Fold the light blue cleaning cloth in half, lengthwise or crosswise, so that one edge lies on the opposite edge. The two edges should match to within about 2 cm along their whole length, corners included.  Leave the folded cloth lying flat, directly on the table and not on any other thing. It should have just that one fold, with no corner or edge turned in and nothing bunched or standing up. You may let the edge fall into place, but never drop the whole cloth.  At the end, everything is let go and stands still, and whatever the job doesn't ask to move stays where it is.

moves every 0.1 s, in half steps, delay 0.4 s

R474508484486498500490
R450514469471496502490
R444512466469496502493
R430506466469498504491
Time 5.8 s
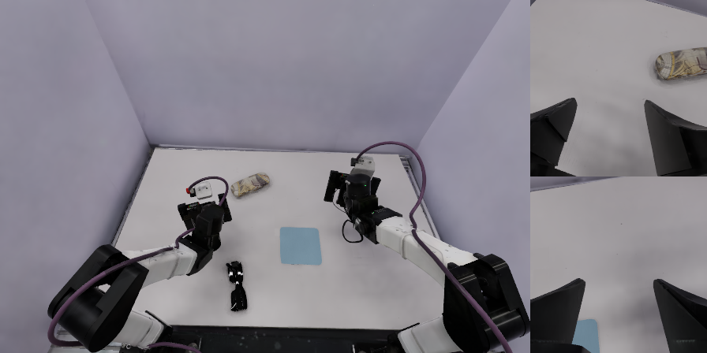C549 R565669383513543589599503484082 L453681373475528593596493528082

R433512460467502503491
R432518454465504503493
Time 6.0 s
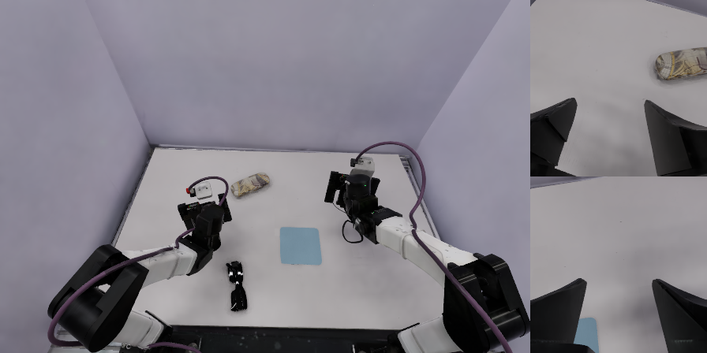C549 R564672381513548587599501485073 L453681373475528593596493528082

R430520450463504503490
R435522448463506503490
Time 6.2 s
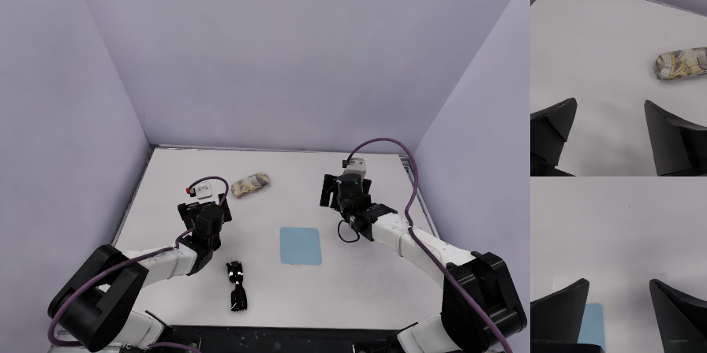C549 R558672378509554583599501489070 L453681373475528593596493528082

R437520449464506501493
R433524448462506501490
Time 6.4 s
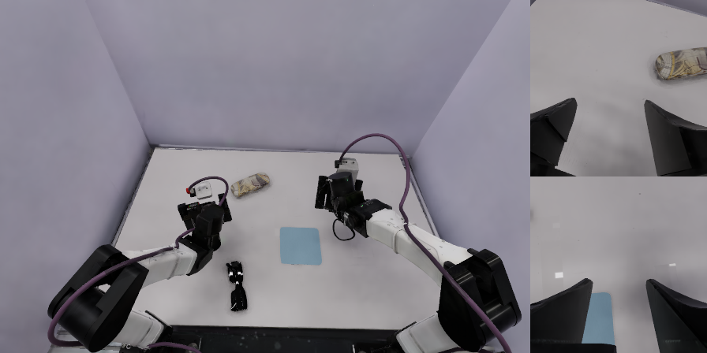C549 R551673375507562578600500491064 L453681373475528593596493528082

R431526444459504502491
R435526446461504503494
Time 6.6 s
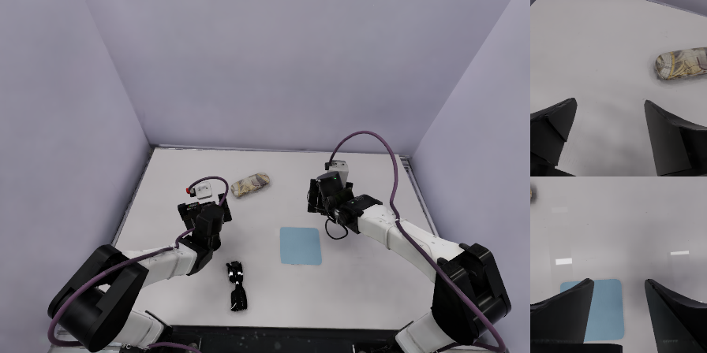C549 R545675372506569572600500492055 L453681373475528593596493528082

R437530445459502502491
R435532444455502504491
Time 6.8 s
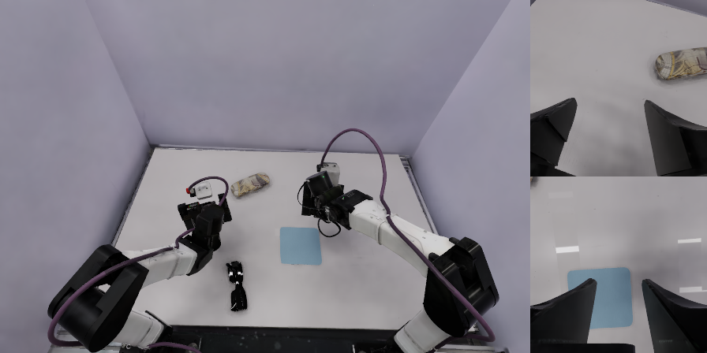C549 R540677368506575566600499492052 L453681373475528593596493528082

R446524454461502503493
R450526453459502502500
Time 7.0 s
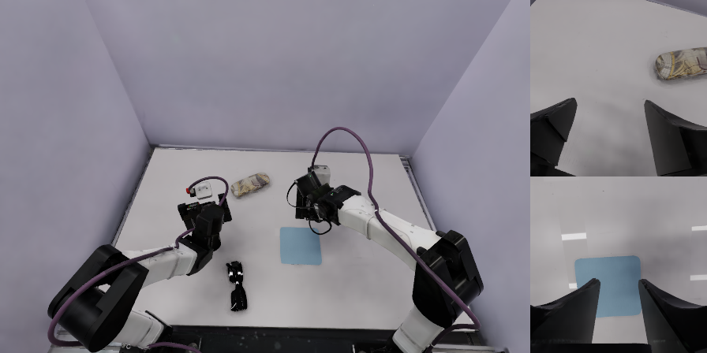C549 R534680365506581559600498493046 L453681373475528593596493528082

R458524454459500502500
R461520458463500503500
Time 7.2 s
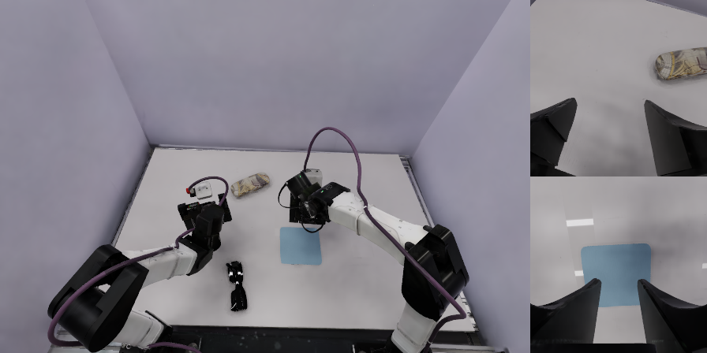C549 R529683362505586551600498494037 L453681373475528593596493528082

R465520463463500503500
R473518464464500501500
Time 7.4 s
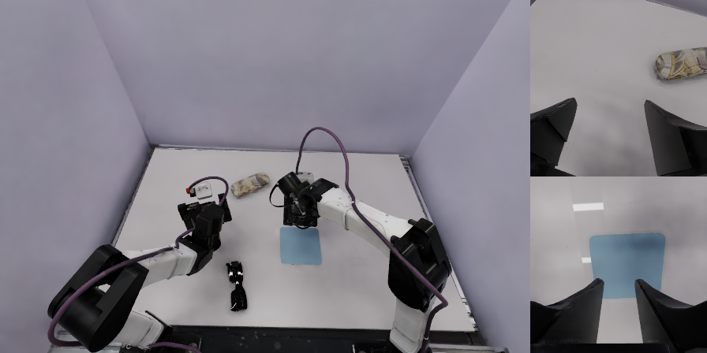C549 R525686359504591540600498495037 L453681373475528593596493528082

R474512468465500501500
R480510471470500500500
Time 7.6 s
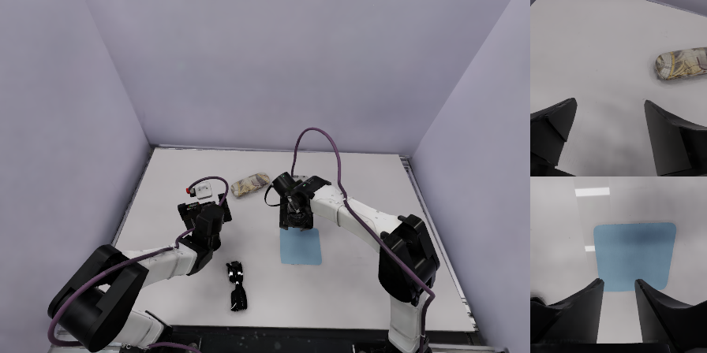C549 R522688358503594534600498496037 L453681373475528593596493528082

R490502472478502499500
R493502477478500499500
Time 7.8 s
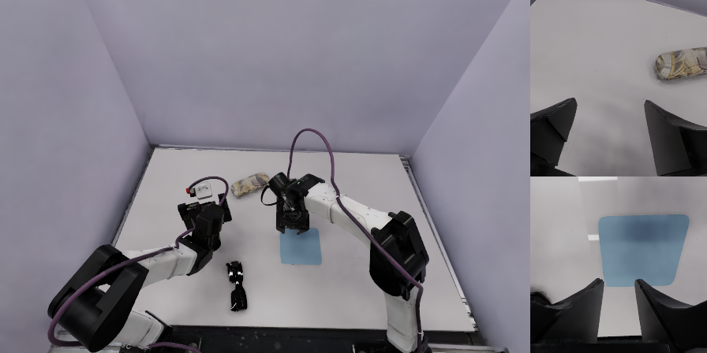C549 R520690356503596526600498497037 L453681373475528593596493528082

R493500479476500501500
R488504482474500500500
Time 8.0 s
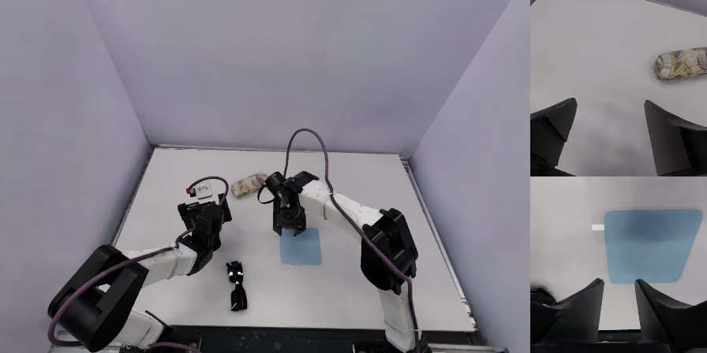C549 R518692355502598519600498498037 L453681373475528593596493528082

R493508481470498500500
R497506479474498498500
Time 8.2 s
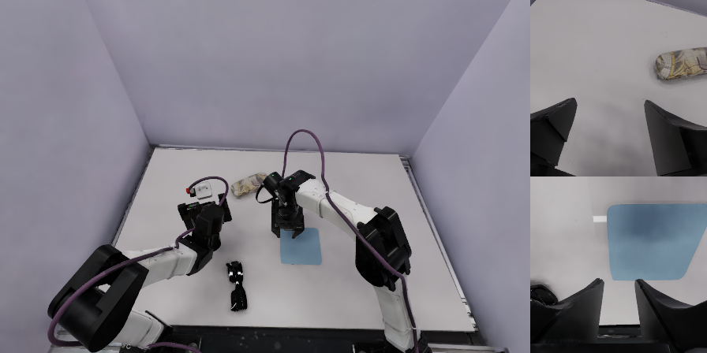C549 R518693353502599515600498498037 L453681373475528593596493528082

R504498482480498497500
R510492485488500498500
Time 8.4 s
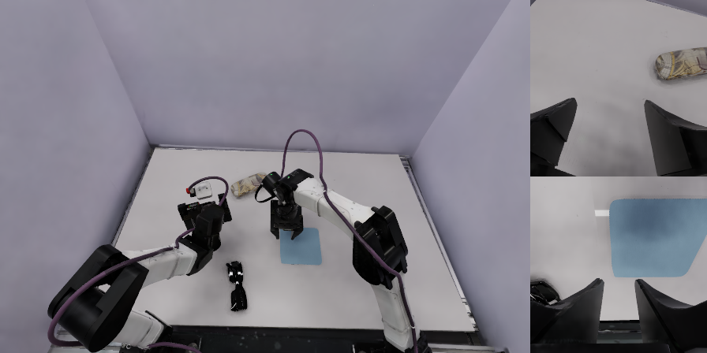C549 R515693353501599511600500498037 L453681373475528593596493528082

R511488491492500497500
R511488495
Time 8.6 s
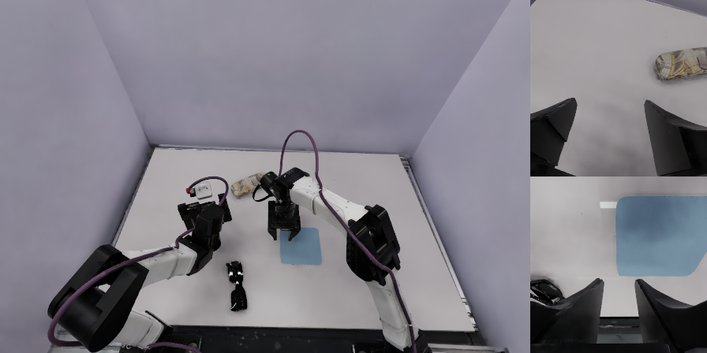C549 R514695352500600504600500499037 L453681373475528593596493528082

R510488497
R508492499
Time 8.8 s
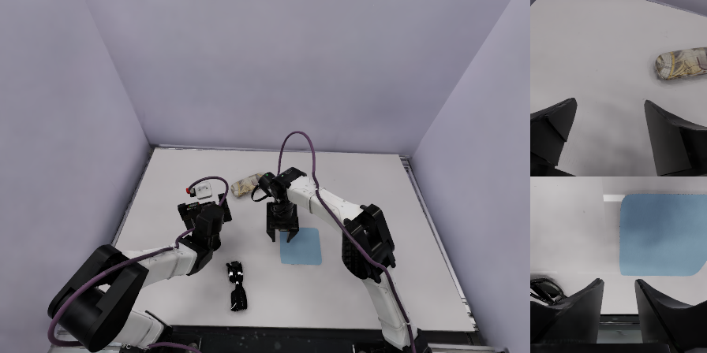C549 R514696351500600502600500500037 L453681373475528593596493528082

R506496499
R505502497
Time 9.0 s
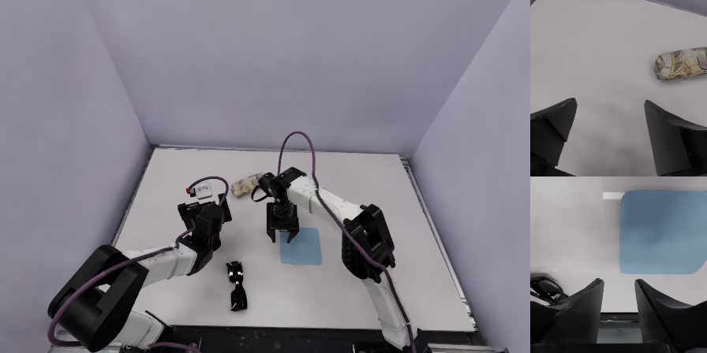C549 R514695351500600501600500500037 L453681373475528593596493528082

R500504498
hold
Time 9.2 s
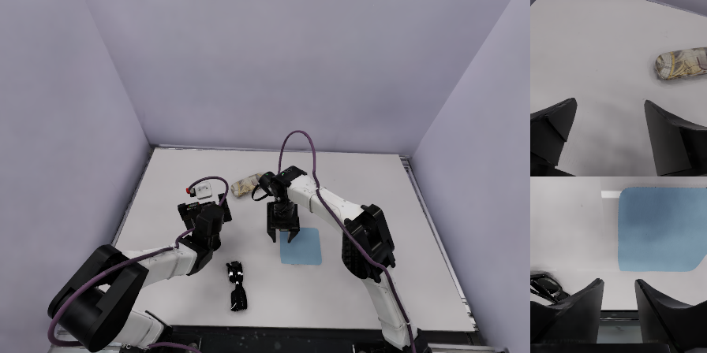C549 R514694351500600501600500500037 L453681373475528593596493528082

hold
hold
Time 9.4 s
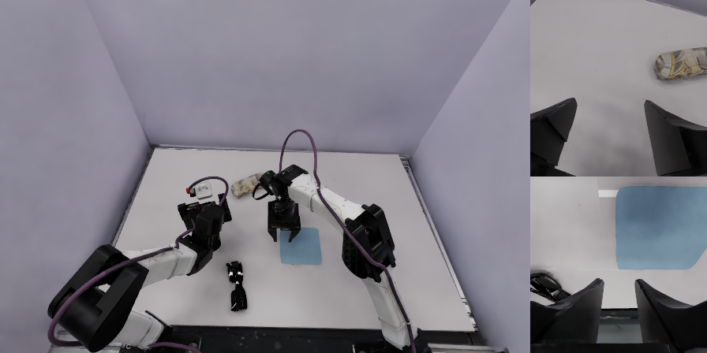C549 R515694351501600500600499499037 L453681373475528593596493528082

hold
hold
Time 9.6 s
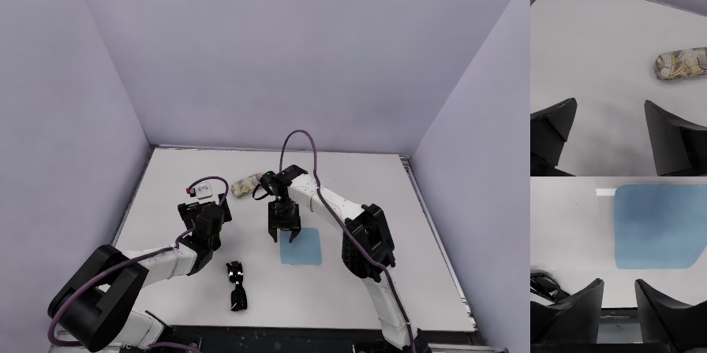C549 R515694351502600499600498499037 L453681373475528593596493528082

hold
hold
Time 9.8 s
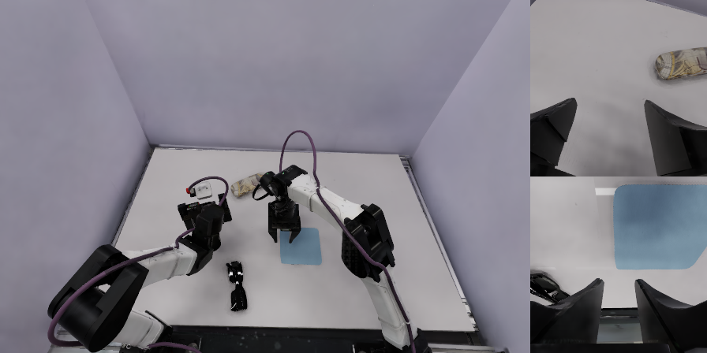C549 R515694351502600499600498499037 L453681373475528593596493528082

R501526506
R502552512
R505572509
R507588505
R508578503
R503562505
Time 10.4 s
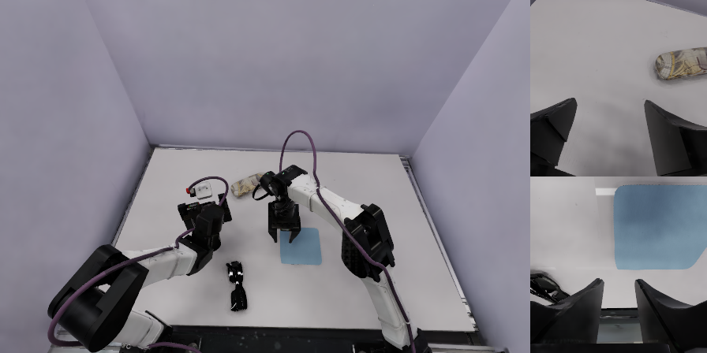C549 R515695351501600500600499500037 L453681373475528593596493528082

R503546506
R504542503
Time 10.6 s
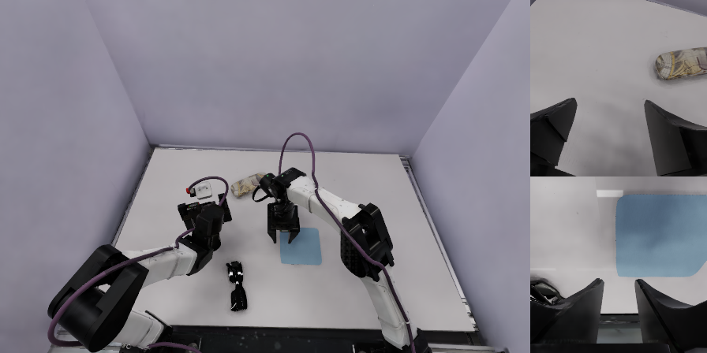C549 R515701351502600499600498500037 L453681373475528593596493528082

R506534501500502500491
R508528497498502500491
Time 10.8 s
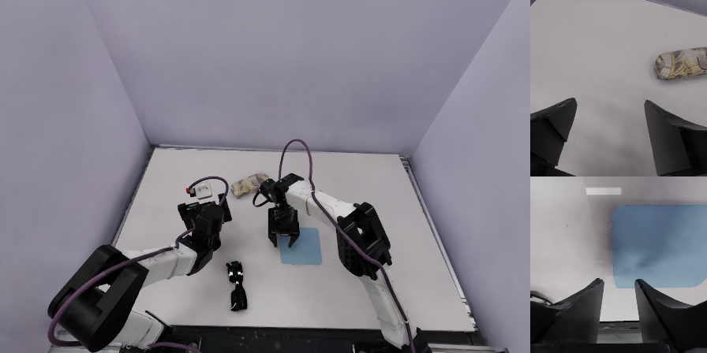C549 R515705352502600498600498500037 L453681373475528593596493528082

R508522497498502500485
R509520495498502500491
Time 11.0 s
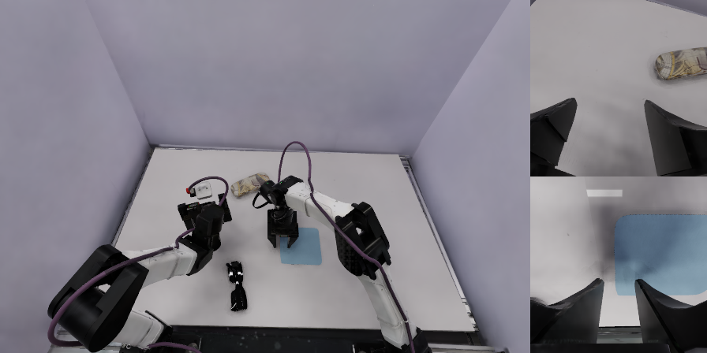C549 R515707352501600500600499500037 L453681373475528593596493528082

R509520495498500500485
R507520495498500500491
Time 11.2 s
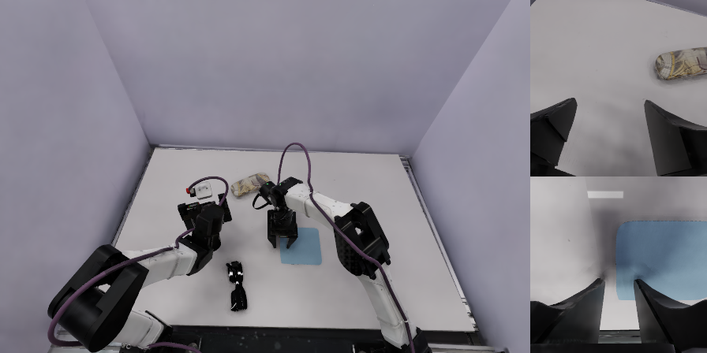C549 R515708352501600500600499500029 L453681373475528593596493528082

R505520495498500500489
R503520494500500498494
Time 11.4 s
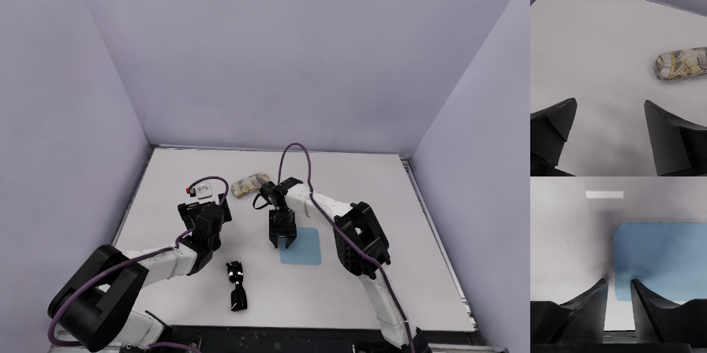C549 R515708353501600500600499499020 L453681373475528593596493528082

R503520494498500498489
R507520495499500496492
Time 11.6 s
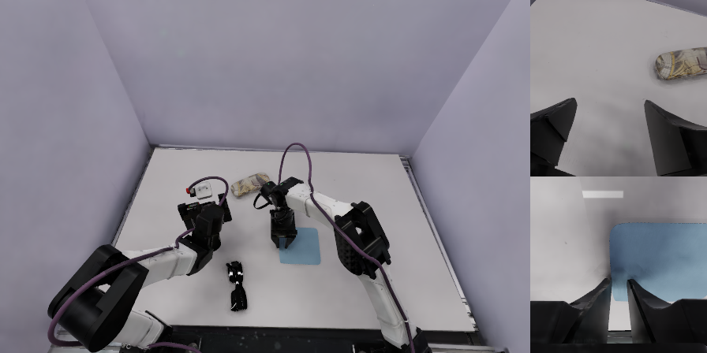C549 R516708353501600499600499499013 L453681373475528593596493528082

R507520495499500496492
R507518495499500496492
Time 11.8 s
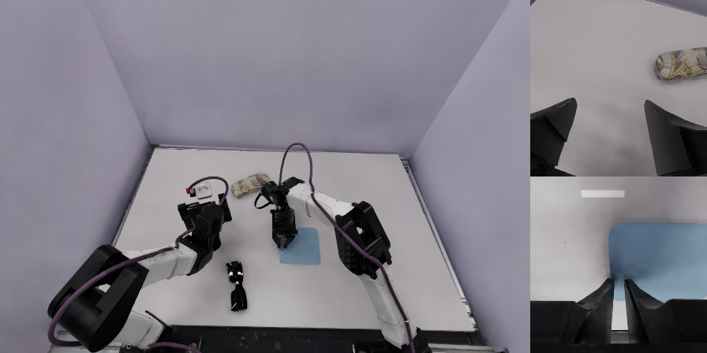C549 R515708353499600499600501499009 L453681373475528593596493528082

R507518495
R509488495500500502492
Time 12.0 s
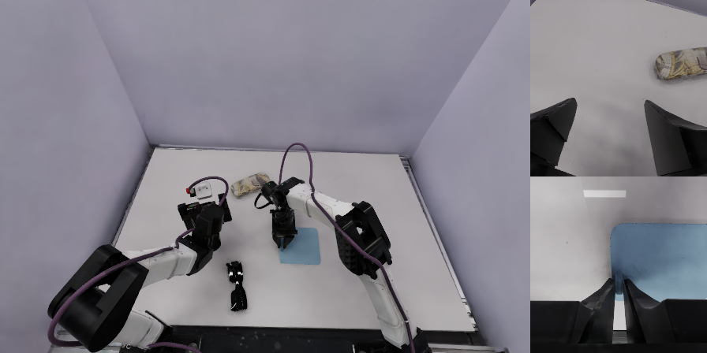C549 R515708353499600499600501499008 L453681373475528593596493528082

R513458494501500510492
R513460494499500510492
R511462495499500508492
R504464501501500506492
R500464500503498505492
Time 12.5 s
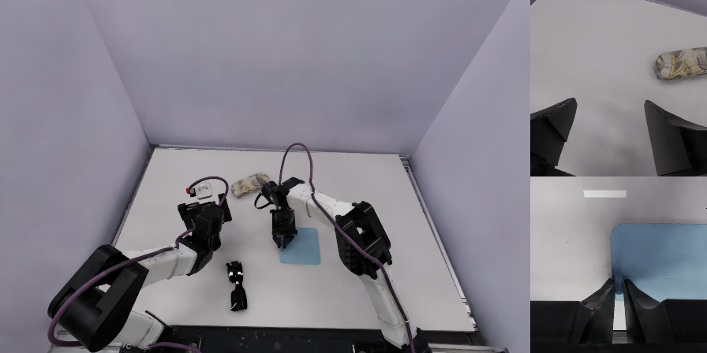C549 R515708352498600500600502499008 L453681373475528593596493528082

R500464500
R500464500
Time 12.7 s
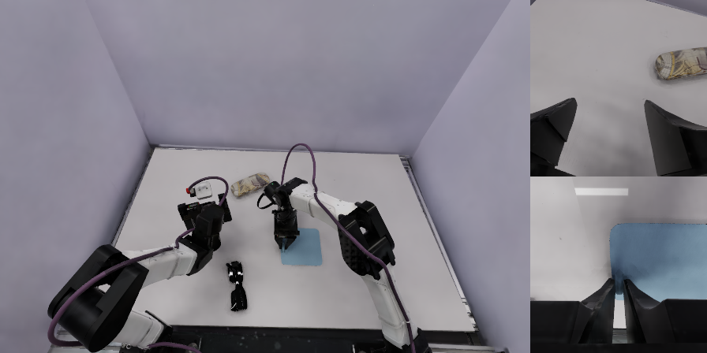C549 R517708352497600498600503498008 L453681373475528593596493528082

R500464500
R500470498
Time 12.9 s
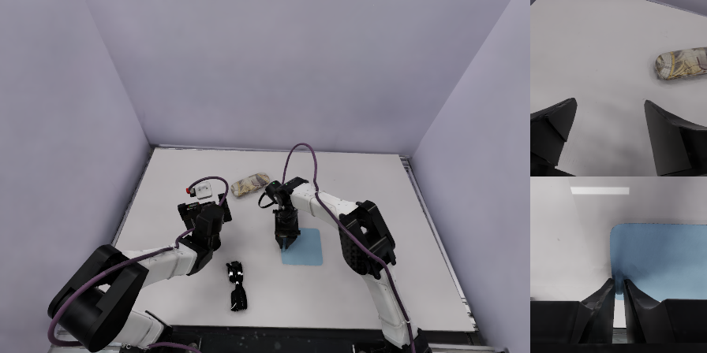C549 R517708352497600498600503498008 L453681373475528593596493528082

R500482498
R502496498
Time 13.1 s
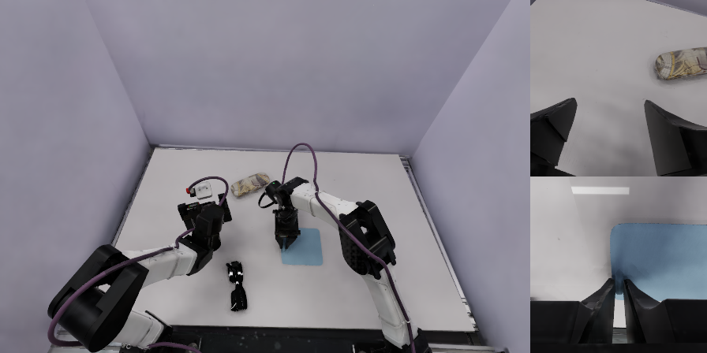C549 R516707352496600498600504499008 L453681373475528593596493528082

R503506496
R502508498
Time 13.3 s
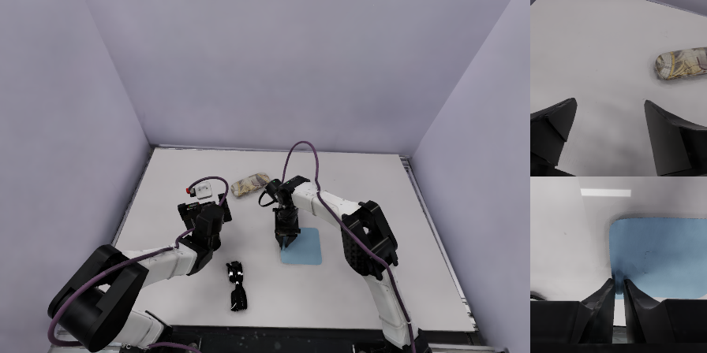C549 R516703353494600500600506499008 L453681373475528593596493528082

R500508500
R500506500
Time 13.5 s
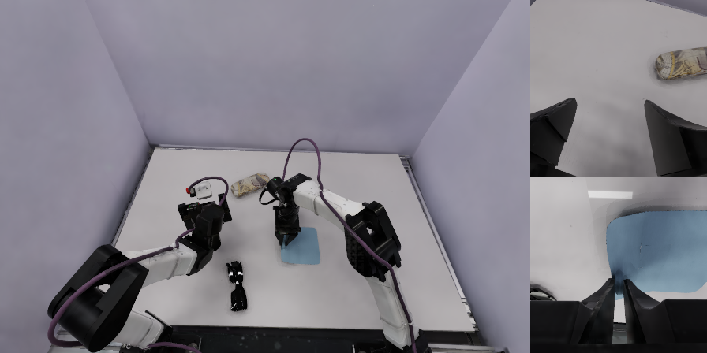C549 R516703352494600500600506499008 L453681373475528593596493528082

R500506500
R500506500
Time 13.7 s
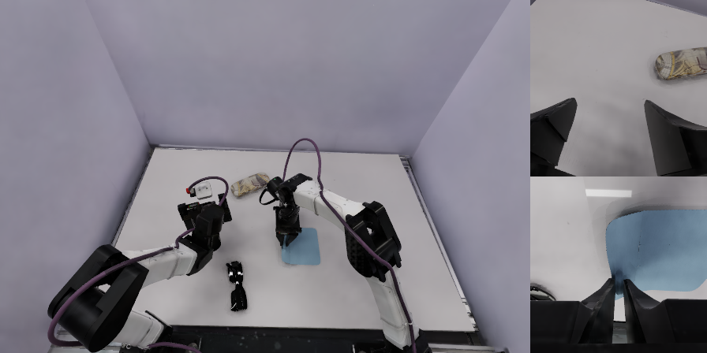C549 R516703352494600500600506499008 L453681373475528593596493528082

R500506500
R500506500
R500506500
R504486501498500514509
R508464501500500528500
R518448501500500542500
R517424508507500553500
R512416518513500562500
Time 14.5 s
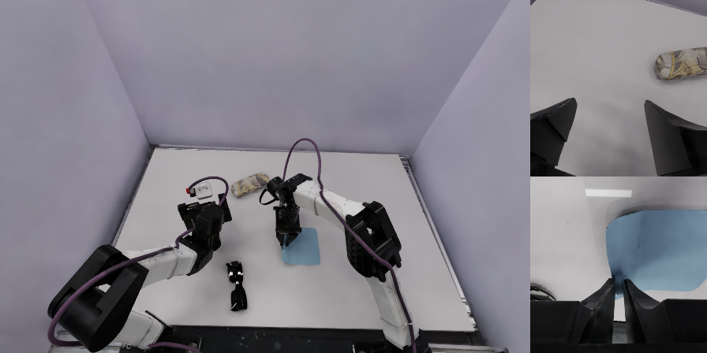C549 R516703352494600499600506499008 L453681373475528593596493528082

R510426518515496567500
R514448512513494566500
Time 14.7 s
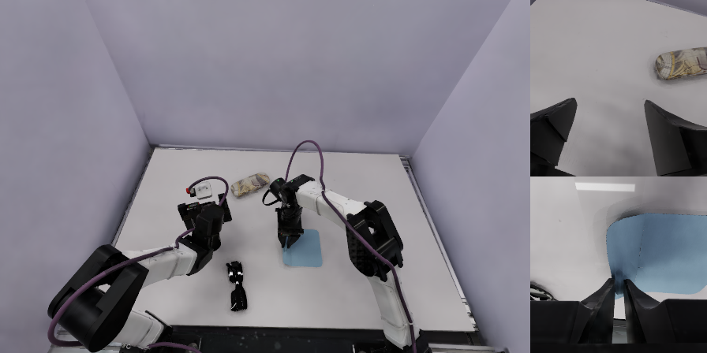C549 R520703350489599494599511497009 L453681373475528593596493528082

R521462511513494566500
R525472512513494566500
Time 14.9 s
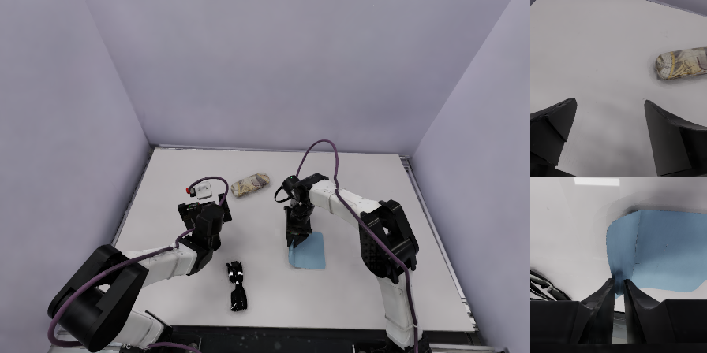C549 R523697350477597496597523495009 L453681373475528593596493528082

R527474512517494567500
R526476514519492567500
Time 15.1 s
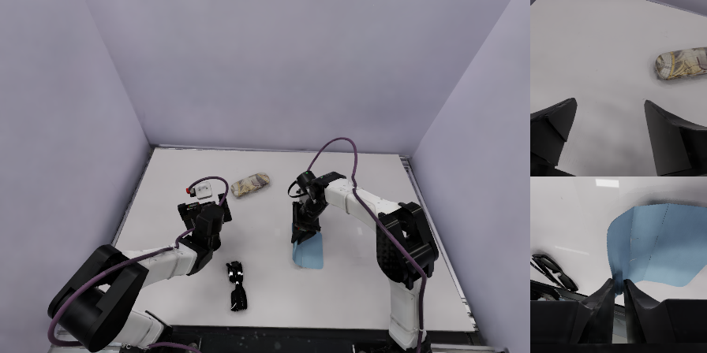C549 R528694350461592496592539493009 L453681373475528593596493528082

R526478514521492566500
R526480514521490564500
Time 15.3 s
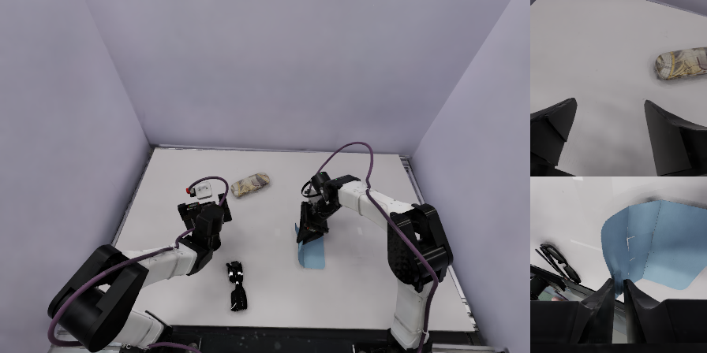C549 R532695350449586496586551491009 L453681373475528593596493528082

R527484512521490564500
R525492510518490559500
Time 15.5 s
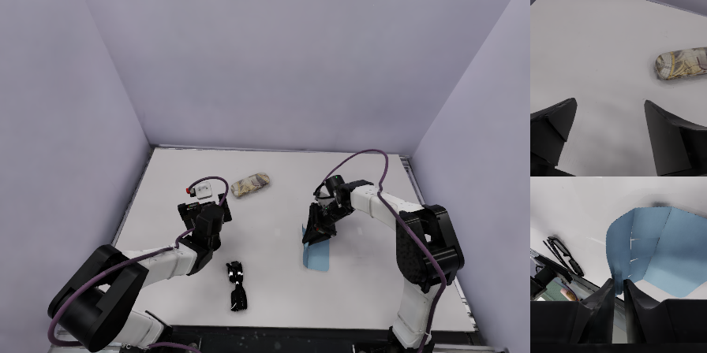C549 R535695350440580497580559489009 L453681373475528593596493528082

R524506503515492555500
R525520497511492548500
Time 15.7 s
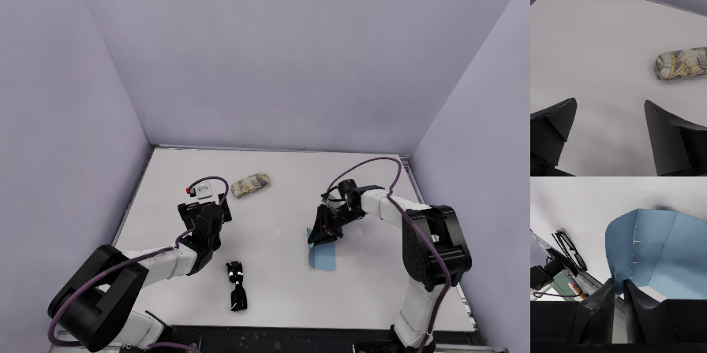C549 R539695350431572499572569490009 L453681373475528593596493528082

R527524496510492544500
R531522498511494536500
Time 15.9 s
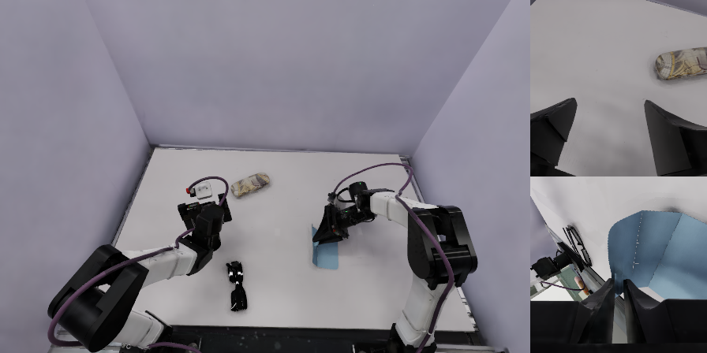C549 R543694352422563502562578493009 L453681373475528593596493528082

R533518499508494529500
R520500503509496521500
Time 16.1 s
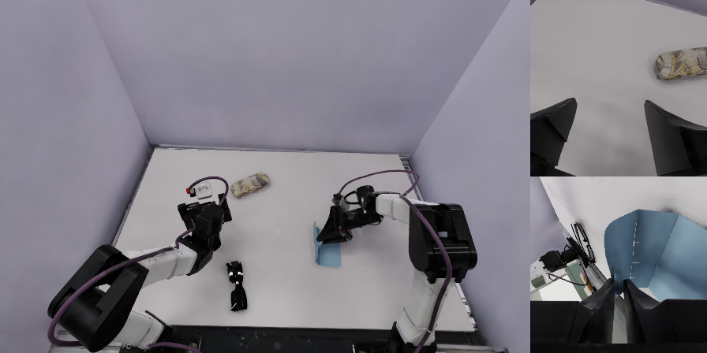C549 R546697351416555502554584493009 L453681373475528593596493528082

R519492509510496512500
R519490507509496505500
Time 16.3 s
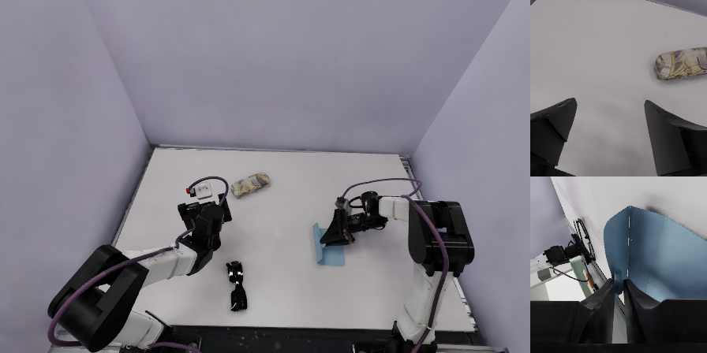C549 R549701351413548502548587495009 L453681373475528593596493528082

R517490508507496505500
R519496509506498501500
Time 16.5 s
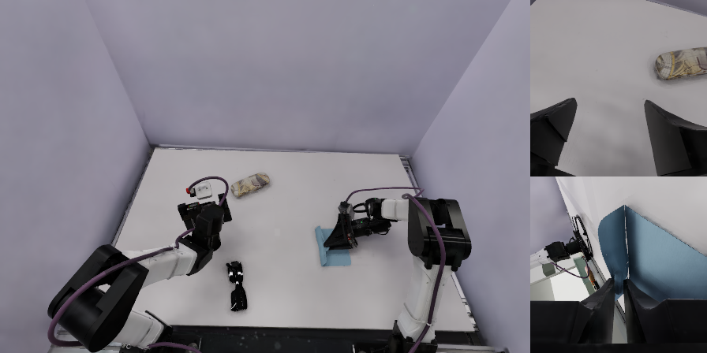C549 R552703350411545501545589495009 L453681373475528593596493528082

R518502504
R518504503500498498500
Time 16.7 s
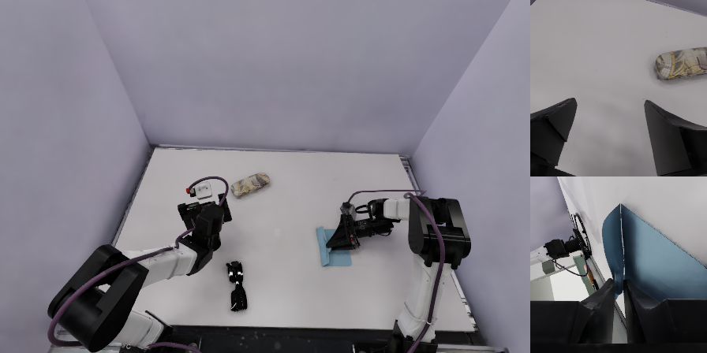C549 R553703350411545501545589497009 L453681373475528593596493528082

R516504504501498496500
R515506506
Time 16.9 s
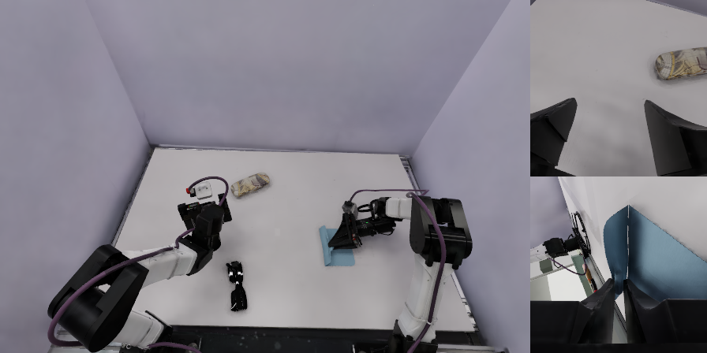C549 R555703351410545502545590499009 L453681373475528593596493528082

R516508504501500496500
R515508506
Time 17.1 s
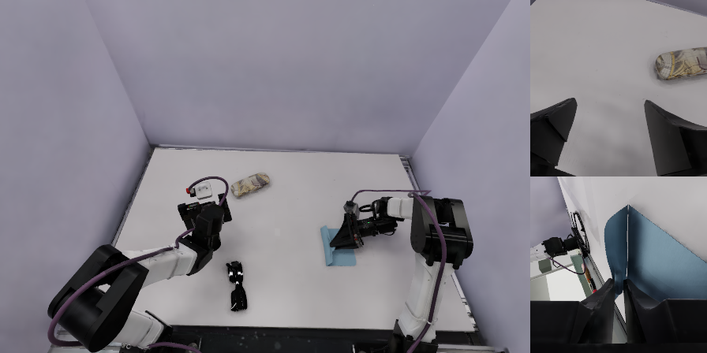C549 R556703351411545502545589499009 L453681373475528593596493528082

R511506506
R507504505
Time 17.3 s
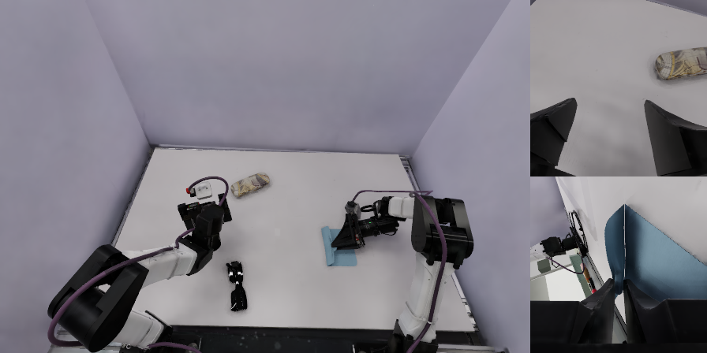C549 R558703351411546502546589499009 L453681373475528593596493528082

R501502506
R501500506
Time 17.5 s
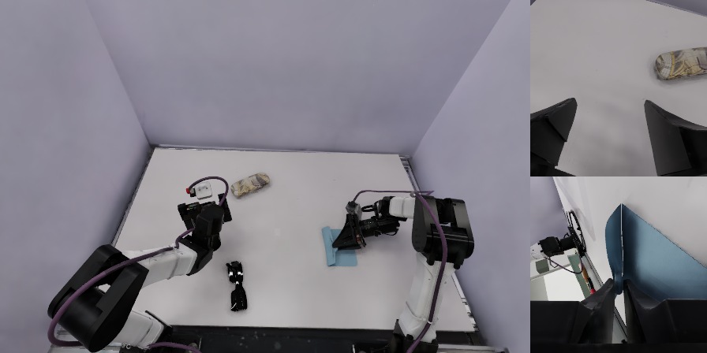C549 R559704351412547502547588499009 L453681373475528593596493528082

R501500508
R501500508
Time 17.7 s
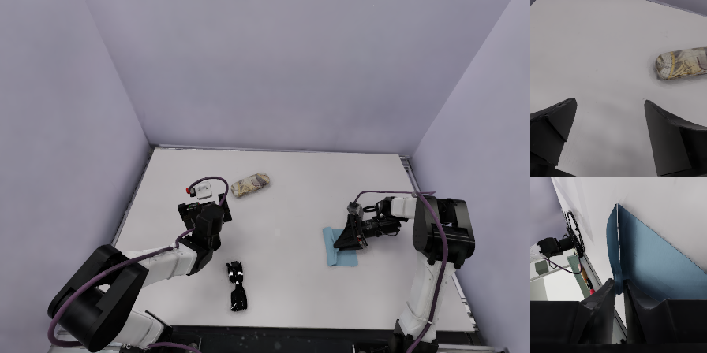C549 R559705350412548502548588498009 L453681373475528593596493528082

R499500506
hold
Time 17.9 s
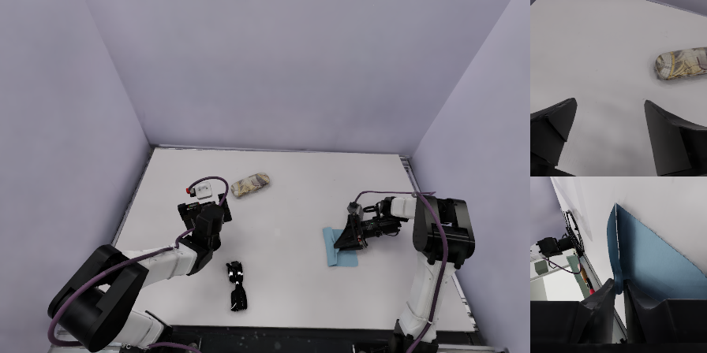C549 R560705350412548502548588498009 L453681373475528593596493528082

hold
hold
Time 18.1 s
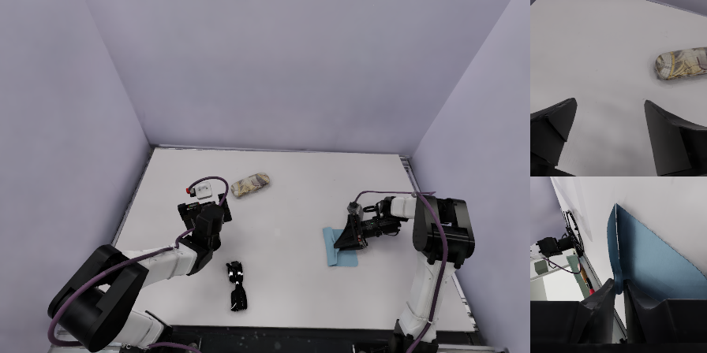C549 R560705351412548502548588499009 L453681373475528593596493528082

hold
hold
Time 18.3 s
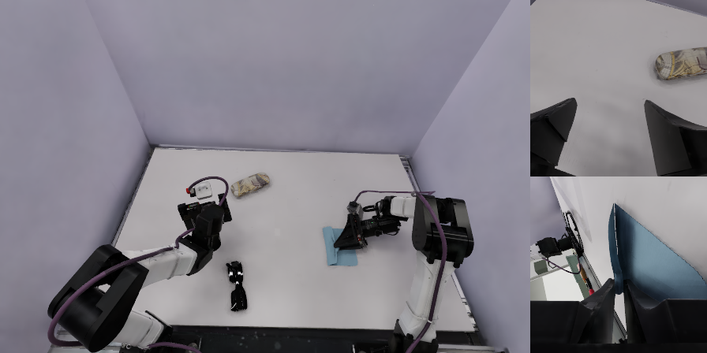C549 R560705351412548502548588499009 L453681373475528593596493528082

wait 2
R492482501502500488500
R484468502501500476500
R471450502501500462500
R459436502502498454500
R448436499502500446500
R446446496496504443500
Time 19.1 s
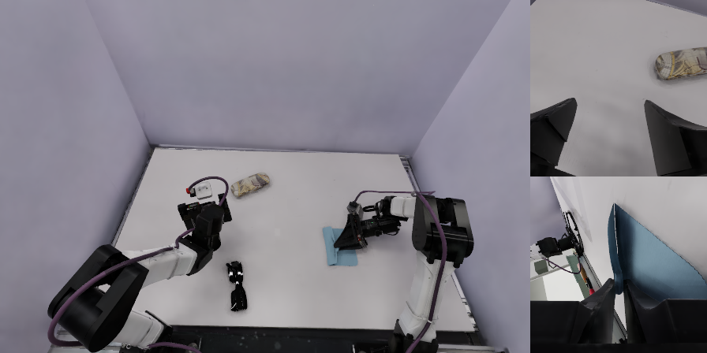C549 R560705351413549502549587497009 L453681373475528593596493528082

R447460501494508441500
R449462507496510441500
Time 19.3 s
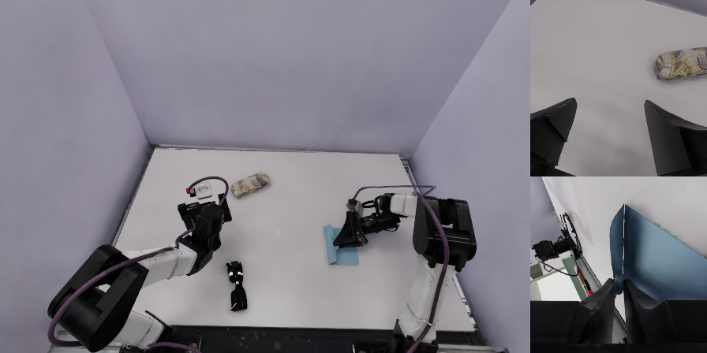C549 R557699352418557501557582501009 L453681373475528593596493528082

R456470508499512451500
R465474507501512462500
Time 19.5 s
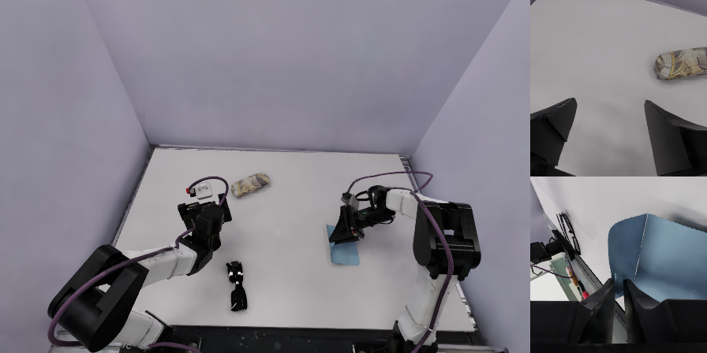C549 R552695351425567499567575502009 L453681373475528593596493528082

R495480505502512484500
R517482506504512503500
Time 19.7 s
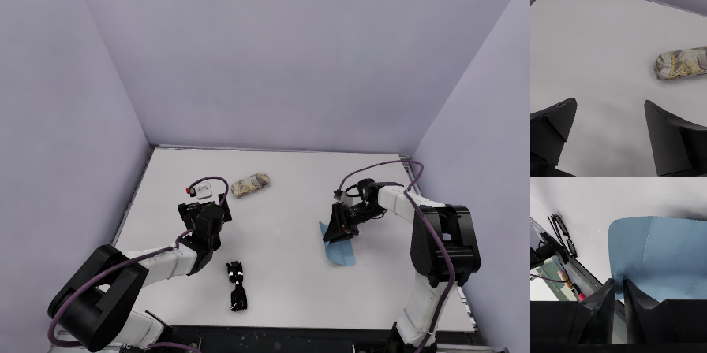C549 R547692351435576497576566502009 L453681373475528593596493528082

R533482507506510517500
R540482506507508525500
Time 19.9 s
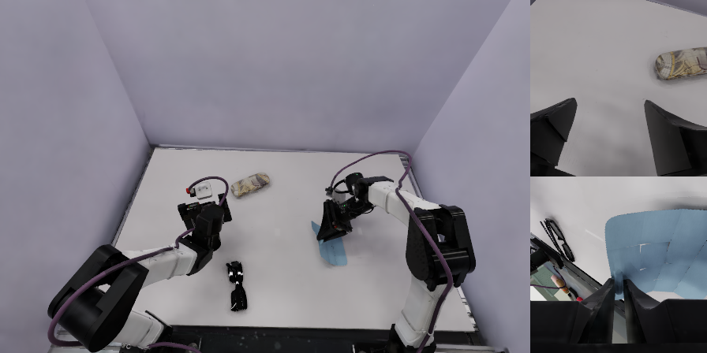C549 R543691351442581496581558501009 L453681373475528593596493528082

R536486499506504527500
R517486496509498519500
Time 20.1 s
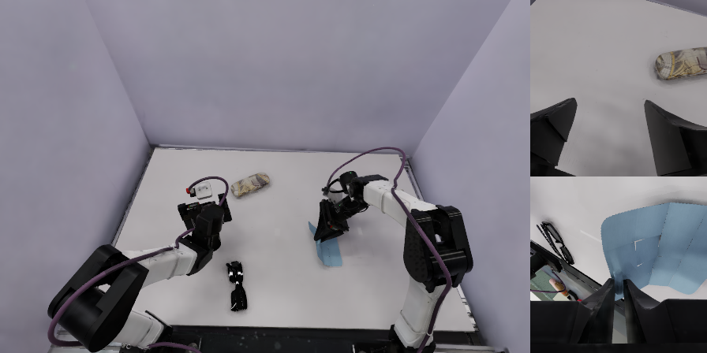C549 R542691351443582496582557500009 L453681373475528593596493528082

R507488493509496519500
R505492491508496517500
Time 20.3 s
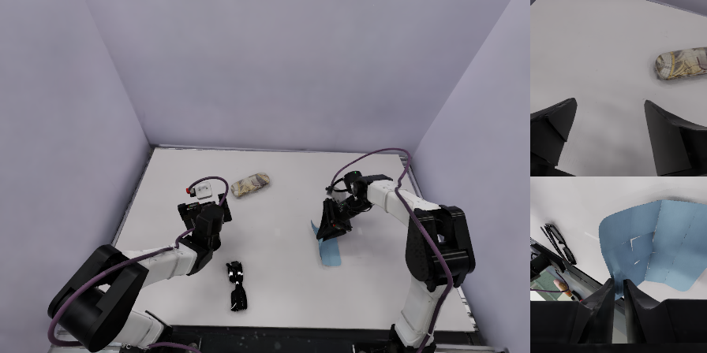C549 R547690352438579498579562495009 L453681373475528593596493528082

R512496490505498519500
R517498492505498519500
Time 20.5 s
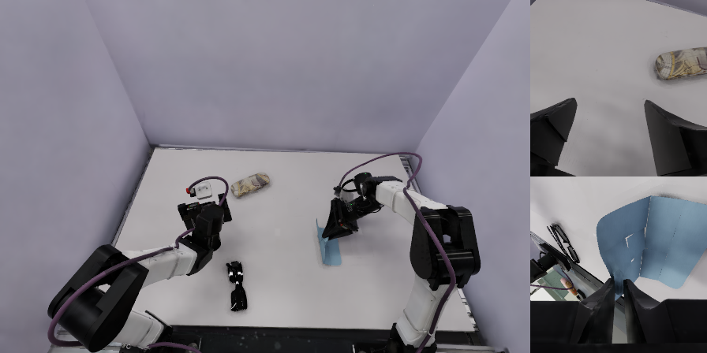C549 R549690353435576500576565495009 L453681373475528593596493528082

R515500492503498519500
R512502490501498518500
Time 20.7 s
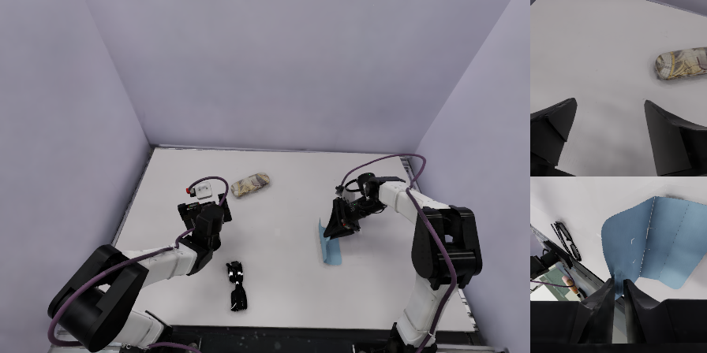C549 R549689352432574499574568497009 L453681373475528593596493528082

R504506486498498514500
R500508486499498510500
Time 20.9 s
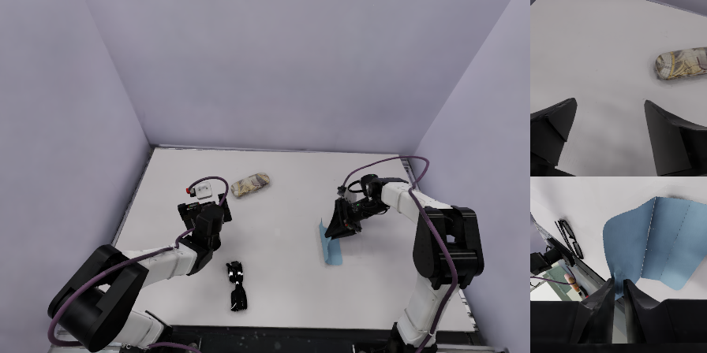C549 R551689353430571501571570497009 L453681373475528593596493528082

R496508485497498506500
R496508485
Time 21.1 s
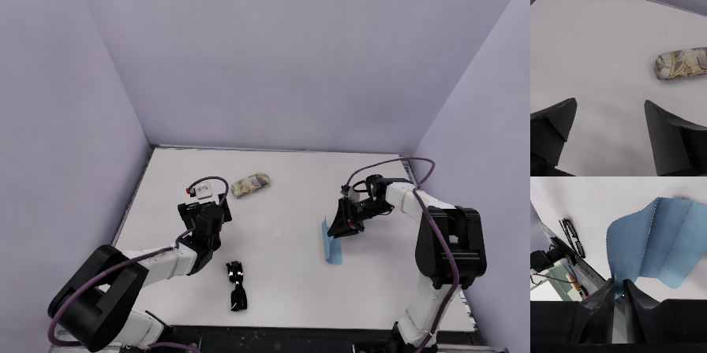C549 R553688353427568502568573499009 L453681373475528593596493528082

R496508485
R496508487
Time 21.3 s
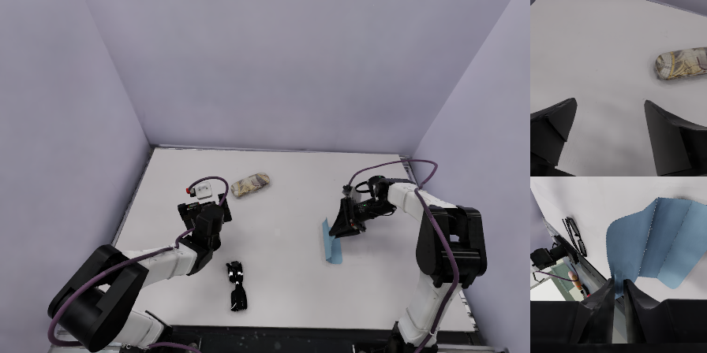C549 R553688353425566502566575499009 L453681373475528593596493528082

R497506490
R499504496
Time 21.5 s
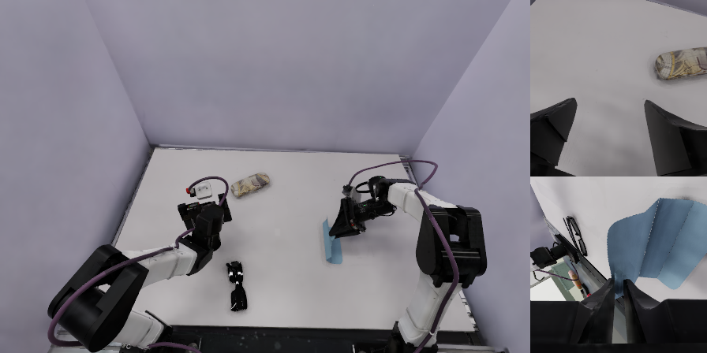C549 R553688353425566502566575500009 L453681373475528593596493528082

hold
hold
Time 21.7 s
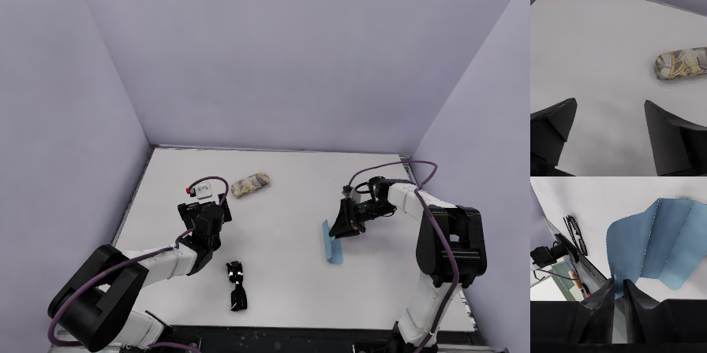C549 R553689352425566501566575499009 L453681373475528593596493528082

hold
hold
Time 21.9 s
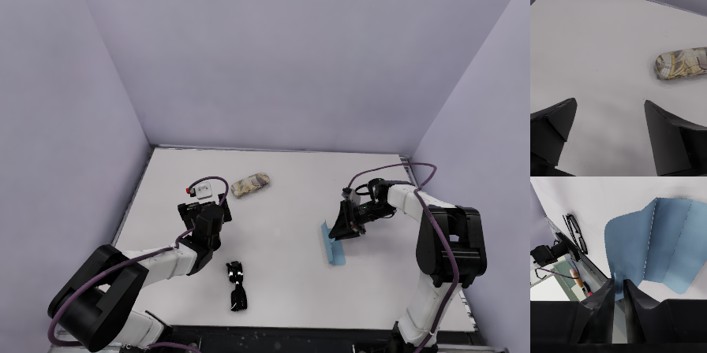C549 R553689351424565501565576498009 L453681373475528593596493528082

hold
hold
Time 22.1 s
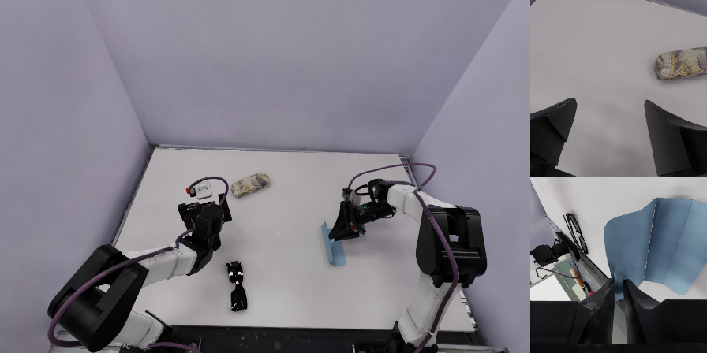C549 R553689351424565500565576498009 L453681373475528593596493528082

R512504502503500508500
R524508501502500516500
R534514501501500522500
R537516497500500526500
R531514494500498526500
R525508493503496525500
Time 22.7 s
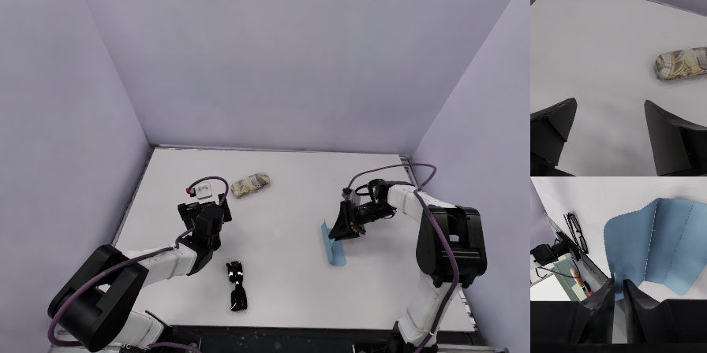C549 R554689352422563501563578499009 L453681373475528593596493528082

R515500496501496518500
R512498500504496517500
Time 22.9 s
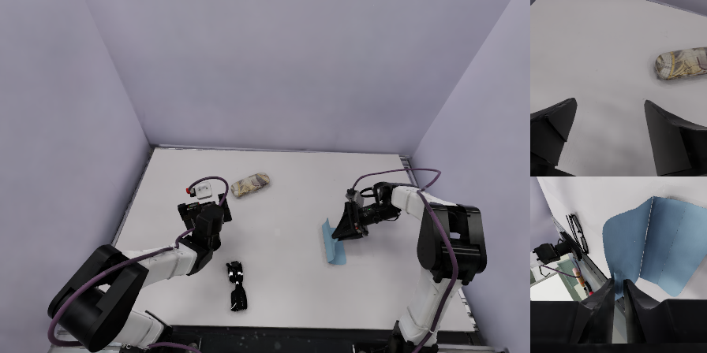C549 R558692352419559502559581498009 L453681373475528593596493528082

R511494506504498515500
R513494508504498515500
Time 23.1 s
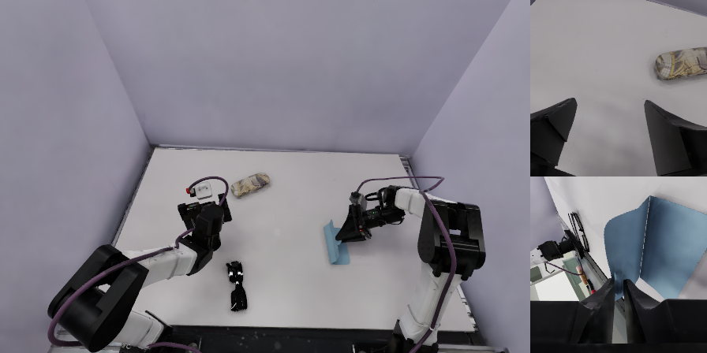C549 R560694351416554502554584497009 L453681373475528593596493528082

R513494508503500510500
R511494506503500510500
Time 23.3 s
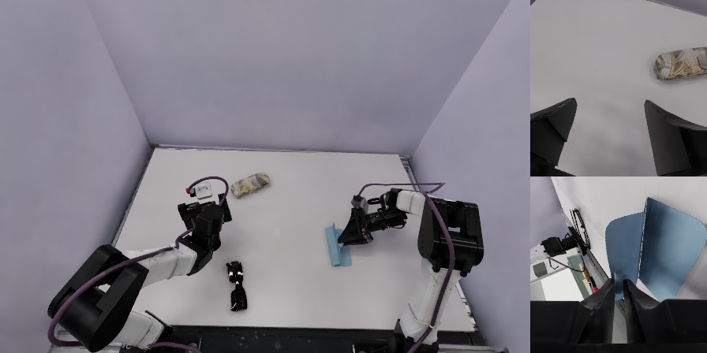C549 R561696350414550501550586497009 L453681373475528593596493528082

R509494505503500508500
R511498508501500510500
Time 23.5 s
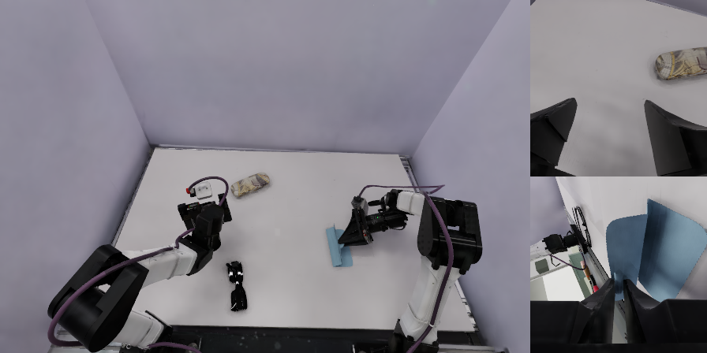C549 R562697350412547501547588498009 L453681373475528593596493528082

R511498508501500508500
R509494507501500506500
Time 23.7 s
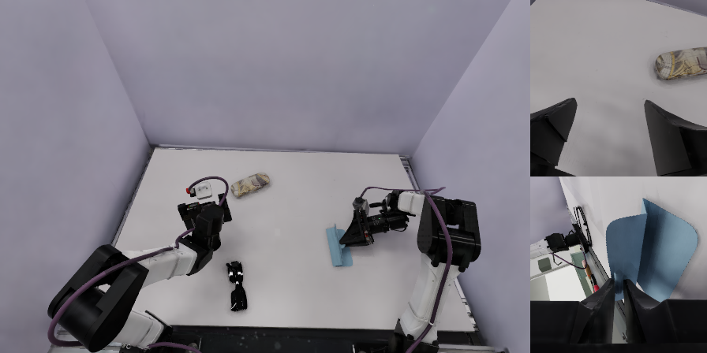C549 R563697350411546502546589499009 L453681373475528593596493528082

R505486507
R501482506
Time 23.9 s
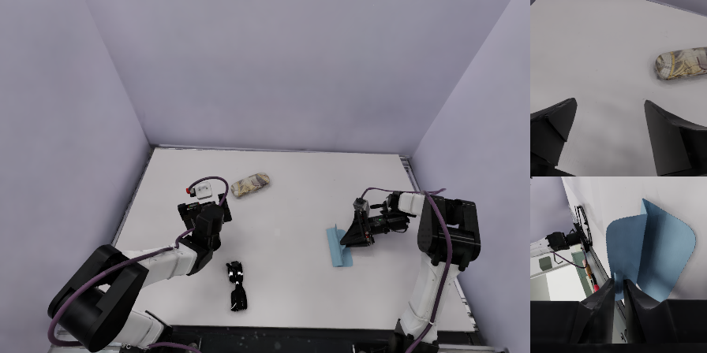C549 R564699350410543502543590499009 L453681373475528593596493528082

R501484508
R501484508
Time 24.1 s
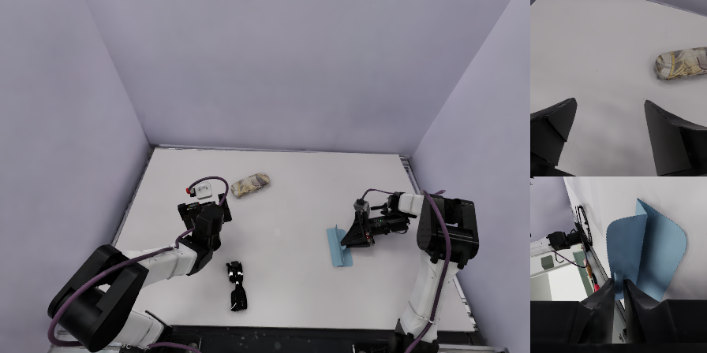C549 R564700350409542502542591499009 L453681373475528593596493528082

R501486506
R502492502
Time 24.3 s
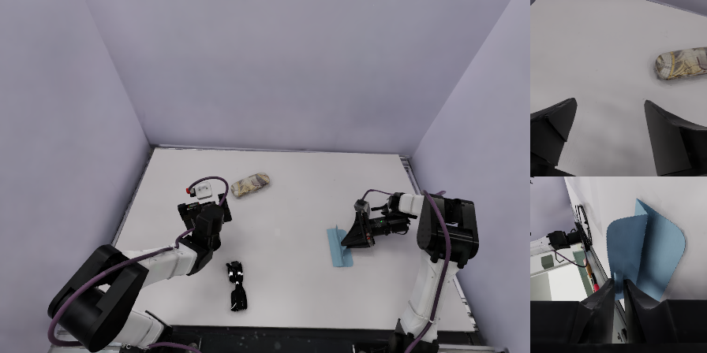C549 R564699350409542502542591500009 L453681373475528593596493528082

R500496500
hold
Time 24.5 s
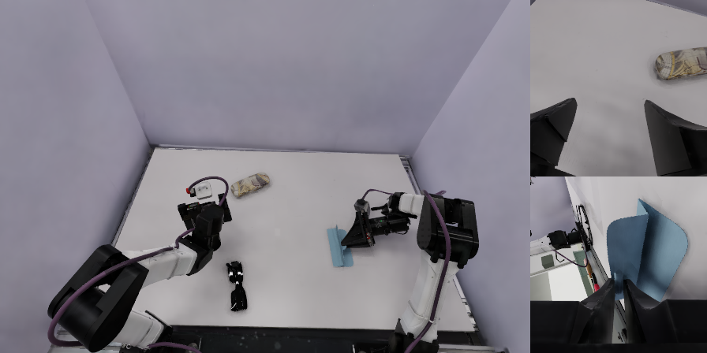C549 R564698351409542502542591500009 L453681373475528593596493528082

hold
hold
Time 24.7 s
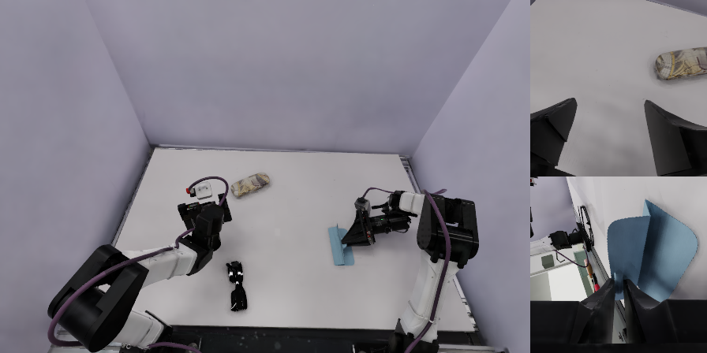C549 R564698351409541502541591500009 L453681373475528593596493528082

hold
R514514500500500502500
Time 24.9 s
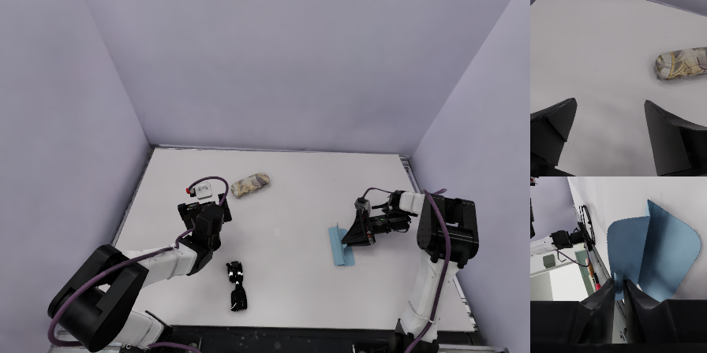C549 R564697351409541502541591500009 L453681373475528593596493528082

R526526500
R524526499
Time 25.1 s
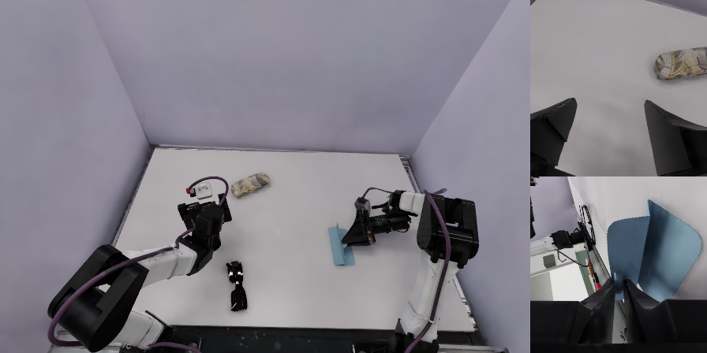C549 R564697351409541502541591500009 L453681373475528593596493528082

R529524494498498498500
R527516492499496494500
R523512493501496492500
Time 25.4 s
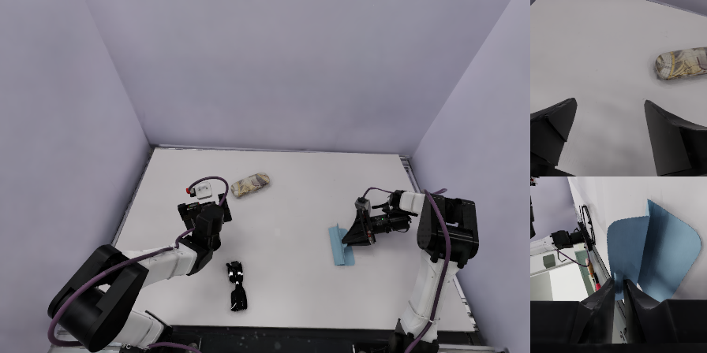C549 R566698352409541502541591500009 L453681373475528593596493528082

R526518489499496490500
R524520487496494487500
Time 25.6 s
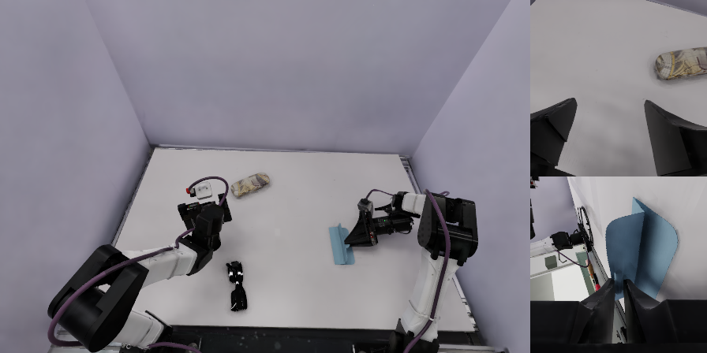C549 R568700352408540503540592498009 L453681373475528593596493528082

R522520487496494487500
R522520487496494487500
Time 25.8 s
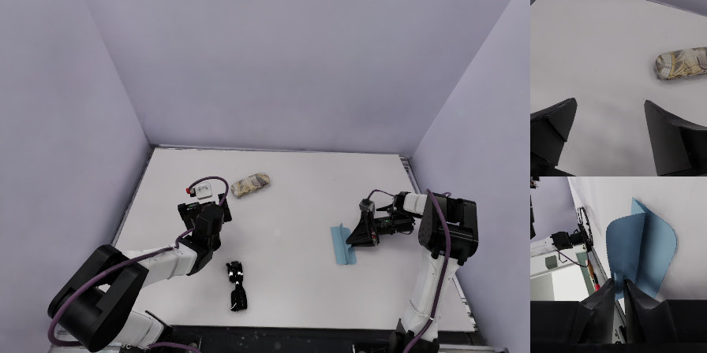C549 R570700353408540504540592500009 L453681373475528593596493528082

R520522487496494487500
R520524487496494487500
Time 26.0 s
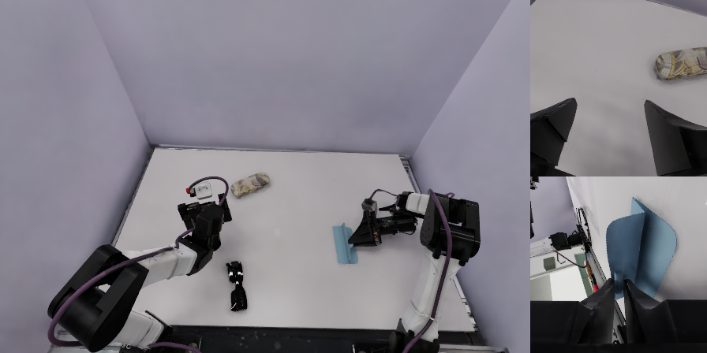C549 R571701353409541505541591500009 L453681373475528593596493528082

R520524489496494487500
R516522488497494490500
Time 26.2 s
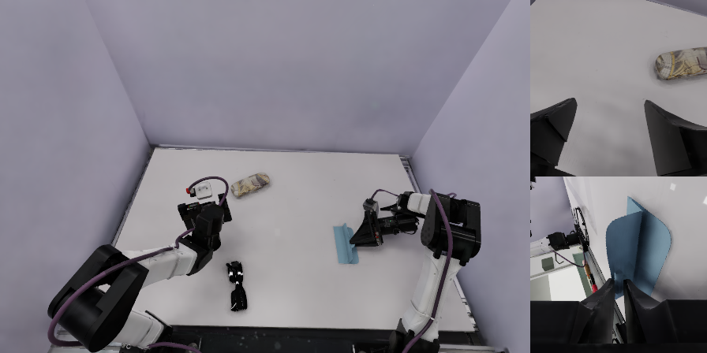C549 R573701353409542504542591500009 L453681373475528593596493528082

R512518490497494492500
R508516489497494494500
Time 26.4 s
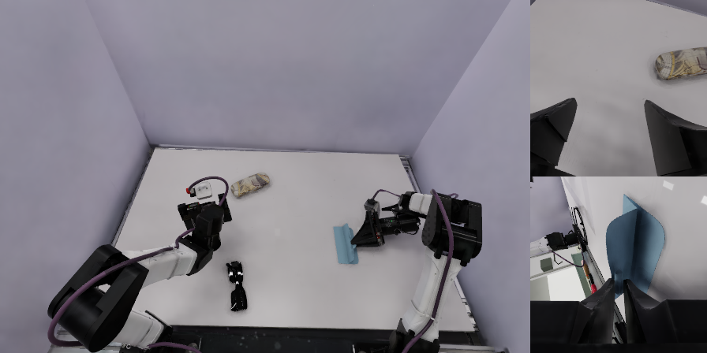C549 R574702352410543504543590500009 L453681373475528593596493528082

R506514489497496494500
R504512488497496494500
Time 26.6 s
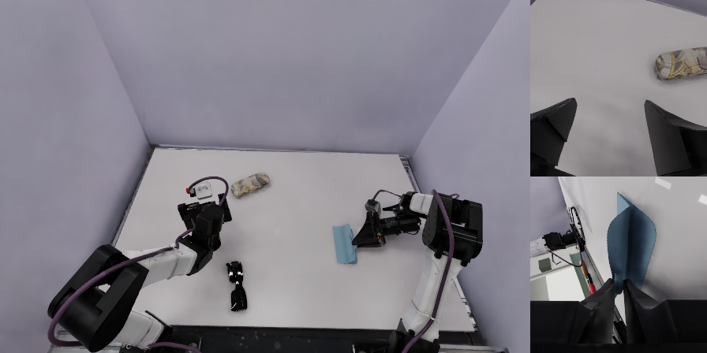C549 R575703352411545504545590500009 L453681373475528593596493528082

R504512488497496494500
R504512488497496494500
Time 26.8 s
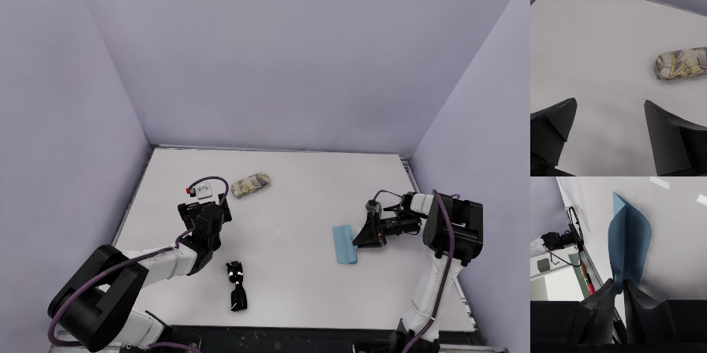C549 R575703352411545504545589500009 L453681373475528593596493528082

R501508490497496495500
R501506494
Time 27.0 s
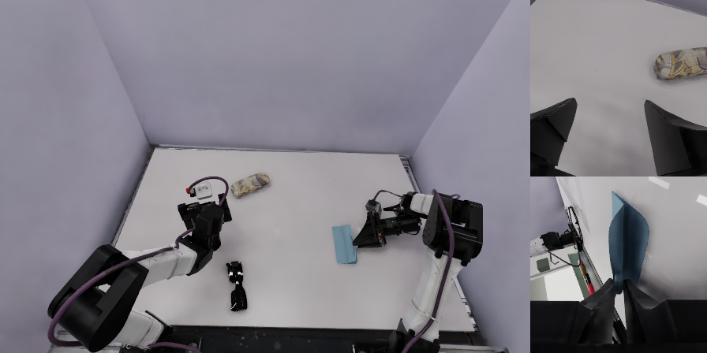C549 R575703352411545504545589500009 L453681373475528593596493528082

R499504496
R498502498
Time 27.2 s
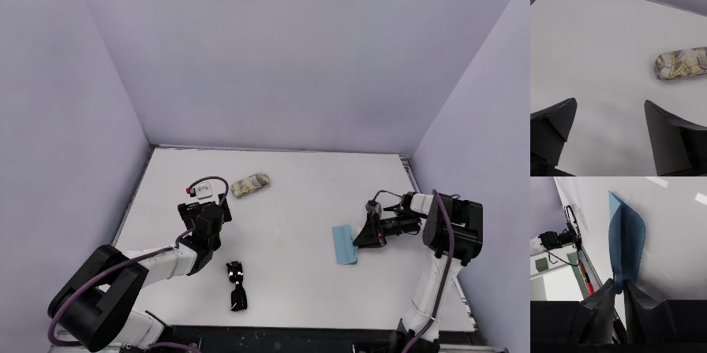C549 R576704352411546503546589500009 L453681373475528593596493528082

hold
hold
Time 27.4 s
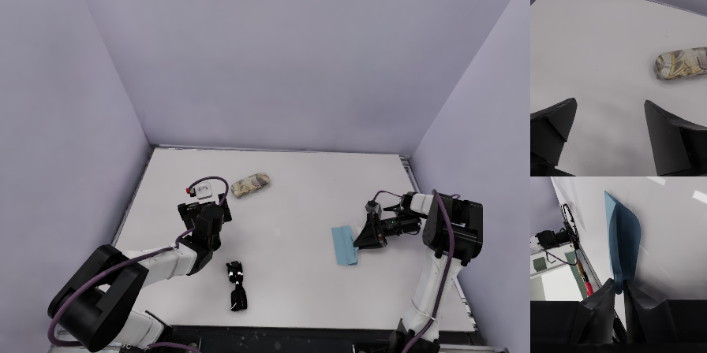C549 R576704351412548502548588500009 L453681373475528593596493528082

hold
hold
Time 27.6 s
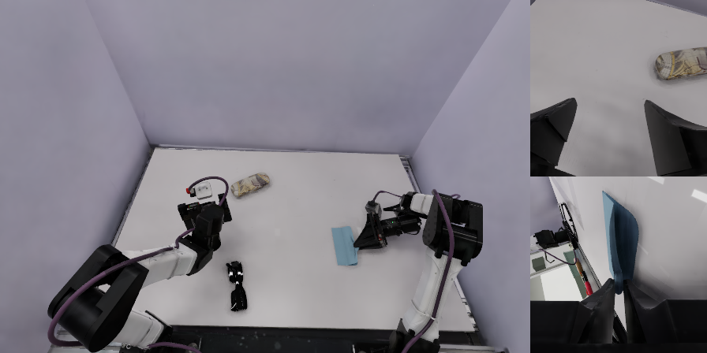C549 R576704351412548501548588500009 L453681373475528593596493528082

hold
hold
hold
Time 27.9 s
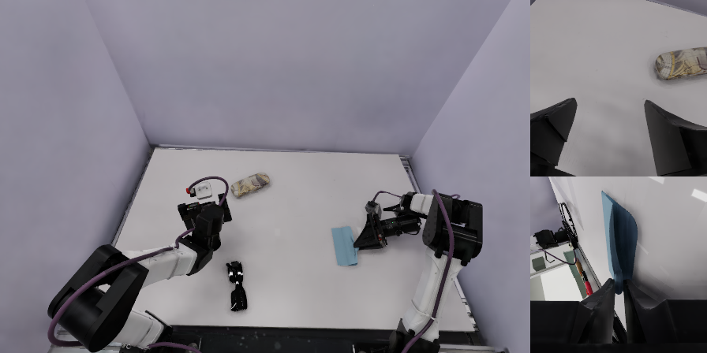C549 R576705351412548501548588500009 L453681373475528593596493528082

R500498498500500502514
R504498499500502502509
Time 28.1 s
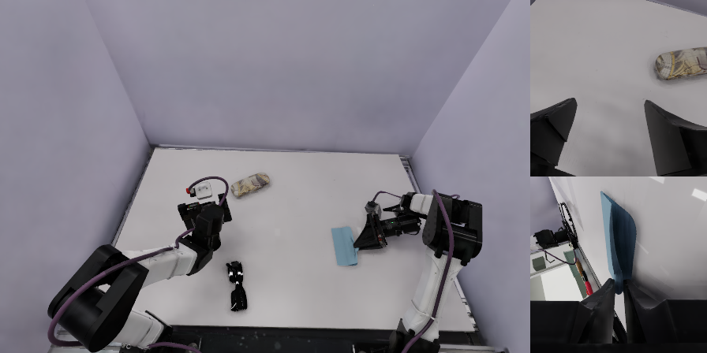C549 R576705351412548501548588500009 L453681373475528593596493528082

R514494500500502502510
R526488500
R536470501501502492505
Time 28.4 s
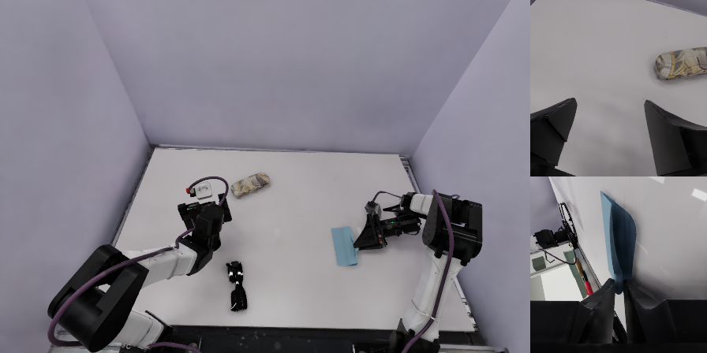C549 R576705351412548501548588500012 L453681373475528593596493528082

R542452506503502482500
R536428505502500470500
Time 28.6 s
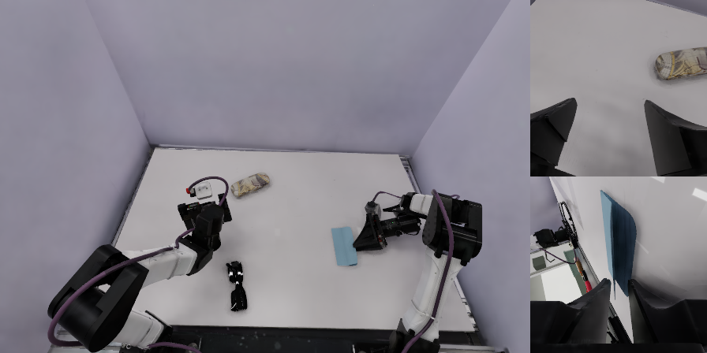C549 R576705351412547501547588500019 L453681373475528593596493528082

R529402508503498462500
R523410511507500467500
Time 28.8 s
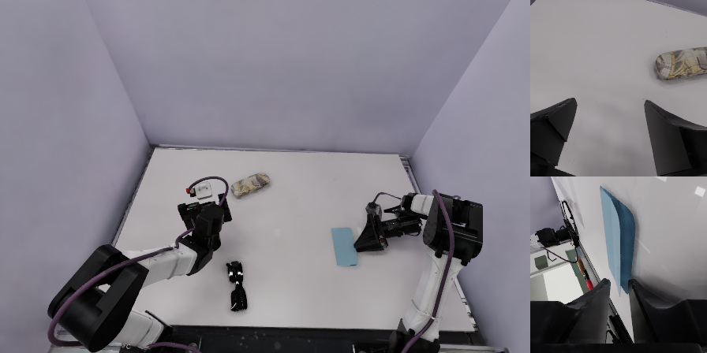C549 R578704350412547501547588498022 L453681373475528593596493528082

R516434512505502477500
R510468503500502488500
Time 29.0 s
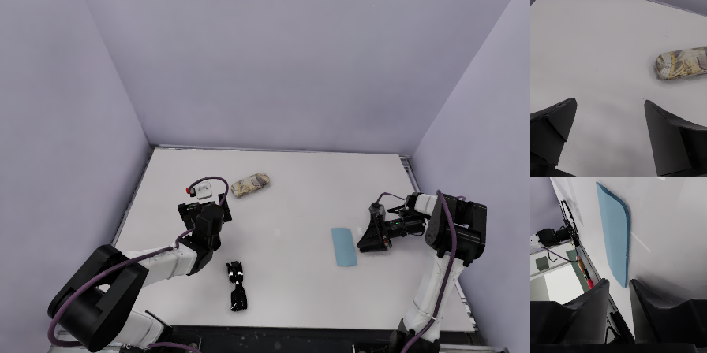C549 R580703349413550500550587497024 L453681373475528593596493528082

R504486501495502493500
R503488505499502494500
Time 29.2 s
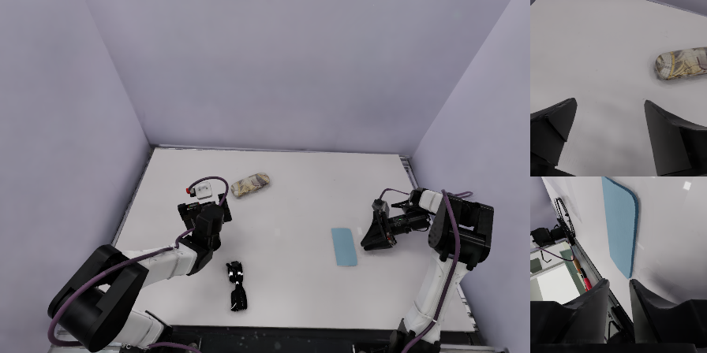C549 R582696350418557501557582500024 L453681373475528593596493528082

R503488506
R503488508
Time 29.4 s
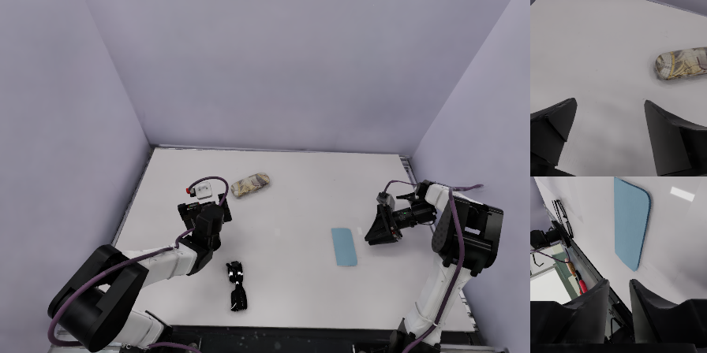C549 R583693350420560501560580500024 L453681373475528593596493528082

R501488508
R501488508
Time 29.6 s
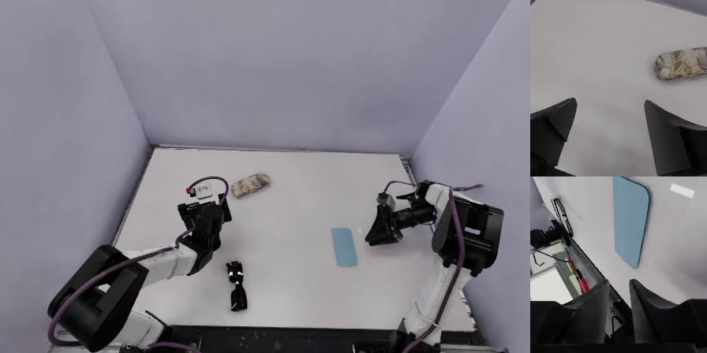C549 R583693350420560500560580499024 L453681373475528593596493528082

R499490504
R499492504
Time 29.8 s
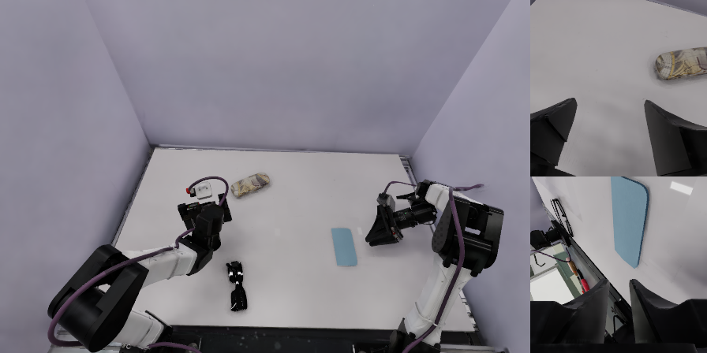C549 R583693350421561500561579498024 L453681373475528593596493528082

R498496502
hold
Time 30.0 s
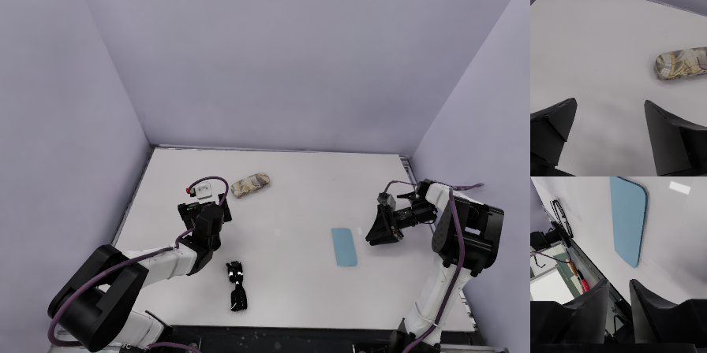C549 R584693350421561501561579497024 L453681373475528593596493528082

hold
hold
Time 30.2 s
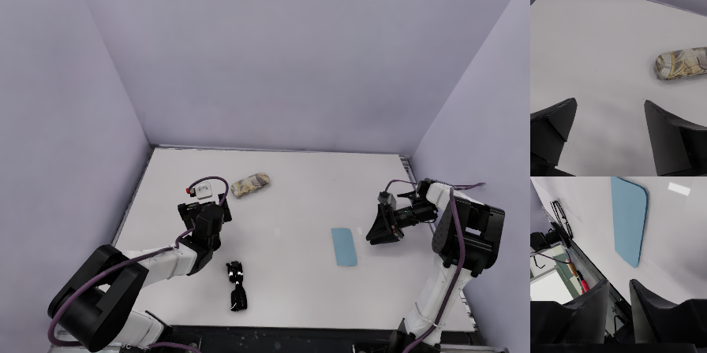C549 R584692351422562501562578498024 L453681373475528593596493528082

hold
hold
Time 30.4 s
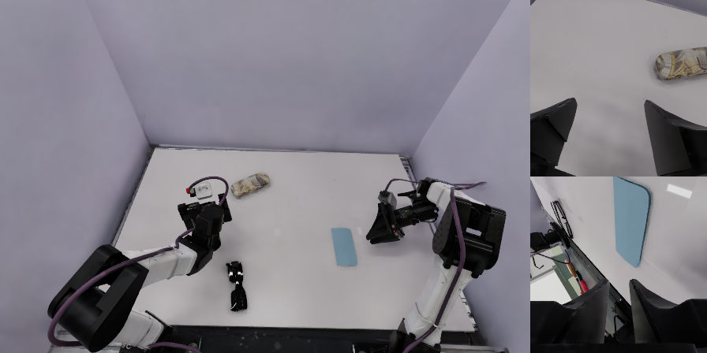C549 R584691351422562502562578499024 L453681373475528593596493528082

hold
hold
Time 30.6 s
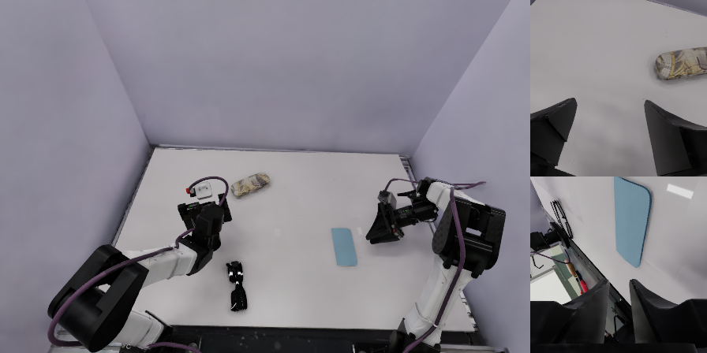C549 R583691351422562501562578499024 L453681373475528593596493528082

hold
hold
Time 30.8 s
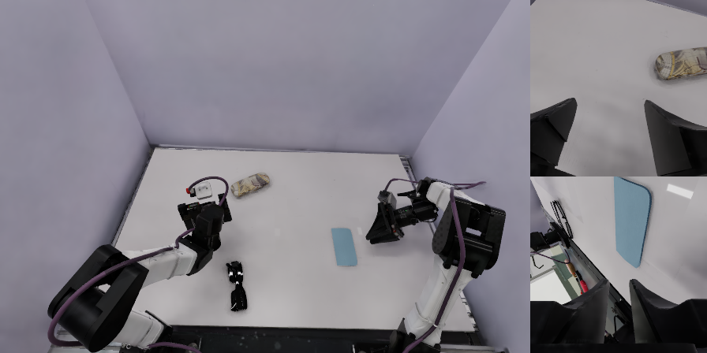C549 R583691351422562501562578499024 L453681373475528593596493528082

hold
hold
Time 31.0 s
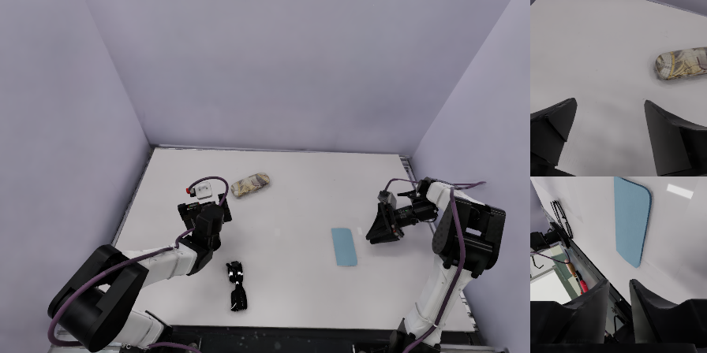C549 R583691351422562502562578499024 L453681373475528593596493528082

hold
hold
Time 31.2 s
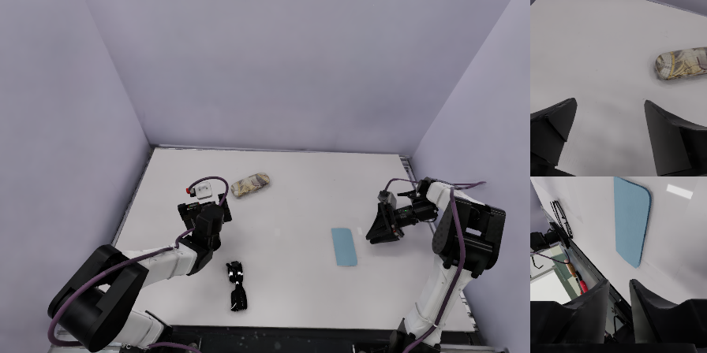C549 R584691351422562502562578499024 L453681373475528593596493528082

hold
hold
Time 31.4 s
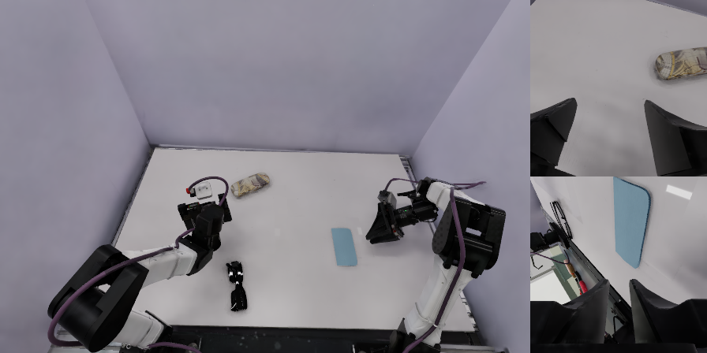C549 R584691351422562502562578499024 L453681373475528593596493528082

done
